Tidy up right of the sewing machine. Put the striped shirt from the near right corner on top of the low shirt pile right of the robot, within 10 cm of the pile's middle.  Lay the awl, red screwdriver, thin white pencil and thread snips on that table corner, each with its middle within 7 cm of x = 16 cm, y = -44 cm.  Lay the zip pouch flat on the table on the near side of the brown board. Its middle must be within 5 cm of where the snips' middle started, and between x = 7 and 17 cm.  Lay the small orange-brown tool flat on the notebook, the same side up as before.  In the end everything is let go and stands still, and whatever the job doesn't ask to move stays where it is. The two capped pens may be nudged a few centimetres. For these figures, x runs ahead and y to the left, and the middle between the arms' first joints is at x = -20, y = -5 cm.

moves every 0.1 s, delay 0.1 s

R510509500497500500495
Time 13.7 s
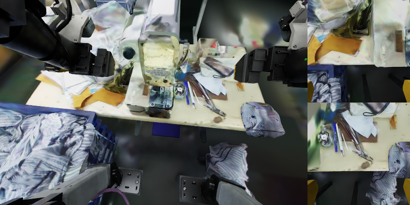C562 R561564303504587549599502488093 L455567313504589546599502488094

R520518500494500501495
R530528501491500501487
R532534502490499502490
R530534503490497503494
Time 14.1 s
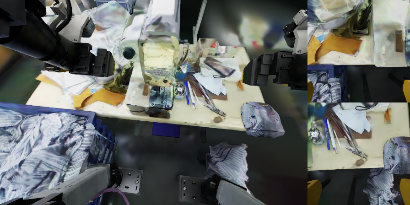C562 R569569303506590542599501484082 L455567313504589546599502488094

R520523504494496502500
R521522504495496502490
R522524504494496502490
R529530503493497503494
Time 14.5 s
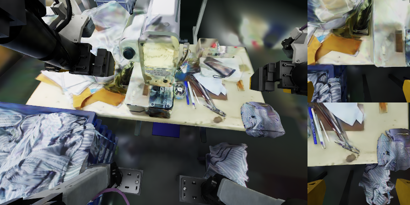C562 R578578303505594534599501484073 L455567313504589546599502488094

R523526503494497503500
R523526503494497503490
R524525502493497502490
R529529502492497502494
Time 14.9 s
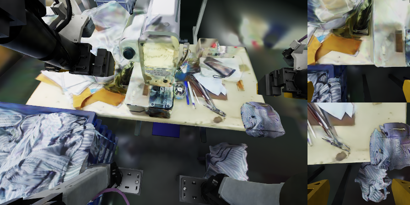C562 R586586303503597526599501483064 L455567313504589546599502488093

R524524502493498502500
R527521502494498500490
R530519502494498499490
R536522502492499499495
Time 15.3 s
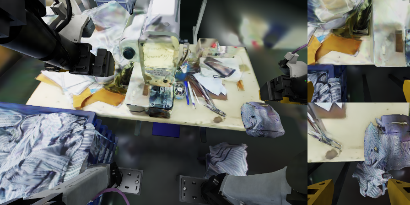C562 R594596303499599517599504484054 L455567313504589546599502488093

R530519501493499499500
R528520500493499500491
R525517499493498500491
R527516500493498500494
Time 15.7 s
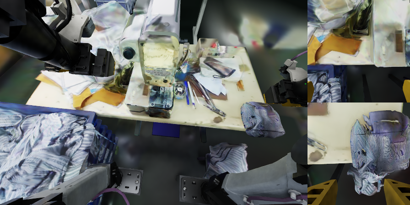C562 R603604304499600509599503483046 L455567313504589546599502488093

R524516498493499500500
R518514496493499501500
R512508496495499500500
R510506496496499500495
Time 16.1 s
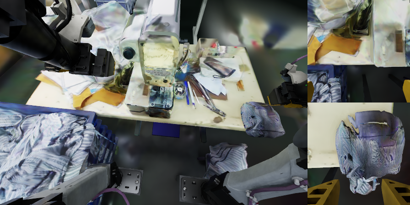C562 R610609305499600504599502483043 L455567313504589546599502488093

R508505496496499501495
R509506497496499501500
R509507496496500502500
R508508495495500502500
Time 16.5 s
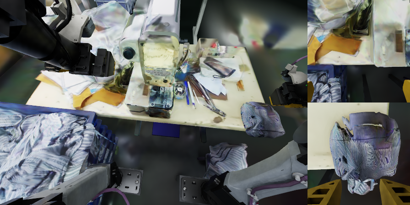C562 R613611305500600503599501484039 L455567313504589546599502488093

R507507495495500502500
R506506494495499502500
R503504493496499502500
R501502493496499502500
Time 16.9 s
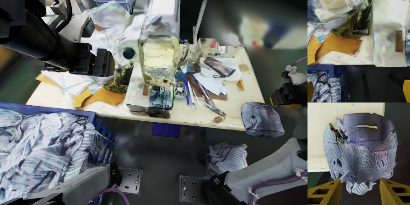C562 R615613306500600501599500483039 L455567313504589546599502488093

R500501493496500502500
R499501494496500503500
R498501493497500503500
R498502493496500503500
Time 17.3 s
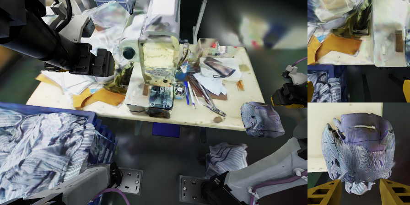C562 R616613306501600501599500483039 L455567313504589546599502488093

R496502492496500503500
R496502494497499503500
R497501496
R498499497
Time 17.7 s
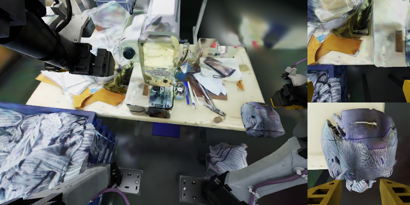C562 R616613305498600499599501484039 L455567313504589546599502488093

hold
hold
hold
hold
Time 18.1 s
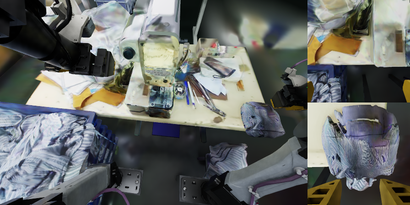C562 R615613304498600498599502484039 L455567313504589546599502488093

R501514500
R500528499
R500528499
R502530501
R507526505504500496500
R506528504503500496500
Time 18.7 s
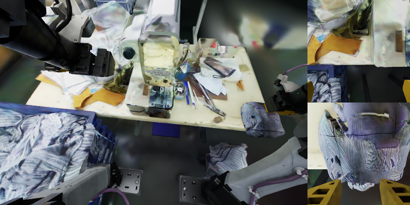C562 R614621302495600495599504484039 L455567313504589546599502488093

R506523504503500497500
R506519506503500496500
R506518505503500497500
R504519503
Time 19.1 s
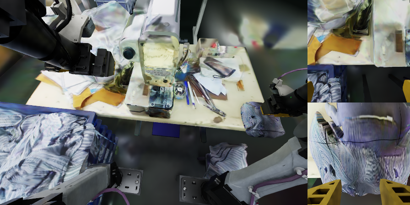C562 R614627302496600496599503484039 L455567313504589546599502488093

R503519503
R503519503
R502518502
R502517502
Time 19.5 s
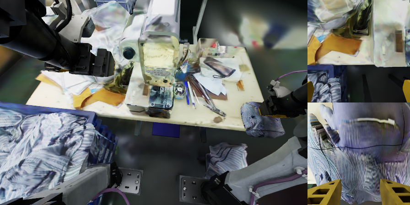C562 R615630303497600497599503484039 L455567313504589546599502488093

R502516502
R502514501
R501512501
R501511501
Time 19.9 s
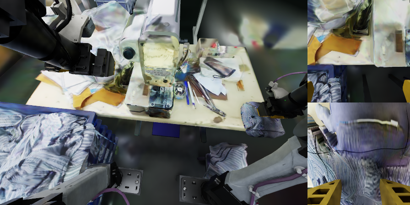C562 R615632303497600497599503484039 L455567313504589546599502488093

R501510501
R501509501
R501510501
R501508501
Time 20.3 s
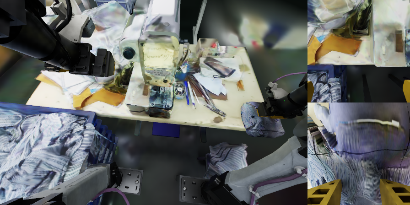C562 R615632303497600497599502484039 L455567313504589546599502488093

R500507500
R500506500
R500506500
R500506501
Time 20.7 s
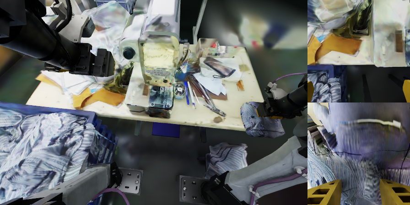C562 R615633303497600497599502484039 L455567313504589546599502488093

R501505500
R501505501
R500506500
R501505501
R501505501
R501505501
R501505501
R501505501500500500461
R500505501500500500461
R502505500500501499481
R501505500500501499485
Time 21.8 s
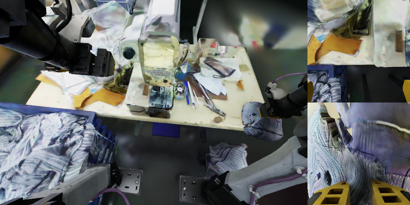C562 R614633303497600498599503485016 L455567313504589546599502488093

R501505501500501499486
R501504501500501499486
R501504500
R501504500
R500504501
R501504501
R501504500
R501504500
R501504500
R500504500
R500504500
R501504500
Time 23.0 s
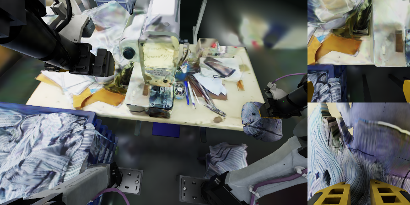C562 R615633303497600498599503485015 L455567313504589546599502488093

R501504500
R500503500
R500503501
R500503500
R500490498
R500477495
R499455491
R500432487
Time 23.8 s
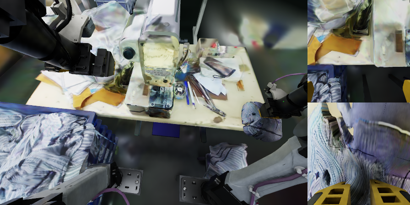C562 R615633303497600498599503485015 L455567313504589546599502488093

R498416476
R496427479502500499487
R491424470501500499489
R487438464501501500490
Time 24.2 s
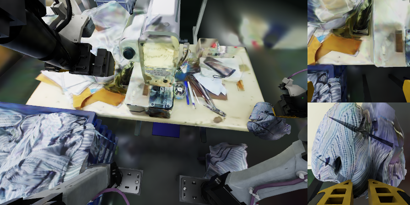C562 R617620298498600496598502482011 L455567313504589546599502488093

R487446457502502499490
R487453450502504498490
R486462461502503499490
R485471463501502500490
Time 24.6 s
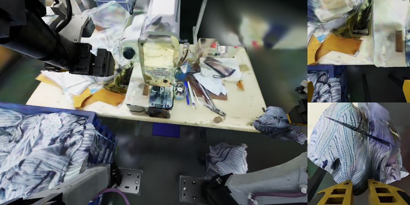C562 R617610286498600497597502477011 L455567313504589546599502488093

R485477461501502500490
R484479453501503500490
R489476463502502498490
R491476466503502496490
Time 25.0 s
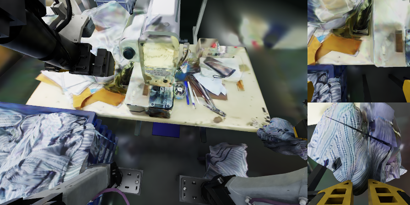C562 R615610274494600495596504472011 L455567313504589546599502488093

R490480466503501496490
R489484459503502496490
R494482468503502495490
R496487471503502494490
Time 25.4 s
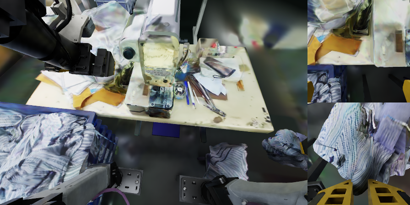C562 R613610261493600495594505467011 L455567313504589546599502488093

R495494472503502494490
R493501466503504495490
R497495474503503494490
R501500482503501493490
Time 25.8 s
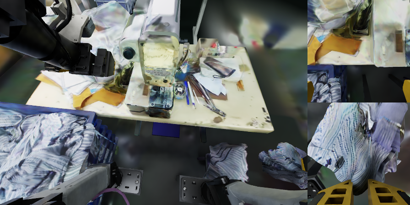C562 R611615250491599496592507461011 L455567313504589546599502488093

R502508486503498492490
R500517483503498493490
R502508487503499493490
R507509493503499492490
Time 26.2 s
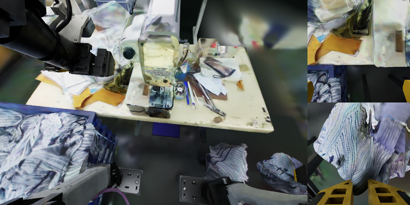C562 R609623244490599496591508459011 L455567313504589546599502488093

R509514498503498491490
R506524498502499492490
R507517499502500493490
R510519501502500493490
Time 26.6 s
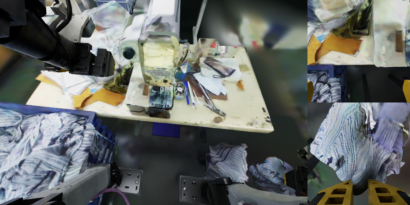C562 R608632241492600497591506459011 L455567313504589546599502488093

R512524502502500494490
R508534501502500496490
R507524501502500497490
R510523502502500495490
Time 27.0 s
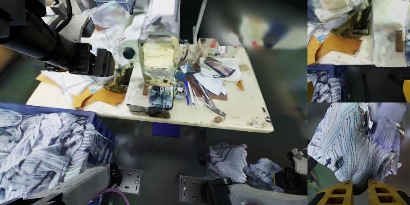C562 R608643241493600497591505458011 L455567313504589546599502488093

R513525503502500494490
R511533502502501494490
R509525502502501496490
R511524502502501495490
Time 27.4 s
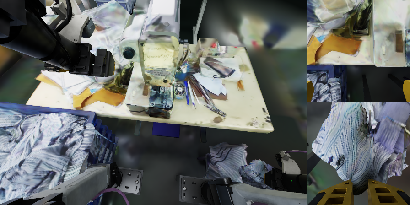C562 R608655240493600497591505458011 L455567313504589546599502488093

R515525503502501494490
R512534502502502495490
R509525502502501496490
R511525502502502495490
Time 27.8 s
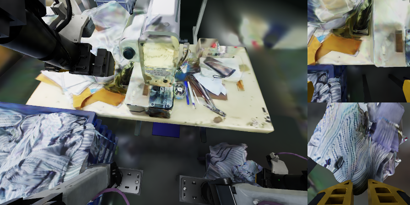C562 R607666240493600497590505457011 L455567313504589546599502488093

R515526503502502494490
R514535502502502495490
R510526502502502496490
R511525502502502495490
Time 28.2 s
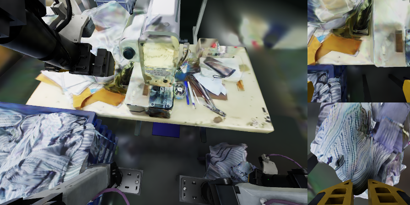C562 R608678240493600497590505457011 L455567313504589546599502488093

R513526502502502495490
R512530502502502496490
R511527502502503497490
R517520503502503495490
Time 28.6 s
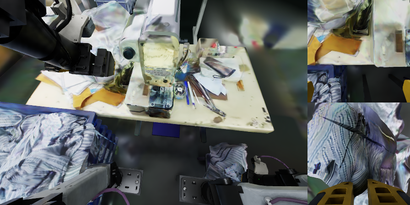C562 R605688239492600497590506457011 L455567313504589546599502488093

R524513504502502493490
R524511504502502493490
R519508504502503495490
R516506504502503496490
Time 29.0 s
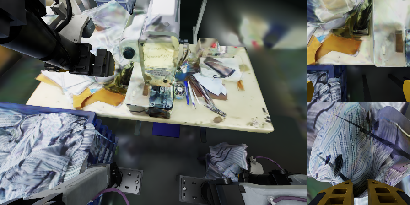C562 R607695239495600497590504456011 L455567313504589546599502488093

R514505503502502497490
R512506503501502498490
R510504503
R508503503
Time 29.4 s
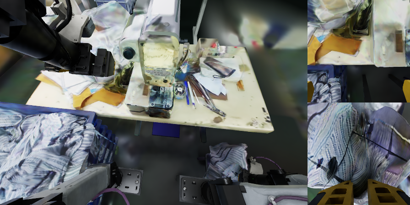C562 R609698239497600497590501456011 L455567313504589546599502488093

R506503503
R505503503
R504503503
R503501503501502501522
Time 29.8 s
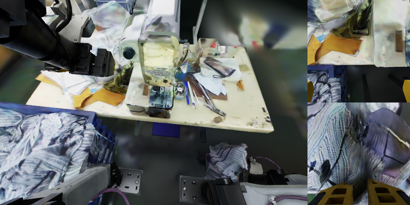C562 R610699239498600497590500456011 L455567313504589546599502488093

R503500503501502501522
R502500503501502501518
R501499503
R502499503
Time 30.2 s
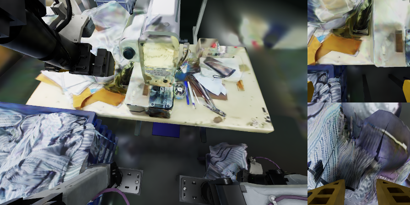C562 R610699239499600497590500456031 L455567313504589546599502488093

R502499503
R501499502
R498499502
R498499502
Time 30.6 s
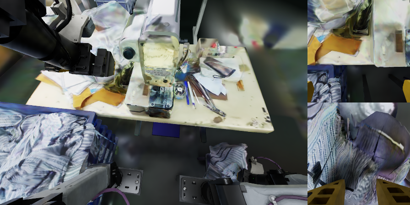C562 R611699239499600498589500454031 L455567313504589546599502488093

R498499502
R498499501
hold
hold
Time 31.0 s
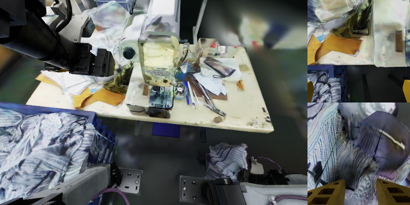C562 R611699239498600498589501454031 L455567313504589546599502488093

hold
hold
hold
hold
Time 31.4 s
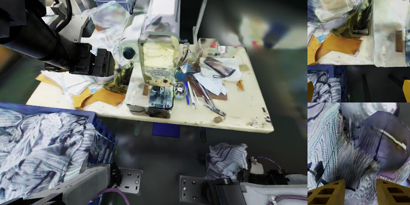C562 R611699240498600498589501454031 L455567313504589546599502488093

R499486502501498500500
R498473504500496500500
R496450506500492500500
R498432508500489498500
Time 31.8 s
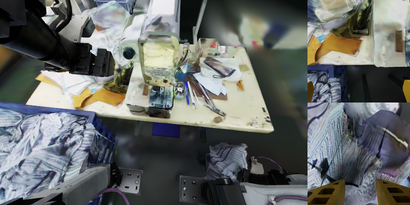C562 R609696240496600499589503454031 L455567313504589546599502488093

R498423511500486498500
R495423511500485499500
R488425510499484501500
R480427509499484504500
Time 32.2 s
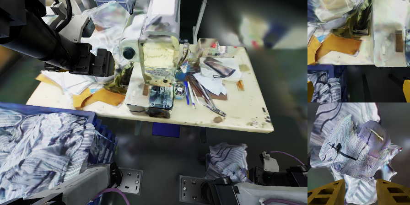C562 R611672243502600499593498463031 L455567313504589546599502488093

R477428508498484505500
R478428508498484505500
R480427514498484504500
R482426519499483503500
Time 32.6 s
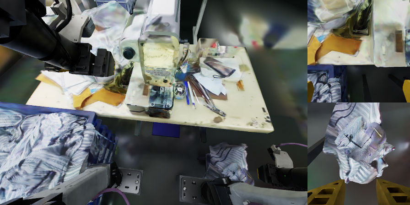C562 R607650246500600499597499476031 L455567313504589546599502488093

R474434530499482503500
R468443538498482503500
R466461540498485503500
R469474538498490502500
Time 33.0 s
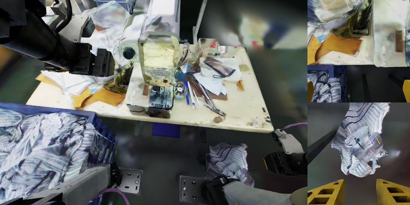C562 R601631257500600499600500496031 L455567313504589546599502488093

R475482535499494500500
R485486526
R489488529501498497500
R490491533502498496500
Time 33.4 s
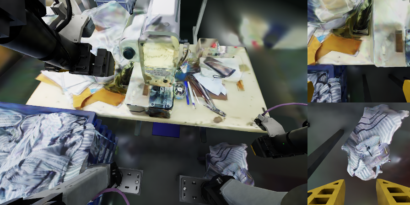C562 R591628267495600496600505507031 L455567313504589546599502488093

R487493541502496496500
R491495533502498497500
R491497533501499497495
R490498536502499497495
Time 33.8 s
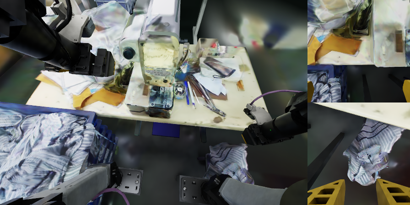C562 R586627277496600496599504513030 L455567313504589546599502488093

R486498544502496497500
R491498536502498497500
R492498537502498497500
R491499539503498497500
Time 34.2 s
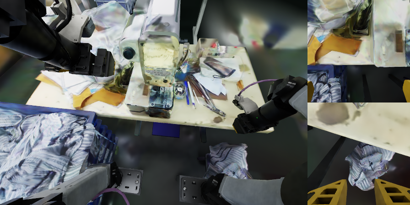C562 R580627287496600495598505518027 L455567313504589546599502488093

R487499546503496497500
R490499537503497497500
R490499538503497497495
R489499540503497497495
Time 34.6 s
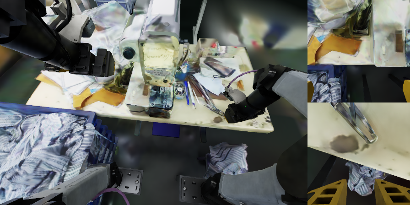C562 R575628297497600495597505524026 L455567313504589546599502488093

R485499547503495497500
R488499537503497497500
R488499535502497498500
R487499537502497498500
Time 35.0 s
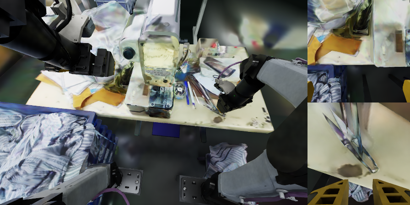C562 R569629309498600496596504529022 L455567313504589546599502488093

R484500545502495498500
R486501535502496498500
R486501531501496498500
R488500529501497499500
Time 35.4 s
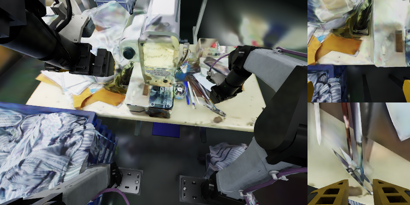C562 R565629320498600496594503535022 L455567313504589546599502488093

R488499532501497498500
R488500529501496498500
R489500522501497499500
R493500516
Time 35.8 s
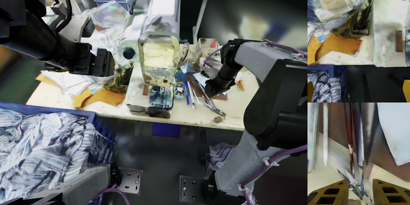C562 R561630328498600497592503538022 L455567313504589546599502488093

R495500514
R495500514501499499500
R494500515
R494501514501498499500
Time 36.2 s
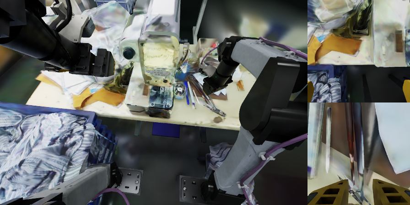C562 R559630331498600496592503539022 L455567313504589546599502488093

R494501514
R494501514501498498500
R495501512
R496500510
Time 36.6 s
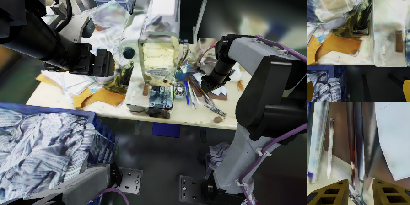C562 R558630334498600496591503541022 L455567313504589546599502488093

R498500507
R500500507
R500500507
R500500507
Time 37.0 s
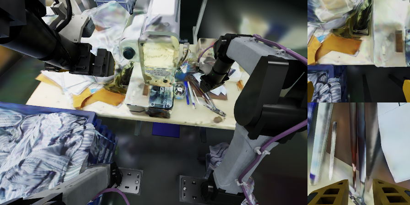C562 R557630334498600496591503541022 L455567313504589546599502488093

R500500506
R501500504
R502500502
R503500502
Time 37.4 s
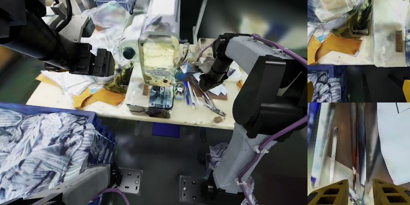C562 R556630335499600497591503542022 L455567313504589546599502488093

R502500501
R502500501
hold
hold
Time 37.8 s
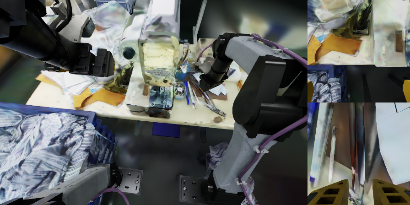C562 R557630335499600497591502542022 L455567313504589546599502488093

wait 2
R505509498
R508516495500499501500
R510521492
R508518492
R509516496
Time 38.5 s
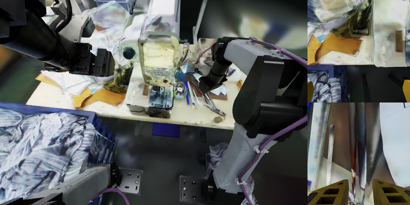C562 R557634334500600496591502542022 L455567313504589546599502488093

R508514499502498500500
R506515498
R506515497
R506515497
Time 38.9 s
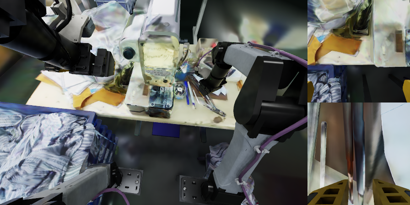C562 R558637334500600497591502542022 L455567313504589546599502488093

R506513497
R506514496
R505515496
R505513496
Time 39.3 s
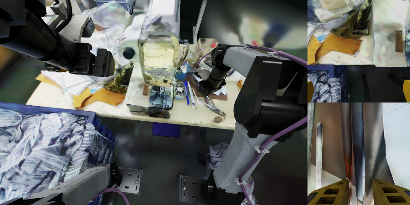C562 R558639334500600498591501542022 L455567313504589546599502488093

R505512495
R505512494
R505512494
R505512494
R505512494
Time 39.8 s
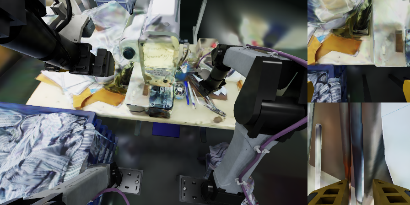C562 R558639334500600498591501542022 L455567313504589546599502488093

R504512493
R503508494
R502506495
R502506494
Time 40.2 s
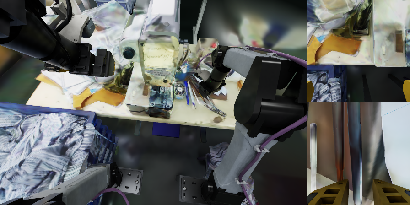C562 R559640334500600498590501543022 L455567313504589546599502488093

R502506494
R502506494
R503506494
R502506494
R502506494
R502506494
R502506494
R502506494
R501505496498500500494
R500503498498500500494
R500503498498500500480
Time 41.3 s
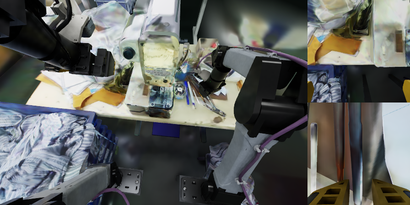C562 R559640334500600498590501544019 L455567313504589546599502488093

R500503499499500500483
R500503499499500500494
R500503499499500500495
R500503499499500500495
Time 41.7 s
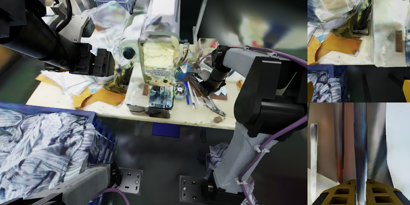C562 R559640334500600498590501544006 L455567313504589546599502488093

R500503499
R500503499
R500503499
R500503499
R500503499
R500503499
R500503499
R500503499
R500503499
R500503499
R500503499
R500503499
R500503499
R500503499
R501490497
R502477496
R507457492
R512437488
R525438487501506500495
R534445485502510500495
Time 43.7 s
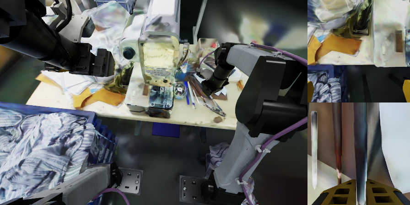C562 R561636332499600495590503543006 L455567313504589546599502488093

R537454482503513499495
R538458484504513499495
R538460487506513498495
R539461489507514498495
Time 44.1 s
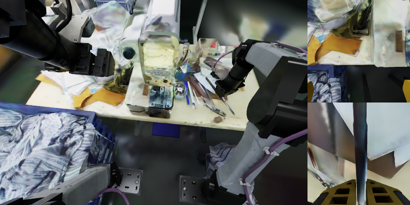C562 R574633327497600491595505530006 L455567313504589546599502488093

R527461494507510498495
R528461495507510497495
R530463495507511497495
R536466493506513497495
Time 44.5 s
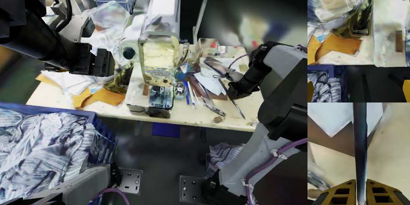C562 R586632323497600492598505519006 L455567313504589546599502488093

R528468494506511498495
R530471493505512498495
R530476492503512499495
R535477491503514499495
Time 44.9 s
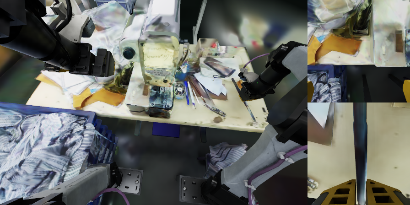C562 R597629321498600495600503508006 L455567313504589546599502488093

R526480493502511499495
R527485490501513500495
R528487490501514500495
R532487491502516499495
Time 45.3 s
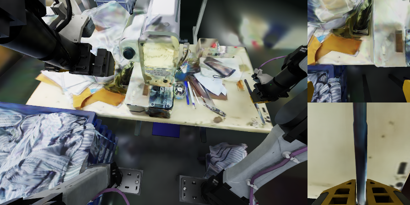C562 R608630318498600496600502496006 L455567313504589546599502488093

R526496492502515499495
R517501494502513499495
R509503500502509499495
R504504505503507498495
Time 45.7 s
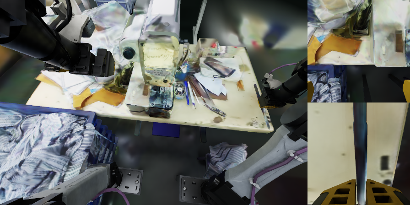C562 R617634314496600495599503483006 L455567313504589546599502488093

R501504507504506498495
R499503507504505497495
R500500508504505497495
R501497509504504497495
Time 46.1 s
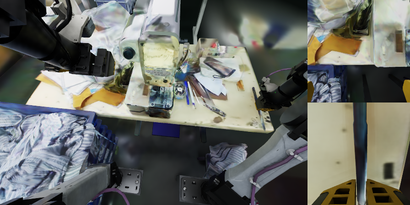C562 R617639314495600494598503480006 L455567313504589546599502488093

R502496509504504497495
R501497508504503497495
R499497506503503498495
R498497505502502499495
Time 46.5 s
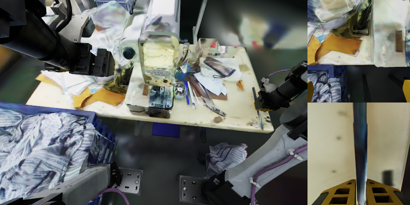C562 R618641315497600496598502479006 L455567313504589546599502488093

R497497504502502499495
R498497504502502499495
R497497504502502499514
R497497503501502500513
R497497503501502499511
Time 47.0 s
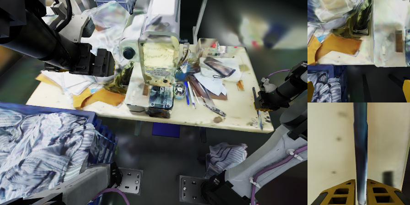C562 R617641315496600496598503479012 L455567313504589546599502488093

R499497503501502498500
R499497503
R500497502
R500497502
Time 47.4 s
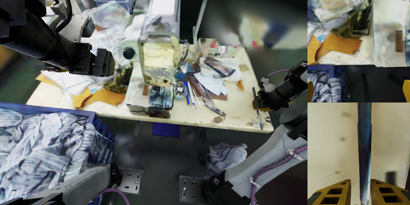C562 R617641315496600496597503478017 L455567313504589546599502488093

R500497502
R500497502
R500497502
R499497502
R500497502
R500497502
R499497502
R500497502
R500497503
R500497502
R500497502
R500497502
R500484502
R500470502
R487456507502498498500
R475442513502495498500
R462447517502491498500
R453451521504489498500
R451457520505488498500
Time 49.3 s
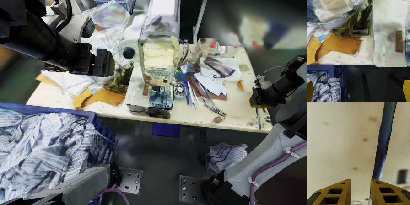C562 R611637318496600494599503484018 L455567313504589546599502488093

R464463511504492498500
R466469510504493498500
R464471511504492498500
R457471515505490498500
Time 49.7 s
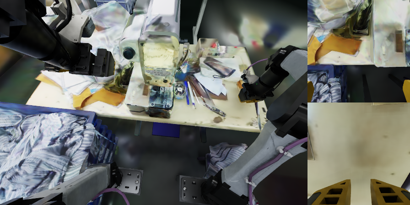C562 R599635322496600492600504495018 L455567313504589546599502488093

R466469516507492497500
R467468518508492497500
R467469519508493497500
R462470521508491497500
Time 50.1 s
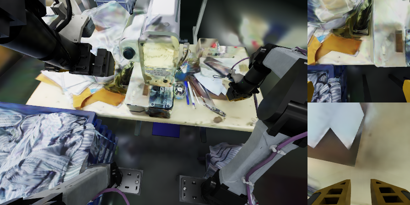C562 R587636325496599490600505506018 L455567313504589546599502488093

R468470518508493497500
R466471518508492498500
R466470519509492498500
R460471521509491498500
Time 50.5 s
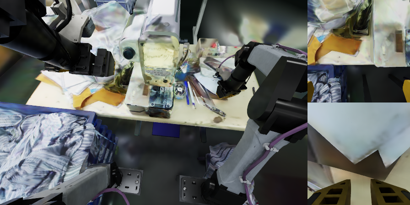C562 R576636329497599490599505517018 L455567313504589546599502488093

R467471518509493498500
R466471518508493499500
R471472517508494499500
R471472517508494499500
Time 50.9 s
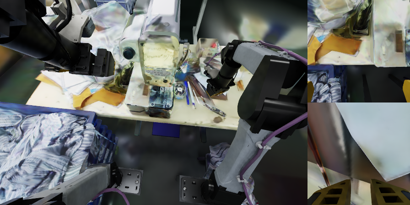C562 R566636332498600490596504526018 L455567313504589546599502488093

R472473518508494499500
R475473518508495499500
R484473516508497500500
R487475515507498500500
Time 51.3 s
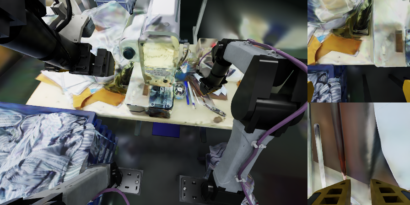C562 R558636334499600491594504533018 L455567313504589546599502488093

R488476513506499500500
R486477513506498500500
R484479512505498500500
R485481510504498500500
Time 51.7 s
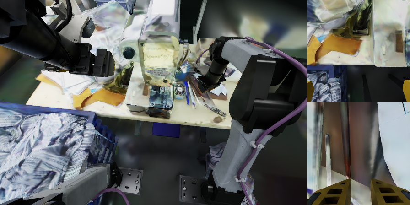C562 R556635336500600494593503535018 L455567313504589546599502488093

R486482510504498500500
R488483508503499500500
R490483507503499501500
R492483506503500501500
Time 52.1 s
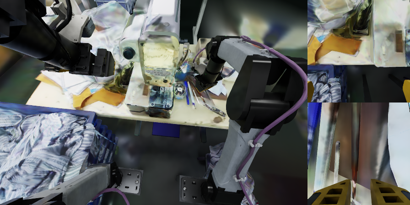C562 R553634338500600494593502538018 L455567313504589546599502488093

R493482505503500500500
R494482505503500500500
R494482505503500500500
R494484503
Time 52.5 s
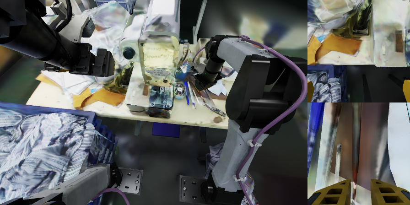C562 R553634339500600496592502538018 L455567313504589546599502488093

R496488499
R498491498
R499491499
R500491500
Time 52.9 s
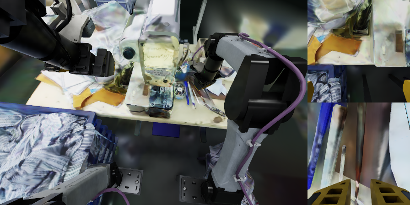C562 R552632339500600495592502538018 L455567313504589546599502488093

R500492501
R500493502
R500493502
R500495502
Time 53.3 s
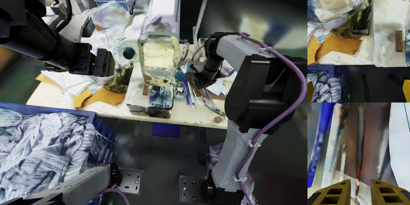C562 R551631339500600495593502538018 L455567313504589546599502488093

R500497501
hold
hold
hold
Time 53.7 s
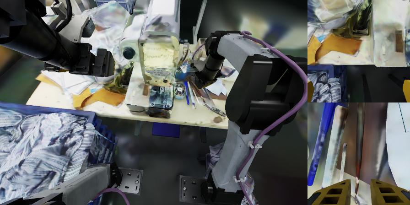C562 R552630339500600497593501538018 L455567313504589546599502488093

R500510499500503501500
R499517498500506501500
R499522497500507501500
R499520498501506500500
R500518502502504500500
R500516504503502500500
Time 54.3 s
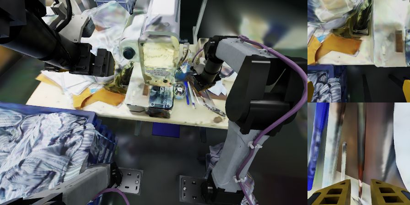C562 R551634337500600495594502533018 L455567313504589546599502488093

R500516504
R500517503
R500517503
R500515502
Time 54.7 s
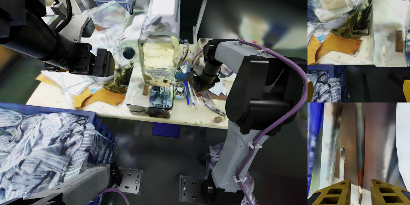C562 R551636337500600496595501532018 L455567313504589546599502488093

R499516501
R500517501
R500516501
R500514501
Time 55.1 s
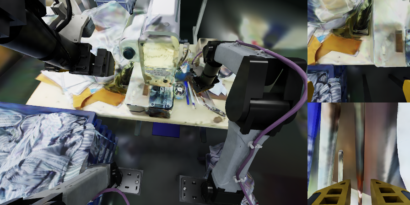C562 R551638338500600497595501532018 L455567313504589546599502488093

R499513500
R499513500
R500513499
R500513499
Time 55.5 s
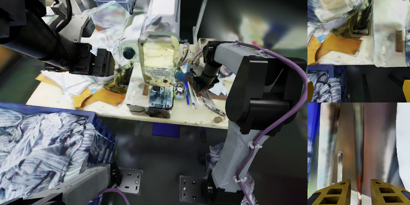C562 R551638338500600498595501532018 L455567313504589546599502488093

R499512499
R500509500
R500507500
R499507499
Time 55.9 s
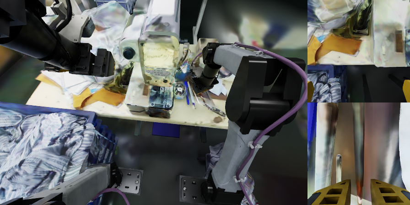C562 R551639338500600499595500532018 L455567313504589546599502488093

R499506498
R499506498
R500505498
R499505498
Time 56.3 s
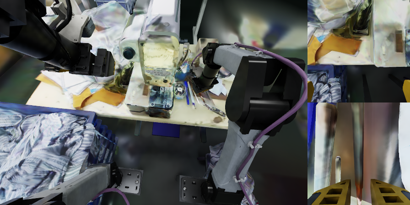C562 R551640338500600499595500532018 L455567313504589546599502488093

R499503498
R500503498
R500503499
R500503499
R500503499
R499503499
R500503499
R500503499
R500503499
R500502499
R499502499
R500502499499500501482
R500502499499500501482
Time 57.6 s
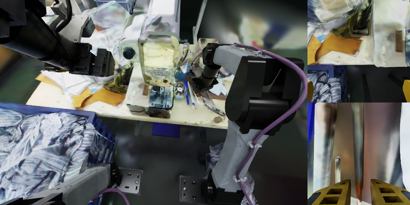C562 R551640338500600498595501532012 L455567313504589546599502488093

R501503499499500500493
R501503499499500500494
R501503499499500500494
R501503499
R501504499
R501504499
R501504499
R501504499
R501504499
R501504499
R501504499
R501504499
R501504499
R501504499
R501504499
R501504499
R501503499
R502490497
R502477495
R508456490
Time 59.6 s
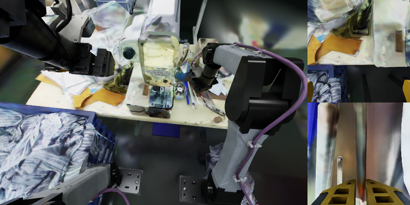C562 R551640338499600498595501532007 L455567313504589546599502488093

R514436486499501500494
R527439485501505500494
R539447484503508499494
R549456480504511499494
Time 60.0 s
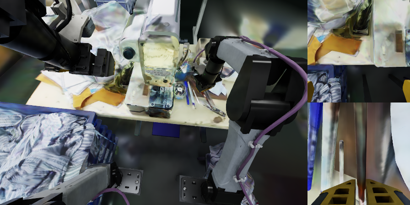C562 R554633336499600493596503529007 L455567313504589546599502488093

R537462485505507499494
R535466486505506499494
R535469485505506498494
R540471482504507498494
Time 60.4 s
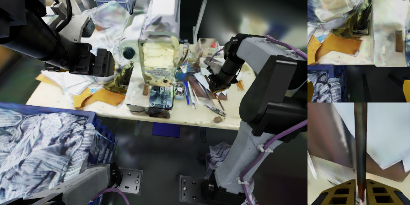C562 R567631333498600493598503517007 L455567313504589546599502488093

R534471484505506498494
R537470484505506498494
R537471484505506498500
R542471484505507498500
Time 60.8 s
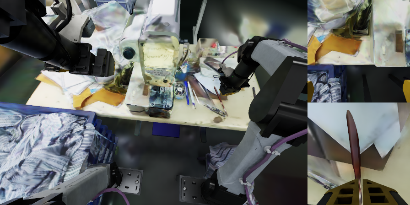C562 R577631329497600493600504508000 L455567313504589546599502488093

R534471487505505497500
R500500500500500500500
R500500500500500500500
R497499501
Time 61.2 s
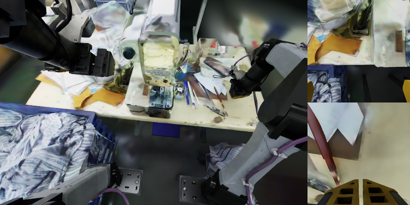C562 R585632326496600492600504501000 L455567313504589546599502488093

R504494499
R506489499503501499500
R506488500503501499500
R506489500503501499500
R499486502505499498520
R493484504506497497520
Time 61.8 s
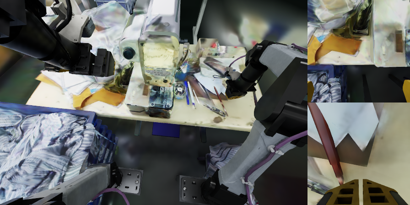C562 R583634326495599490600505502002 L455567313504589546599502488093

R488482506507495497516
R489478508508495496500
R488474512509495496500
R489474511509495496500
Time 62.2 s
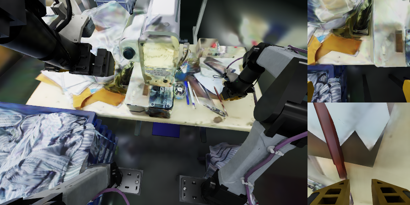C562 R581635325495599490600505504020 L455567313504589546599502488093

R491476509509495496500
R491478508508495496500
R491477509509495496500
R491477510509495496500
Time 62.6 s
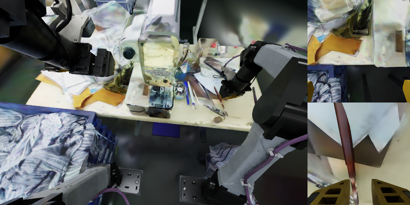C562 R578633326496600492600504507020 L455567313504589546599502488093

R493478508508496496500
R496478507507497497500
R499480506507498497500
R499480506507498497500
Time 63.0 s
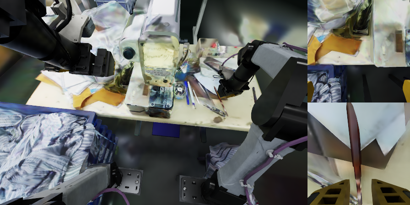C562 R577633327497600494599503509020 L455567313504589546599502488093

R499480506507498497500
R499480506506498497500
R499482505506498497500
R499488504504498498500
R500495502
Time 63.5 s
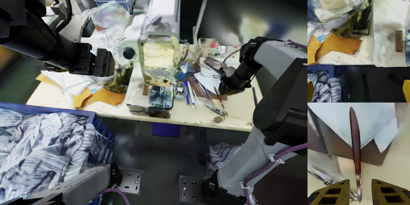C562 R576628328499600499599501510020 L455567313504589546599502488093

hold
R501503499
R501503499
R501503499
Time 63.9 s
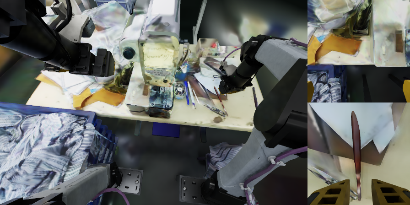C562 R576627329500600500599500511020 L455567313504589546599502488093

R501503499
R501503499
R501503499
R501503500
R500503500
R500502500
R499511499498500500505
R498519499497500501505
R498527499497500501500
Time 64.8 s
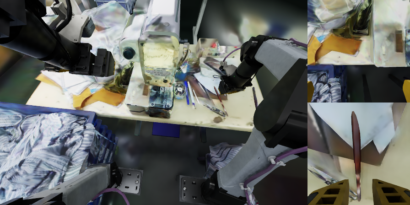C562 R576627329500600500599500512023 L455567313504589546599502488093

R497530499496500501500
R497529500497500501500
R498523501
R498519502
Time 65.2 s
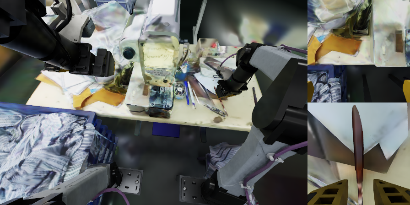C562 R575634328499600498599502512024 L455567313504589546599502488093

R499516502
R499517501
R498518500
R498516499
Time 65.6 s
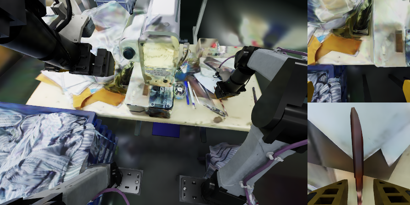C562 R576636328499600499599501512024 L455567313504589546599502488093

R498516499
R498515500
R498514500
R498512499
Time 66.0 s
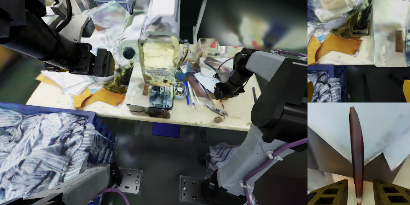C562 R576639329499600499599501512024 L455567313504589546599502488093

R498510498497500501500
R498509498497500501500
R498509498497500501500
R498508498
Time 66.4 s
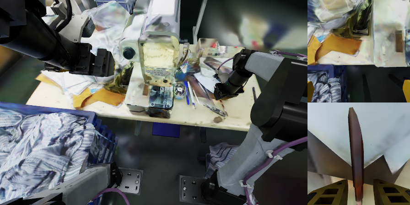C562 R576640329499600499599501512024 L455567313504589546599502488093

R498506499
R498505499
R498505499
R499505499
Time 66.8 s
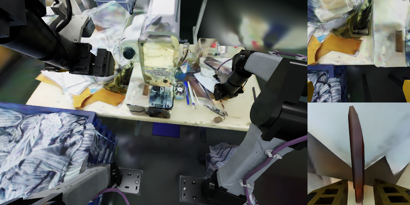C562 R576640328499600498599501512024 L455567313504589546599502488093

R499505499
R499505499
R499505499
R499505499
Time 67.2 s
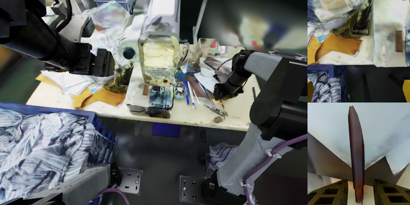C562 R576640328499600498599501512024 L455567313504589546599502488093

R499505499
R499505499
R499505499
R499505499499500500476
R499505499499500500476
R499505498499500500490
R500503498499501500494
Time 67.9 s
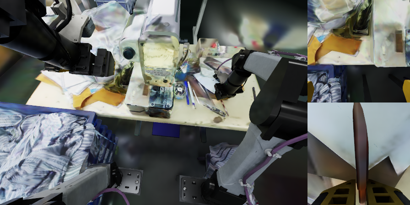C562 R575640329499600498599501513007 L455567313504589546599502488093

R500503498499501500494
R499503498499500501494
R499503498
R499503498
R500503498
R500503498
R500503498
R500503498
R500503498
R500503498
R500503498
R500503498
R500503498
R500503498
R500503498
R500490496
R500477494
R505456490
R509436487
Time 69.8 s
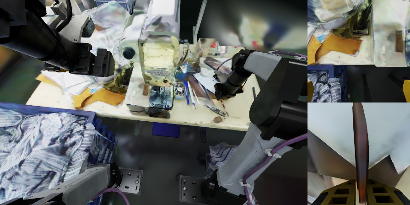C562 R575639328499600496599502513007 L455567313504589546599502488093

R524440486501505500494
R536450482502510499494
R545460477503513499494
R547466478503513498494
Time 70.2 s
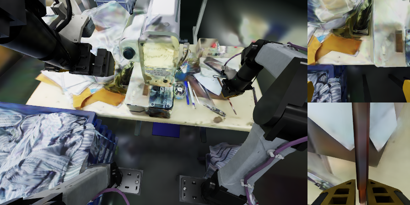C562 R581632326497600493600503508007 L455567313504589546599502488093

R546469483504512498494
R546472486505511497494
R532477489504508498494
R532485487502509499494
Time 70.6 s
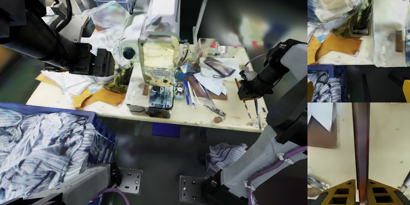C562 R596628321498600496600502493007 L455567313504589546599502488093

R534491487501510499494
R539494487501511499494
R534502488501510499494
R525507490501508499494
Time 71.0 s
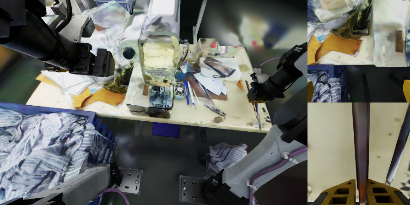C562 R606630318497600496599502484007 L455567313504589546599502488093

R516508495502506498494
R511508500503504497494
R508507501503504497494
R506507501503504497494
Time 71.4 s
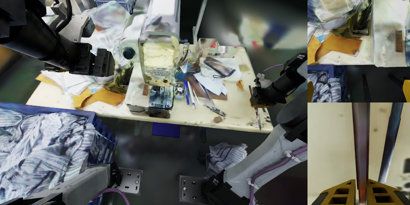C562 R609635316496600494598503480007 L455567313504589546599502488093

R506505501503504497494
R506502501503504497494
R506501502504504497494
R506501501503504497494
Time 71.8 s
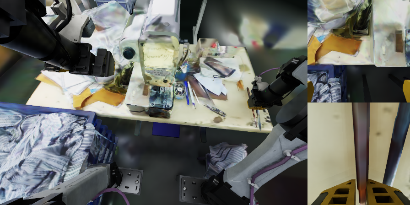C562 R609639316496600494598503479007 L455567313504589546599502488093

R506500500503503498494
R507498501503503498494
R506497501503503498494
R506497501503503497494
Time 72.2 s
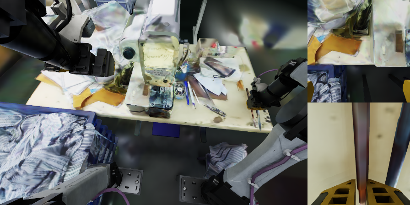C562 R609641316496600495598503479007 L455567313504589546599502488093

R506497500503503498514
R506497499502503498510
R506497499502503498508
R507497500502503497500
R506498500502502497500
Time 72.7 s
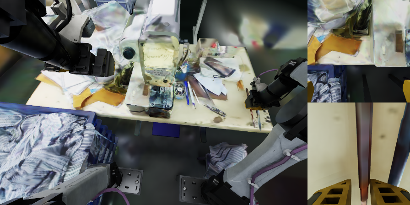C562 R609641316495600495598504478016 L455567313504589546599502488093

R505498500502502497500
R505498500502502497500
R505497500502502497500
R505498500502501498500
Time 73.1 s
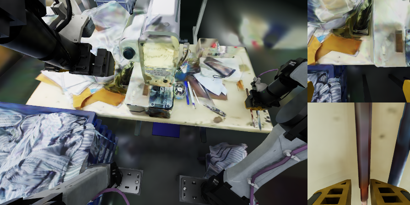C562 R609641316495600496597504478016 L455567313504589546599502488093

R505498500502501498500
R505498500501501498500
R505497500501501498500
R505497500501501498500
R505498500501501498500
R505498500501501498500
R505497500502501498500
R505497500502501498500
R505498500501501498500
R505498500
R505485500502501498500
R505472500501501498500
R501460500
R498448501502500497500
R489452498502493498500
R482456495501486499500
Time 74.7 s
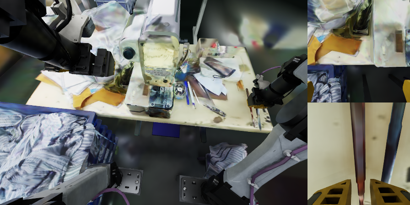C562 R610637317496600496597503477016 L455567313504589546599502488093

R474461495502479499504
R467468494501474499500
R463475493501472500505
R465477495502471499500
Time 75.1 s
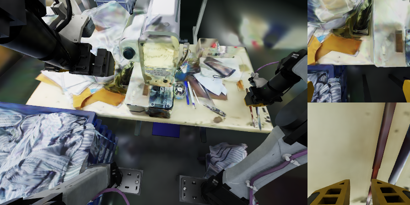C562 R602633316496600495600503493020 L455567313504589546599502488093

R468478498504471498505
R471477501506471498500
R472477503506471497500
R473478504507471497500
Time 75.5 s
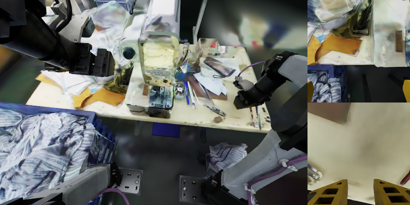C562 R591634313495600491598506520025 L455567313504589546599502488093

R471480503506471498505
R471480502506472498505
R472481503506472498505
R472481502507472498500
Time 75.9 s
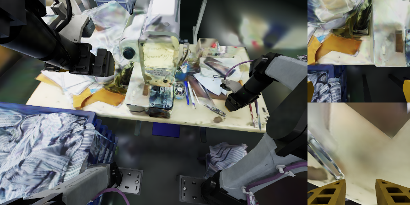C562 R581634312497600491589507544029 L455567313504589546599502488093

R481480503507479498500
R484480503506481499500
R486480504506483499500
R484481503506483499500
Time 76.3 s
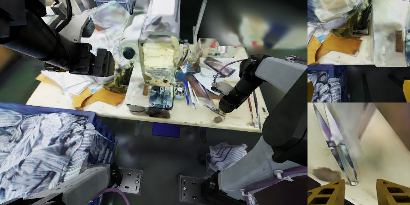C562 R574634311499600491579506561031 L455567313504589546599502488093

R485481502506485499500
R487480502506487499505
R490480503506489499505
R490480502506489499500
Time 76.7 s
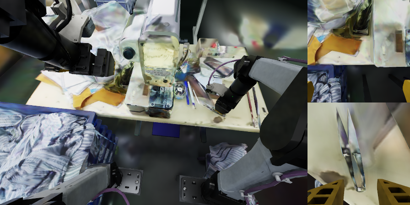C562 R570635311499600492571506570034 L455567313504589546599502488093

R489481502505489499500
R489481502505489499500
R490481502505490499500
R494481502505493499500
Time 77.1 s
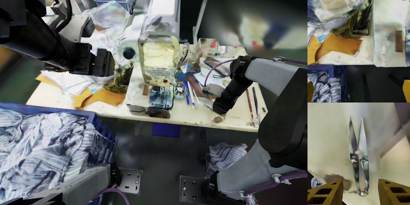C562 R567635311500600492565507576035 L455567313504589546599502488093

R497480502505495499500
R498480502506496499500
R498480502505497499500
R498480502505497499500
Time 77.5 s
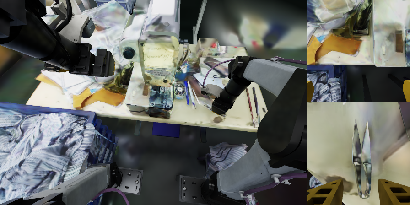C562 R567635311500600492563506578035 L455567313504589546599502488093

R499482502505497499500
R499487500503498500500
R499494499
R498499497
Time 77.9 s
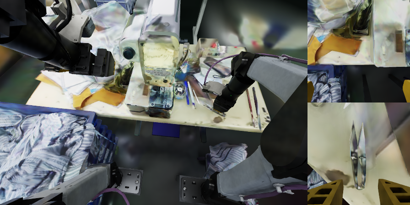C562 R567630312502600498561501579035 L455567313504589546599502488093

R498501497
R498501497
R499501498
R499501499
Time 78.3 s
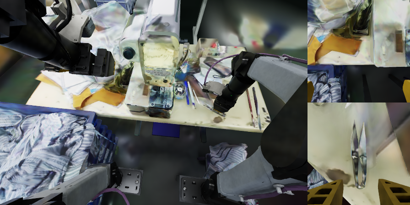C562 R567630312502600498561501580035 L455567313504589546599502488093

hold
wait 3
R500509500
R501517500
R502522499
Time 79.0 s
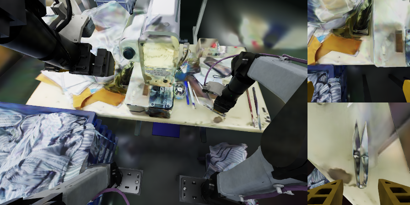C562 R566630311501600497561502580035 L455567313504589546599502488093

R502521501
R503521503
R503521505
R503522503
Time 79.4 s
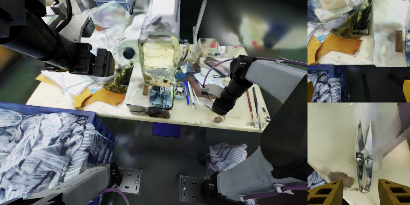C562 R566633310501600496561502580035 L455567313504589546599502488093

R503522503
R503521503
R503518504
R503518503
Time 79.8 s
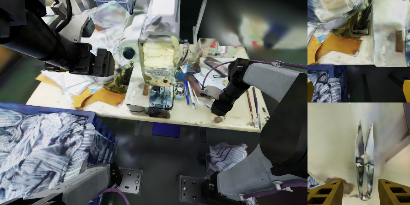C562 R566636310501600496560502580035 L455567313504589546599502488093

R503518503
R502517502
R502515502
R502513502
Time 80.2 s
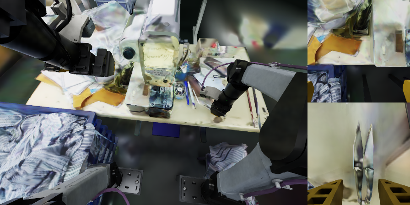C562 R566638310501600497560502580035 L455567313504589546599502488093

R502513501
R501511501
R501506501
R502501502
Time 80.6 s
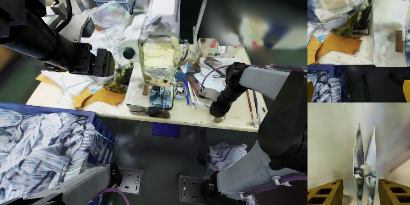C562 R566641310501600496560503580035 L455567313504589546599502488093

R502500502
hold
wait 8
R501500501500501500465
R501500501500501500465
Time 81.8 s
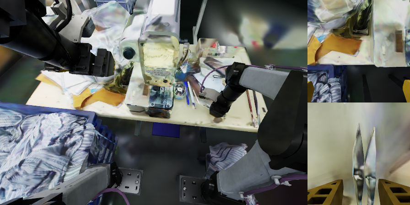C562 R566641311501600496560502580029 L455567313504589546599502488093

R501500500500501500479
R501500500500501500479
R501500500500501500479
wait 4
R500486500500503500490
R500472500500505500490
R505461500500508500490
R509451500500511500490
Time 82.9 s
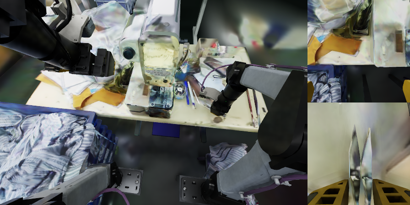C562 R567639311501600497562502579022 L455567313504589546599502488093

R512455497500517500490
R513462494499521500490
R514470492499525500490
R516474493499527499490
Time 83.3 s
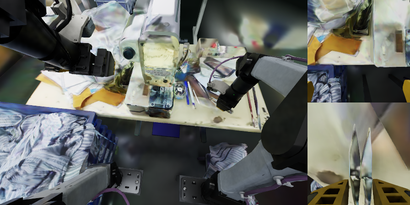C562 R572632313500600496573502568022 L455567313504589546599502488093

R520478495500528499490
R522481497500528499490
R523485497499528499490
R523489497499528500490
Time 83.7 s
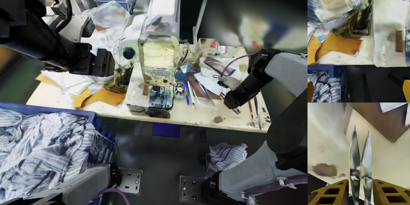C562 R579627314500600498589501546022 L455567313504589546599502488093

R522492497498528500490
R522492496498528501490
R521492498498528500490
R519493498498528500490
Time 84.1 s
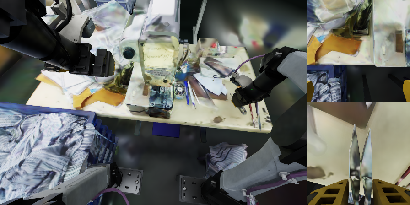C562 R588627314499600498598501521022 L455567313504589546599502488093

R515497498498528500490
R513499497498528501490
R511508498498524500490
R510513500499519500490
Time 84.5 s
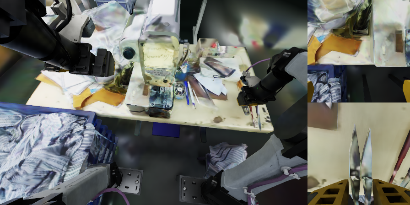C562 R594629314498600498600502494022 L455567313504589546599502488093

R507512502499513499490
R504513504501509499490
R501512504501507498490
R500512503501506498490
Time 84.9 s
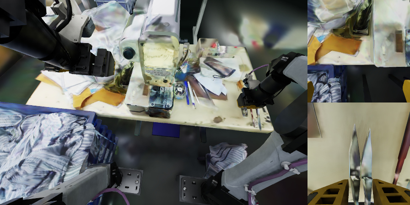C562 R596633315497600496598502482022 L455567313504589546599502488093

R499512502500505499490
R499511502500504499490
R499510502500503499490
R498509501
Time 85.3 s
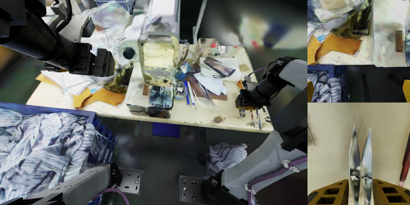C562 R596637315497600497598502478022 L455567313504589546599502488093

R498508501
R498507501
R499505502
R499503502
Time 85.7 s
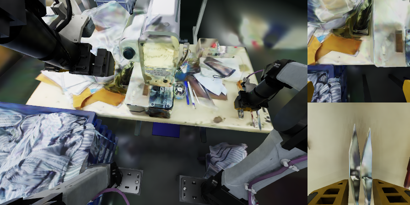C562 R596639315497600497597502477022 L455567313504589546599502488093

R498502501500500499514
R498500501500500499510
R498500500500500499508
hold
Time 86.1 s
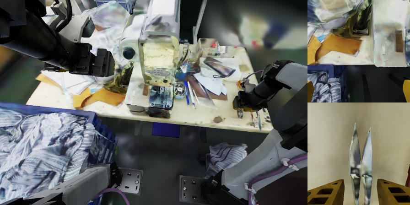C562 R596640315497600497597502477032 L455567313504589546599502488093

hold
hold
R500498501
R500498501
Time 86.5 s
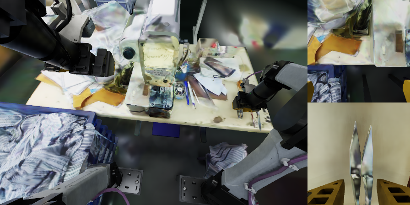C562 R596641315497600497597502476032 L455567313504589546599502488093

R500498500
R500498500
R500498500
R501497501
R500498501
R500498501
R500498501
R500498501
R500498501
R500498501
R500498500
R501498500
R501498500
R501486500
R501475500
R492459503500498499500
R483446507501496499500
R469456509500493500494
R459473508499491501494
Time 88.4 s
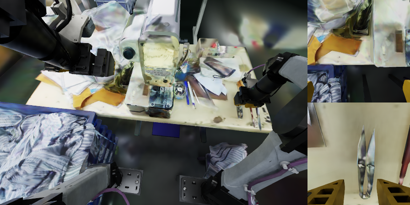C562 R593631318499600499598501479031 L455567313504589546599502488093

R457491504496491502500
R457500504496491502495
R458503503496491502495
R460503502496492502500
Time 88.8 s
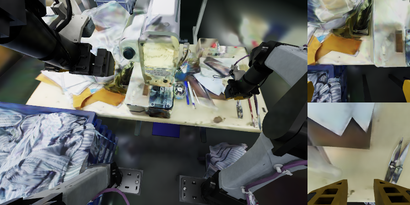C562 R579627323499600500600501492024 L455567313504589546599502488093

R460501505497491501495
R459502506498491501495
R460502506498492501500
R463503505498493501500
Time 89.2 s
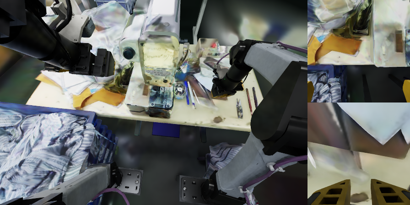C562 R566628326499600498600501504018 L455567313504589546599502488093

R469504505498494501500
R475505504498495501500
R480505504498496501500
R484505505498497501500
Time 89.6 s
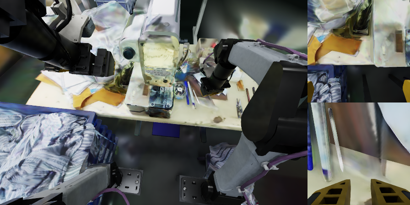C562 R555628328499600498599501514018 L455567313504589546599502488093

R489505504
R491506505498499501494
R492506505498499501494
R492506506
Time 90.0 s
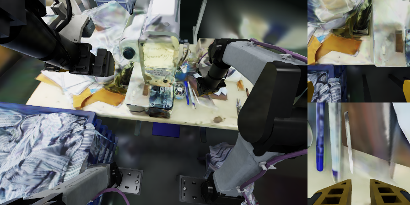C562 R551628328499600499599501517014 L455567313504589546599502488093

R491507506498499501500
R491508505497499501500
R491509505497499501500
R494509504497499501500
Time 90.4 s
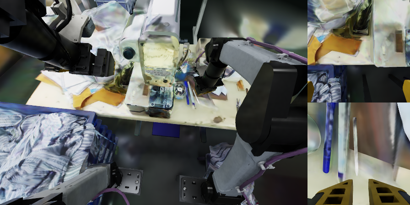C562 R548628329500600500598501519013 L455567313504589546599502488093

R496509503497500501500
R499508502497500501500
R499508502497501500500
R499508502497501500500
R499508502497501501500
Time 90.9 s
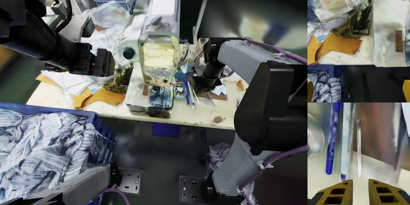C562 R547628330500600500598501520013 L455567313504589546599502488093

R499508501497500501500
R499505499
hold
hold
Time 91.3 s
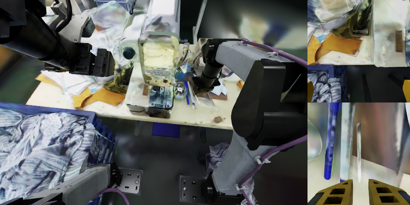C562 R547630331499600498598501519013 L455567313504589546599502488093

R500499498
R500500498
hold
hold
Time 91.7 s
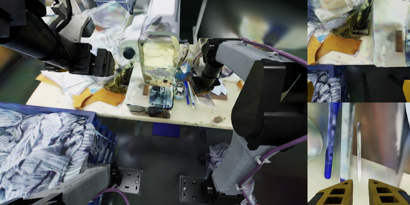C562 R547630330499600497598501519013 L455567313504589546599502488093

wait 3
R501509496500501500500
R501515494
R501521492
R502518495
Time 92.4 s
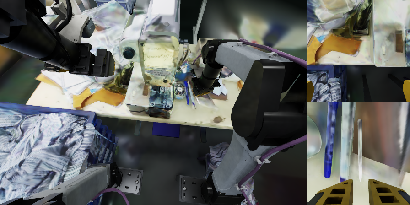C562 R547632329499600495598502519013 L455567313504589546599502488093

R502515500503502500500
R502513504504502500500
R502515502503502500500
R502515502
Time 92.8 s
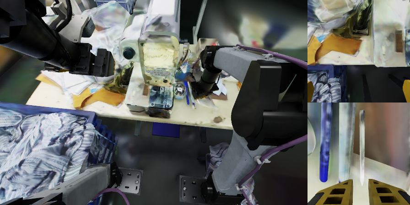C562 R547635327499600495598502519013 L455567313504589546599502488093

R502516501
R502514501
R502515501
R502514501
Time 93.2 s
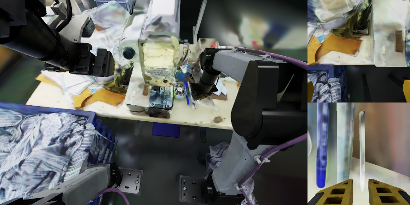C562 R547637327499600495598502519013 L455567313504589546599502488093

R502513501
R502511500
R502509500
R502508500
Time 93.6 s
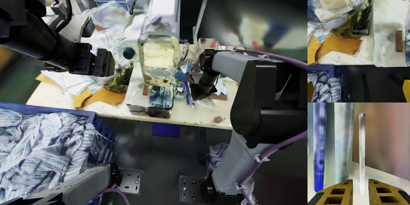C562 R547639328499600496598502519013 L455567313504589546599502488093

R502508499
R501506499
R501504501
R500501502
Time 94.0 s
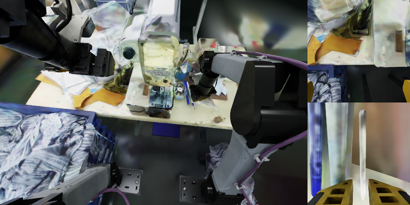C562 R547641327499600496598501518013 L455567313504589546599502488093

hold
hold
R500500500500500500487
R500500500500500500487
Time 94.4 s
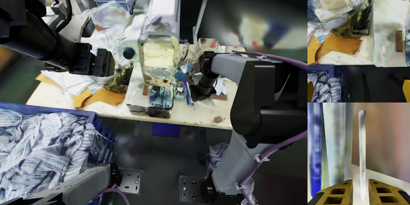C562 R547641327499600496598501518008 L455567313504589546599502488093

hold
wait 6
R500486499
R500472499499501500497
R514456495500504500497
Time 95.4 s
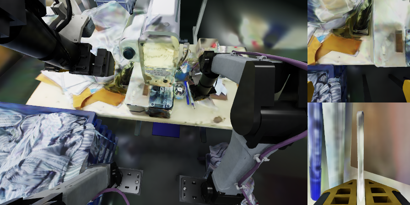C562 R547641328499600496598501518004 L455567313504589546599502488093

R528442493501507500497
R541449489501509500497
R548457487502508499497
R546469486502506499497
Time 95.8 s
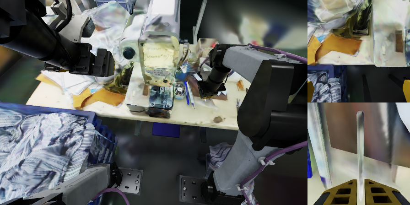C562 R556633326498600495600502509004 L455567313504589546599502488093

R531476488
R531478490502501499497
R534477490503501499497
R541477489503502499497
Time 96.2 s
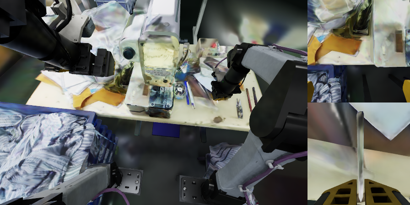C562 R568631323497600494600503501004 L455567313504589546599502488093

R535477491504502498497
R535476492504501498497
R536476493504501498497
R542476492504501498497
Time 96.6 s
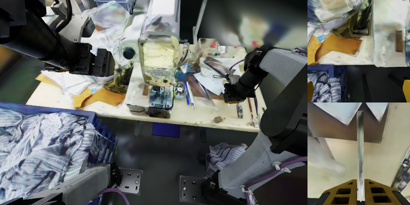C562 R579631319497600494600503494004 L455567313504589546599502488093

R535478493503501498497
R535483491502501498497
R534488491500501499497
R540491490500502499497
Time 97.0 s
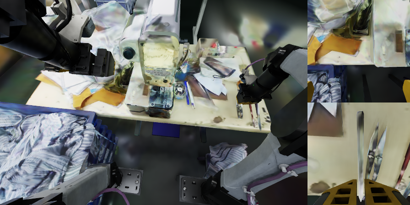C562 R591627317498600497599502488004 L455567313504589546599502488093

R533493491
R524505491499501500497
R515513494499500500497
R512516498
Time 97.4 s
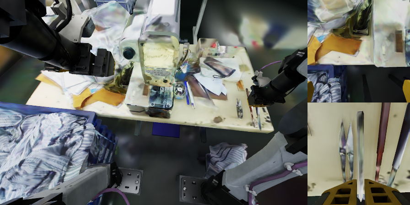C562 R601628314498600498598502481004 L455567313504589546599502488093

R509519500500499499497
R507518501
R505515502
R505512503
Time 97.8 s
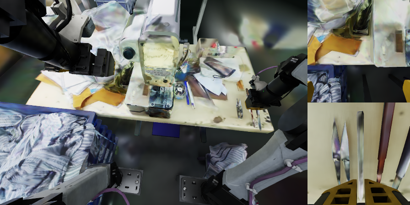C562 R602634313496600496598503481004 L455567313504589546599502488093

R505510503501499498497
R504506503
R504506503
R503507502
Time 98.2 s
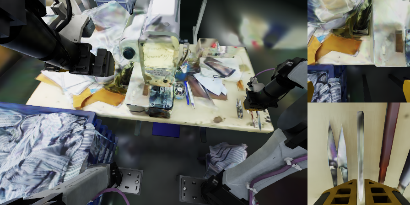C562 R602637314497600496598502481004 L455567313504589546599502488093

R503508501
R503507501
R503505501
R503503502
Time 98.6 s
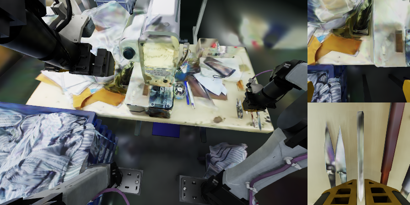C562 R602639314497600496598502481004 L455567313504589546599502488093

R503502501501499498514
R503501501501499499510
R503500501500499499507
R503499501
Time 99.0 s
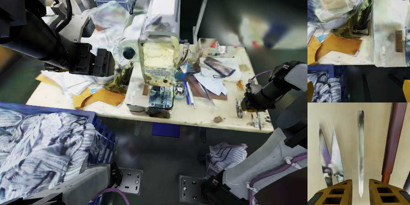C562 R602640313497600497598502481014 L455567313504589546599502488093

R503499501
R503499501
R503499501
R503499501
R503499501
R503499501
R503498501
R503498502
R502498501
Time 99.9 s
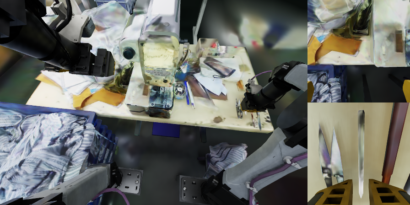C562 R602640313497600496598502482013 L455567313504589546599502488093

R502498502
R501499501
R501498501
hold
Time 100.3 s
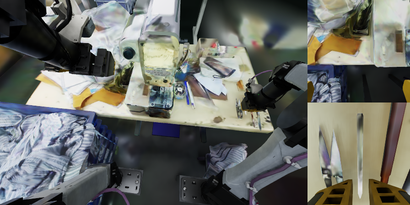C562 R603640314497600497598502482013 L455567313504589546599502488093

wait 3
R500487499
R500474499
R497462503501499500500
R492455504
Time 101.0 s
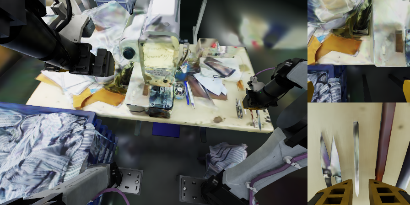C562 R604637316499600499598501482013 L455567313504589546599502488093

R485461511504492503508
R480468517507487505508
R474478525510481506513
R468482533513478507508
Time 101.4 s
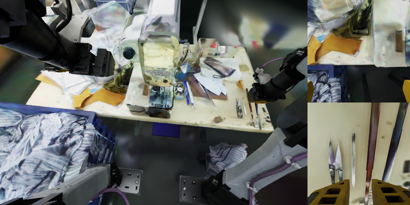C562 R605629320500600503599501487022 L455567313504589546599502488093

R467485540515477508512
R469488544516477508508
R471490547517477508512
R472496547517477508508
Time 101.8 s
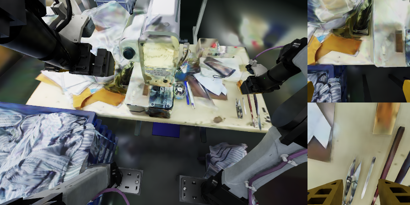C562 R599624330494599514600505508037 L455567313504589546599502488093

R470500547517477508512
R470499548517476508509
R470496550518476508513
R471494551519476508508
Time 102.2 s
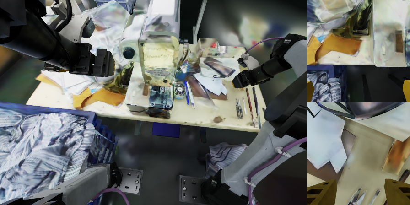C562 R593625342485596524595507529052 L455567313504589546599502488093

R470494549519476508512
R470494547518477508508
R473495535514482507505
R473495530512483507508
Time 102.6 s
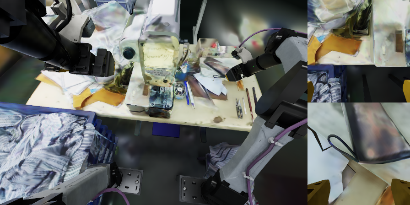C562 R589624355476591534588505548065 L455567313504589546599502488093

R474495525511485507508
R475495525510485507505
R475497520508486508500
R477498513505489507500
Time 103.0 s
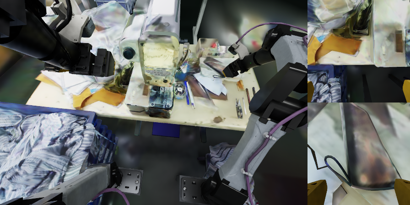C562 R587623363471587541581499559072 L455567313504589546599502488093

R476500508503491508506
R476499506502492508505
R477499509503492508500
R477499509503491507500
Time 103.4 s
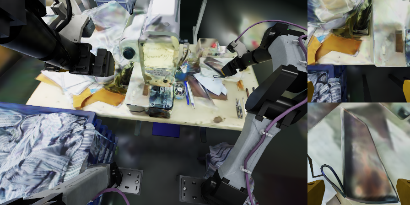C562 R586622366468584543577497563077 L455567313504589546599502488093

R477500508502491508500
R477500507502491508500
R477501503501493508500
R477502499499494508500
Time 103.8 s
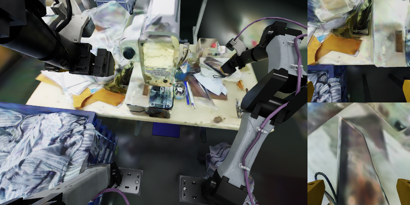C562 R585622370465583545574495567077 L455567313504589546599502488093

R479501498499495507500
R480500498499496507500
R481500499499496506500
R481501499499496507500
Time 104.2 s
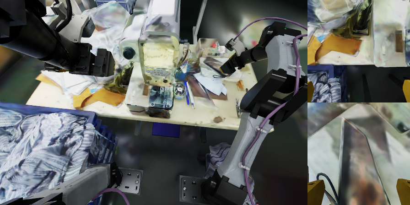C562 R584622369464582544573496568077 L455567313504589546599502488093

R483501499499497506500
R489501500500498504500
R495500500
hold
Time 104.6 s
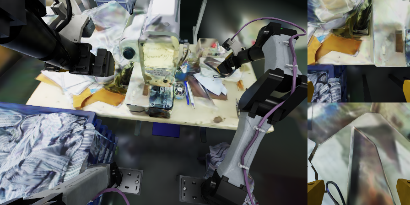C562 R580622370459581543571499570077 L455567313504589546599502488093

R501502499
R502501499
R502499500
R503498500
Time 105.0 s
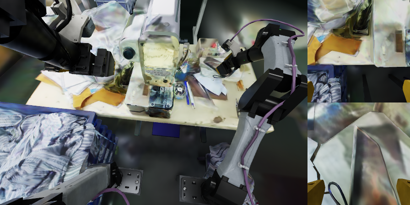C562 R579623369457580541571501571077 L455567313504589546599502488093

R503496501
R503495501
R503494502
R503495501
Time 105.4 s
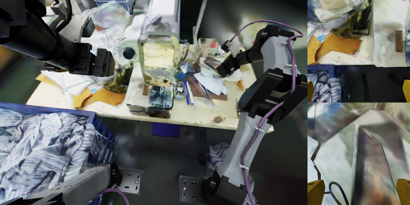C562 R579624369457581541571502571077 L455567313504589546599502488093

R504503506502501500505
R505510510503500500505
R505515513503500501500
R505516512503500501500
R503522509
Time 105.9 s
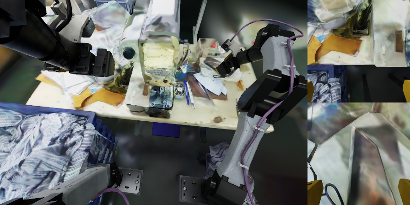C562 R579624370457580543571500571081 L455567313504589546599502488093

R501522506
R501523506
R500526505
R500528504
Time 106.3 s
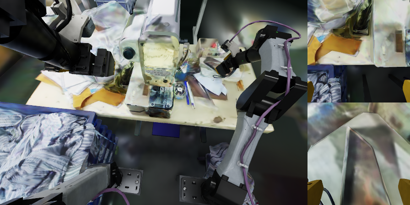C562 R580626372458579544571498571081 L455567313504589546599502488093

R500527504498500502500
R500526503
R500525502
R500518503
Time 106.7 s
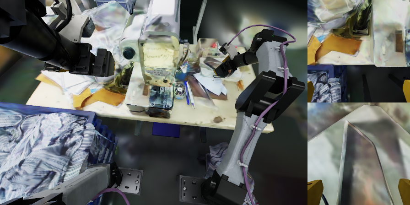C562 R580630372457579543571500571081 L455567313504589546599502488093

R500515502
R500512502
R500512501
R500511501
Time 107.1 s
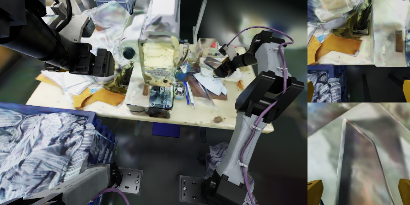C562 R580631373457579543571499571081 L455567313504589546599502488093

R500511501
R500509501
R499508501
R499508500
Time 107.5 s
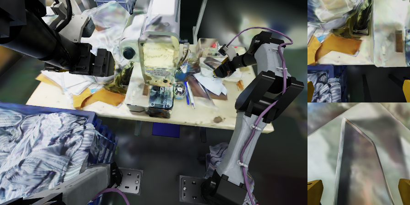C562 R580632373457579544571499571081 L455567313504589546599502488093

R499506500
R500503499
R500503499
R500503499
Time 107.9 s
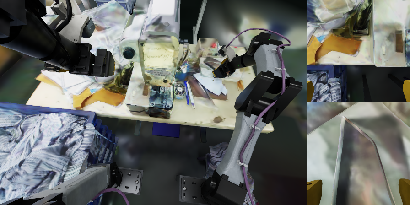C562 R580633373456579544570500571081 L455567313504589546599502488093

R500503499
R501503499
R501503499
R500503499
R500503499
R500503499
R501503499
R500503499499501500493
R500504499499500500493
R501504499499500500460
R504503500500500498460
R504503500500500497460
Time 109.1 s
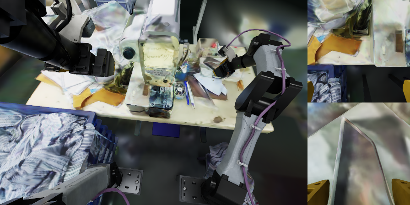C562 R579633373454578543571502571064 L455567313504589546599502488093

R503503500500500497460
R502503500500500497460
R503503500
R503502500
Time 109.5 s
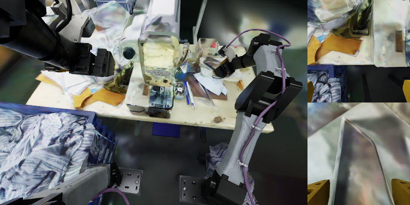C562 R579633373454578543571502571064 L455567313504589546599502488093

R504502500
R503502500
R503502500
R503502500
R503502500
R503502500
R503502500
R504502500
R504502500
R504502500
R503502500
R502489495
R502477490
R499471477500498498490
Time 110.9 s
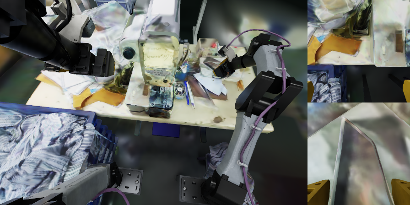C562 R579633373454577544571502571064 L455567313504589546599502488093

R495465465500495498490
R493460456500492498490
R493461455503490498490
R492462455505488499490
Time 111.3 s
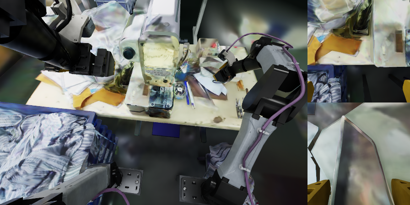C562 R577633363453580538568505573064 L455567313504589546599502488093

R490463454506487499490
R492463469508489499490
R490463469508489500490
R488463466508488500490
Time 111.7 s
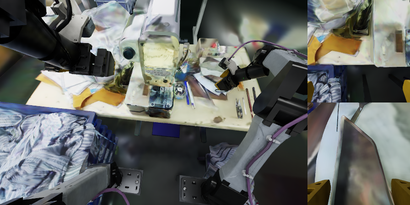C562 R576633350450581531560506580064 L455567313504589546599502488093

R486463458507487501490
R490461469508490501490
R490458469509490501490
R488458465509489501490
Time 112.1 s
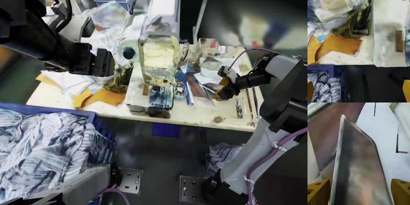C562 R573634338447581526552507585064 L455567313504589546599502488093

R485460456508487502490
R488461467508490502490
R487463466507489502490
R485466463507489502490
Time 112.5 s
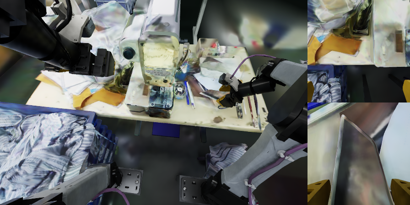C562 R571633327445581522543505590064 L455567313504589546599502488093

R482468454506487502490
R486467464505490502490
R488475471506491502490
R489483477505491502490
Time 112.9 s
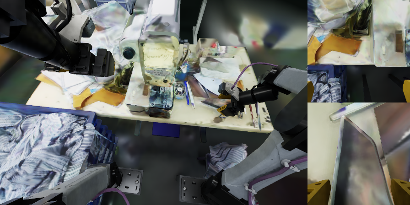C562 R569633316443580517533504594064 L455567313504589546599502488093

R488489476504492503490
R493484486505494502490
R495485494506497502490
R497486500507498501490
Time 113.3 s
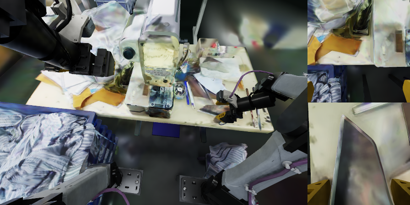C562 R566637309441580512526505596064 L455567313504589546599502488093

R496490500506499502490
R497490501505499502490
R497490502505500502490
R496492501504500503490
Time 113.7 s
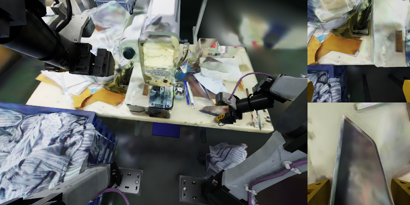C562 R567638309442580513524502597064 L455567313504589546599502488093

R496494500503500504490
R496493500502500504490
R495495500502500504490
R495495500502500504490
R495496500502500503490
R495496500502500503515
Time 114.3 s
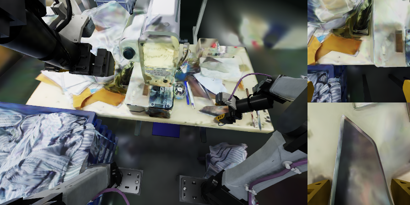C562 R567639309442580513524501597064 L455567313504589546599502488093

R495496500502500503515
R495496500502500503514
R495496498501500503500
R496496497
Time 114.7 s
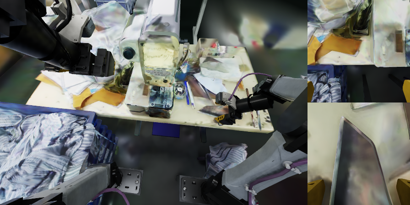C562 R567639310442580515524500597077 L455567313504589546599502488093

R496496497
R495496497
R495496497
R496496498
R497497498
R498497498
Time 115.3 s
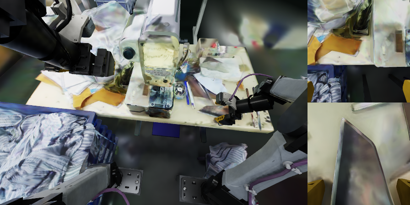C562 R566639309440579516525500597077 L455567313504589546599502488093

R498497498
R498497498
R498497498
R498497498
R497497498
R497497498
R498497498
R499497498
R499497498
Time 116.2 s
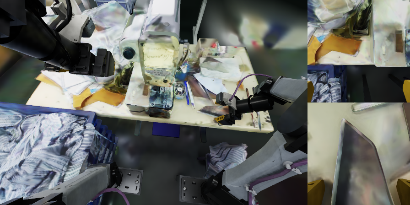C562 R566639309440578516525499597077 L455567313504589546599502488093

R498483498
R499469498
R502458501
R506447506500502500500
R512448513499510497500
R514455514496517495500
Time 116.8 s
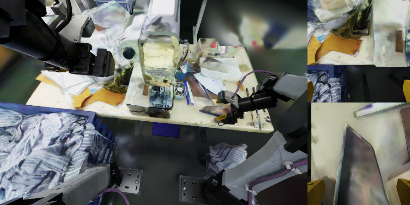C562 R567634310439578514524501597077 L455567313504589546599502488093

R517466514493523495494
R522473518491527495494
R527477523492529493493
R531478527493530492500
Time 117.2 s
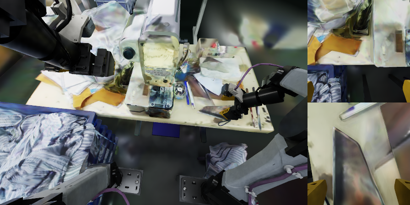C562 R570630312445582516540509591072 L455567313504589546599502488093

R534480530494530491495
R534482531495530491500
R535484531495531491495
R534488530494531491500
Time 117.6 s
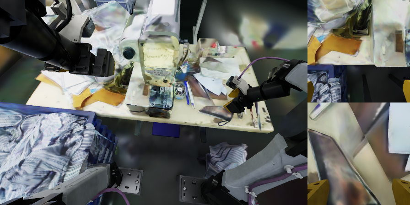C562 R577628318456587521561513578066 L455567313504589546599502488093

R534490530494531492495
R534491531494531492500
R534491531494530492494
R533490531494530491500
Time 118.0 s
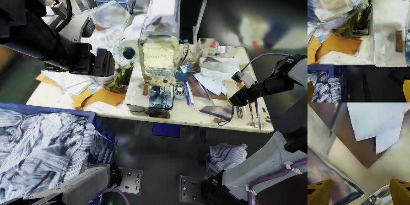C562 R586629324467592522580515558061 L455567313504589546599502488093

R531489532495530491495
R529489531495530491500
R530489530495530491495
R529489528494530492500
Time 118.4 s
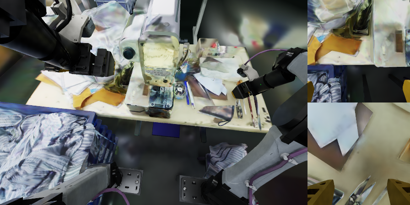C562 R594630332480596521593512534055 L455567313504589546599502488093

R521488520496523494500
R517488515495521495500
R514488512495519496500
R514488515496519495500
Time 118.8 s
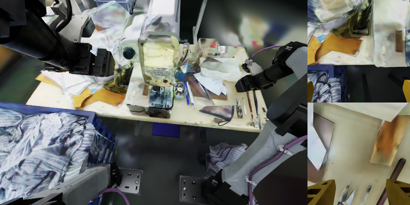C562 R601631337489598518599508514053 L455567313504589546599502488093

R510489512497515496500
R508489510497514497494
R508488510498513497494
R509487511499512496500
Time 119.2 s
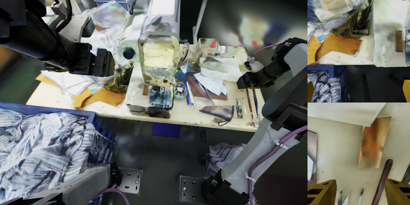C562 R605632340494599514600506502049 L455567313504589546599502488093

R508487510499512496500
R508487511499512496500
R506488510499510497500
R503488508500508497500
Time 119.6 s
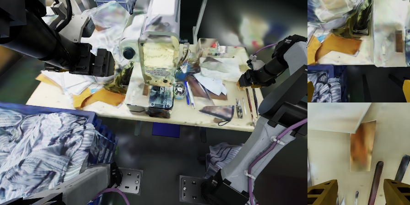C562 R608631342497599512600504494047 L455567313504589546599502488093

R501488505500506498500
R500488505501505498500
R500487506502504498500
R501487507502504497500
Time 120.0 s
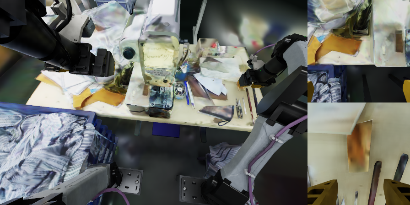C562 R608632342497599511599504490047 L455567313504589546599502488093

R501489506502503498500
R501492504
R500497501
hold
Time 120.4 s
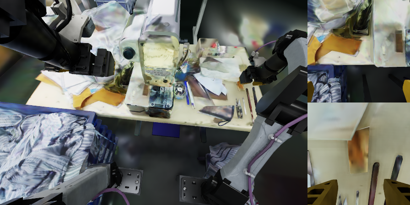C562 R608629344499599512599502488047 L455567313504589546599502488093

hold
hold
hold
R500509505505500499495
R499516508509500499495
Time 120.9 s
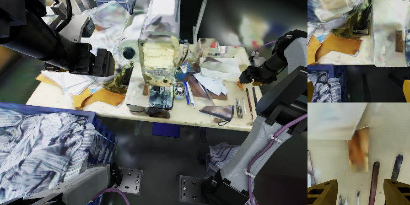C562 R608629344499599512599502487046 L455567313504589546599502488093

R498519511512501498500
R502499518515501496500
R507483525517501494500
R500500500500500500500
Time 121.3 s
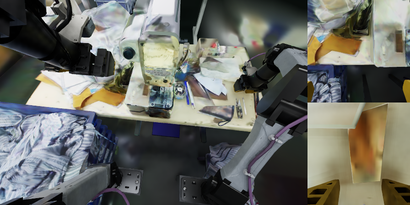C562 R605640340496600508599505486043 L455567313504589546599502488093

R500500500500500500500
hold
hold
hold
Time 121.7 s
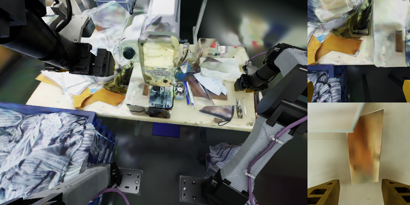C562 R606640341497600509599504486043 L455567313504589546599502488093

hold
R501501502501499500500
R501501504503499499500
R502501506505499499500
R503501507506499498500
R503500508507499498500
R504498510509499497500
R504498512510499497500
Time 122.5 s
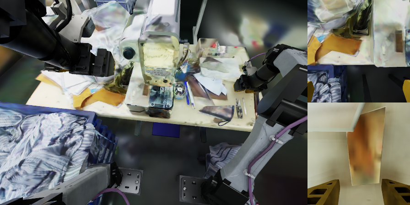C562 R606640341497600509599504486043 L455567313504589546599502488093

R505498514511499497500
R505498513510499497500
R504498512509499498500
R504498511508499499500
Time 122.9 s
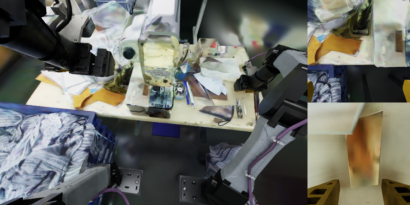C562 R606640341499599512599503486043 L455567313504589546599502488093

R503498510507499499500
R502498508507499499500
R501498507506499500500
R501498507505499500500
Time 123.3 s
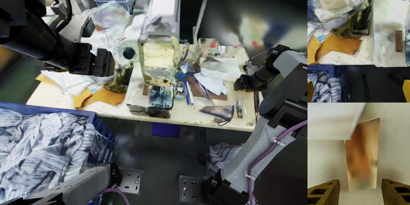C562 R607640342500599515599502486043 L455567313504589546599502488093

R501498506504499500500
R501498503
hold
R500498499
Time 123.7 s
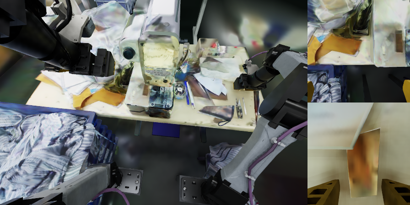C562 R607640345500598520599502487043 L455567313504589546599502488093

R500498498
R500498498
R500498498
R500499498
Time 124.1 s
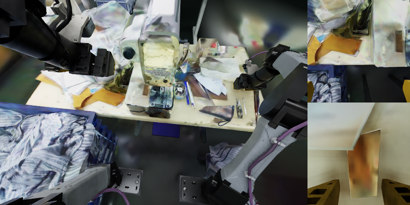C562 R607640345500598520599502488043 L455567313504589546599502488093

R500499498
R500499498
R500499498
R500499498
R501500498
R502502498
R502501498499500500460
R501501499499500500460
R501501499499500501472
R501501499499500500472
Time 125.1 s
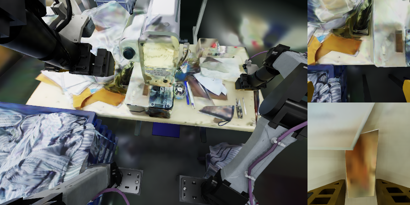C562 R607640345500598520599502488029 L455567313504589546599502488093

R501501499499500500472
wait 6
R502501500
R502501501
R502502501
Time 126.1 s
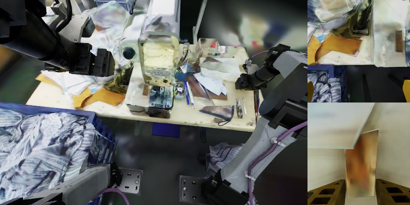C562 R607640345500598520599502488029 L455567313504589546599502488093

R501503500
R500505499
R500505499
R501504499
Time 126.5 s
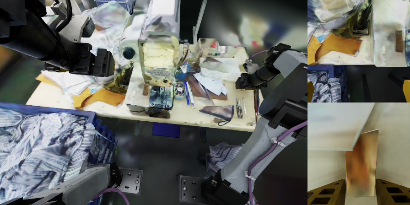C562 R607640345500598520599502488029 L455567313504589546599502488093

R501502499
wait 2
R499491496
R498482492
R494464496
R489446500
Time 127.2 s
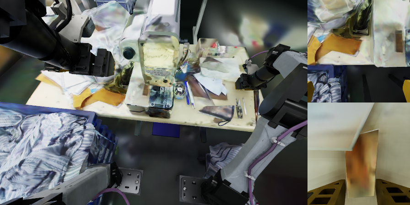C562 R607640345500598519599502488029 L455567313504589546599502488093

R483445515504501499490
R478454530508501499490
R470471535508501500490
R465480540507500501490
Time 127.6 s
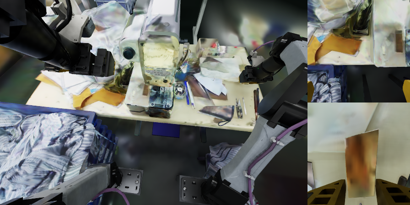C562 R606629349502598522599501488029 L455567313504589546599502488093

R466490543507501501490
R469499540506502502490
R476504526503503503490
R479504523503503503490
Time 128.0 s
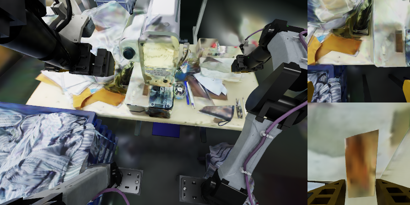C562 R598625362503596529600500490029 L455567313504589546599502488093

R482503522503503502490
R483502523504502501490
R483502518503502501490
R485506511501501502490
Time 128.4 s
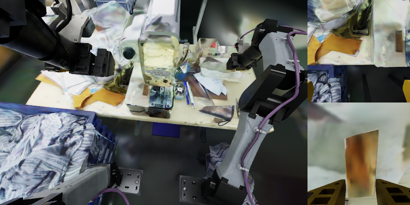C562 R595627367502595531599501489029 L455567313504589546599502488093

R489507508500502501490
R492507507499502501490
R492508506
R491505505
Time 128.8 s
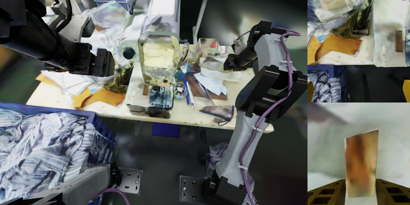C562 R594630369502595530599502488029 L455567313504589546599502488093

R489505503
R490506504
R490507504
R490506505
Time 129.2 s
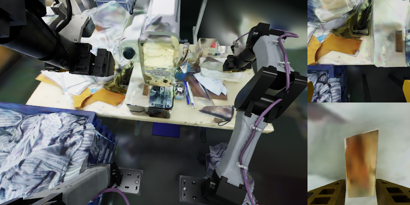C562 R594632368501596529599502488029 L455567313504589546599502488093

R490505505
R491503507
R492497510503500500514
R492497510503500500514
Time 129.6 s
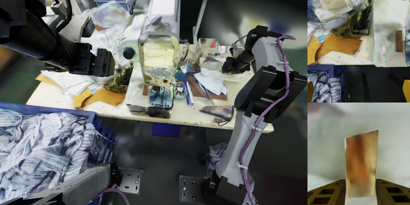C562 R593634367500596527599503488029 L455567313504589546599502488093

R492496510503500499512
R492497509
R493497508
R496497506
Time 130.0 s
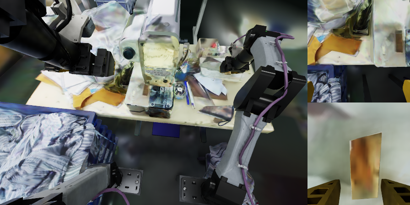C562 R592634368501596527599503488041 L455567313504589546599502488093

R500498504
R502498502
R502499500
R502499499
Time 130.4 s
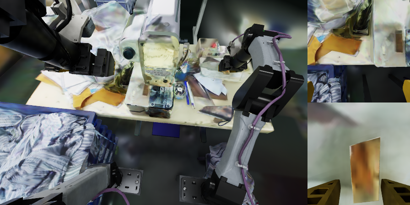C562 R591634370501596529599503488041 L455567313504589546599502488093

R502500499
R501500498
R501500498
R501500498
R501499498
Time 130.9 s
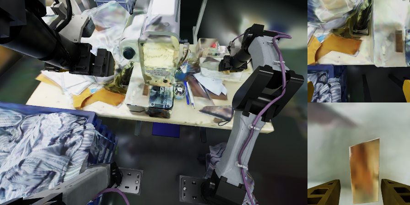C562 R591634370501596529599502488041 L455567313504589546599502488093

R501499499
hold
R500497500
R500497500
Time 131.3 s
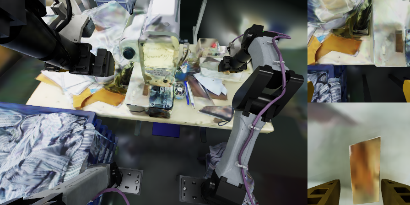C562 R591634370501596529599503488041 L455567313504589546599502488093

R500486499502500500500
R500475498503500500500
R499460487503500500500
R497445476503500500500
R496434463
R498431459503500499500
R499444463
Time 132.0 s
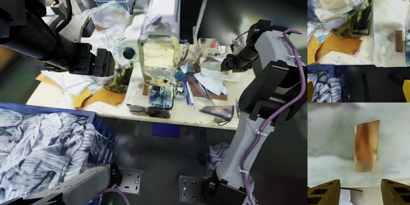C562 R589624362501596528599503487041 L455567313504589546599502488093

R500460470
R498481478498498501500
R497493485497498502500
R497495490497498501500
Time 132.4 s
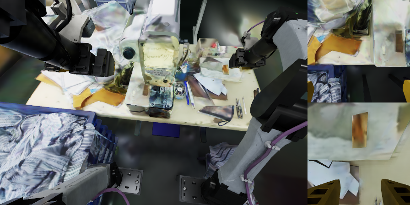C562 R590612355503595531599502486041 L455567313504589546599502488093

R497495492498498501500
R497494492498498501500
R497494492498498501500
R498494493
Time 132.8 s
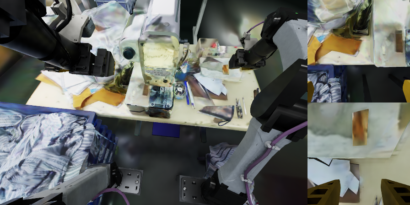C562 R589612354502595530599502486041 L455567313504589546599502488093

R499493496
R500493499
R500492501
R500492502
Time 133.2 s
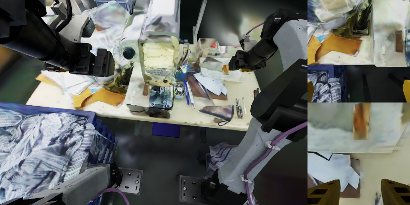C562 R589613352501596527599502487041 L455567313504589546599502488093

R500493503
R500494503
R500496503
R500499502
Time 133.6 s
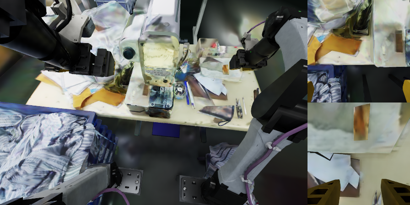C562 R589611353502596528599502488041 L455567313504589546599502488093

hold
hold
hold
hold
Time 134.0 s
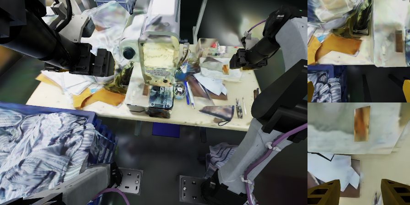C562 R589610353501596529599502488041 L455567313504589546599502488093

hold
hold
hold
hold
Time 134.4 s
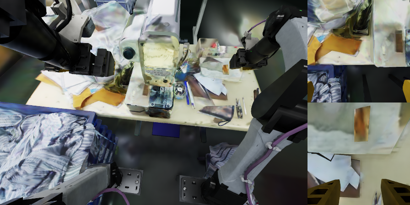C562 R589610353501596529599502488041 L455567313504589546599502488093

hold
hold
hold
hold
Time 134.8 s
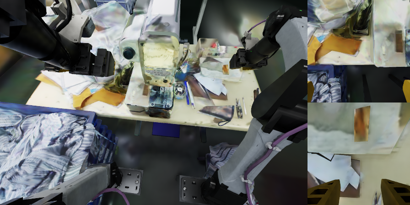C562 R589610353501596529599502488041 L455567313504589546599502488093

hold
hold
hold
hold
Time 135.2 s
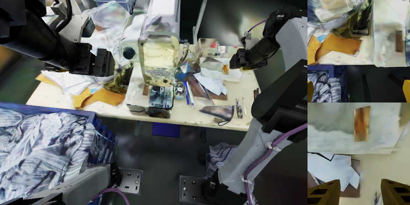C562 R589610353501596529599502488041 L455567313504589546599502488093

done
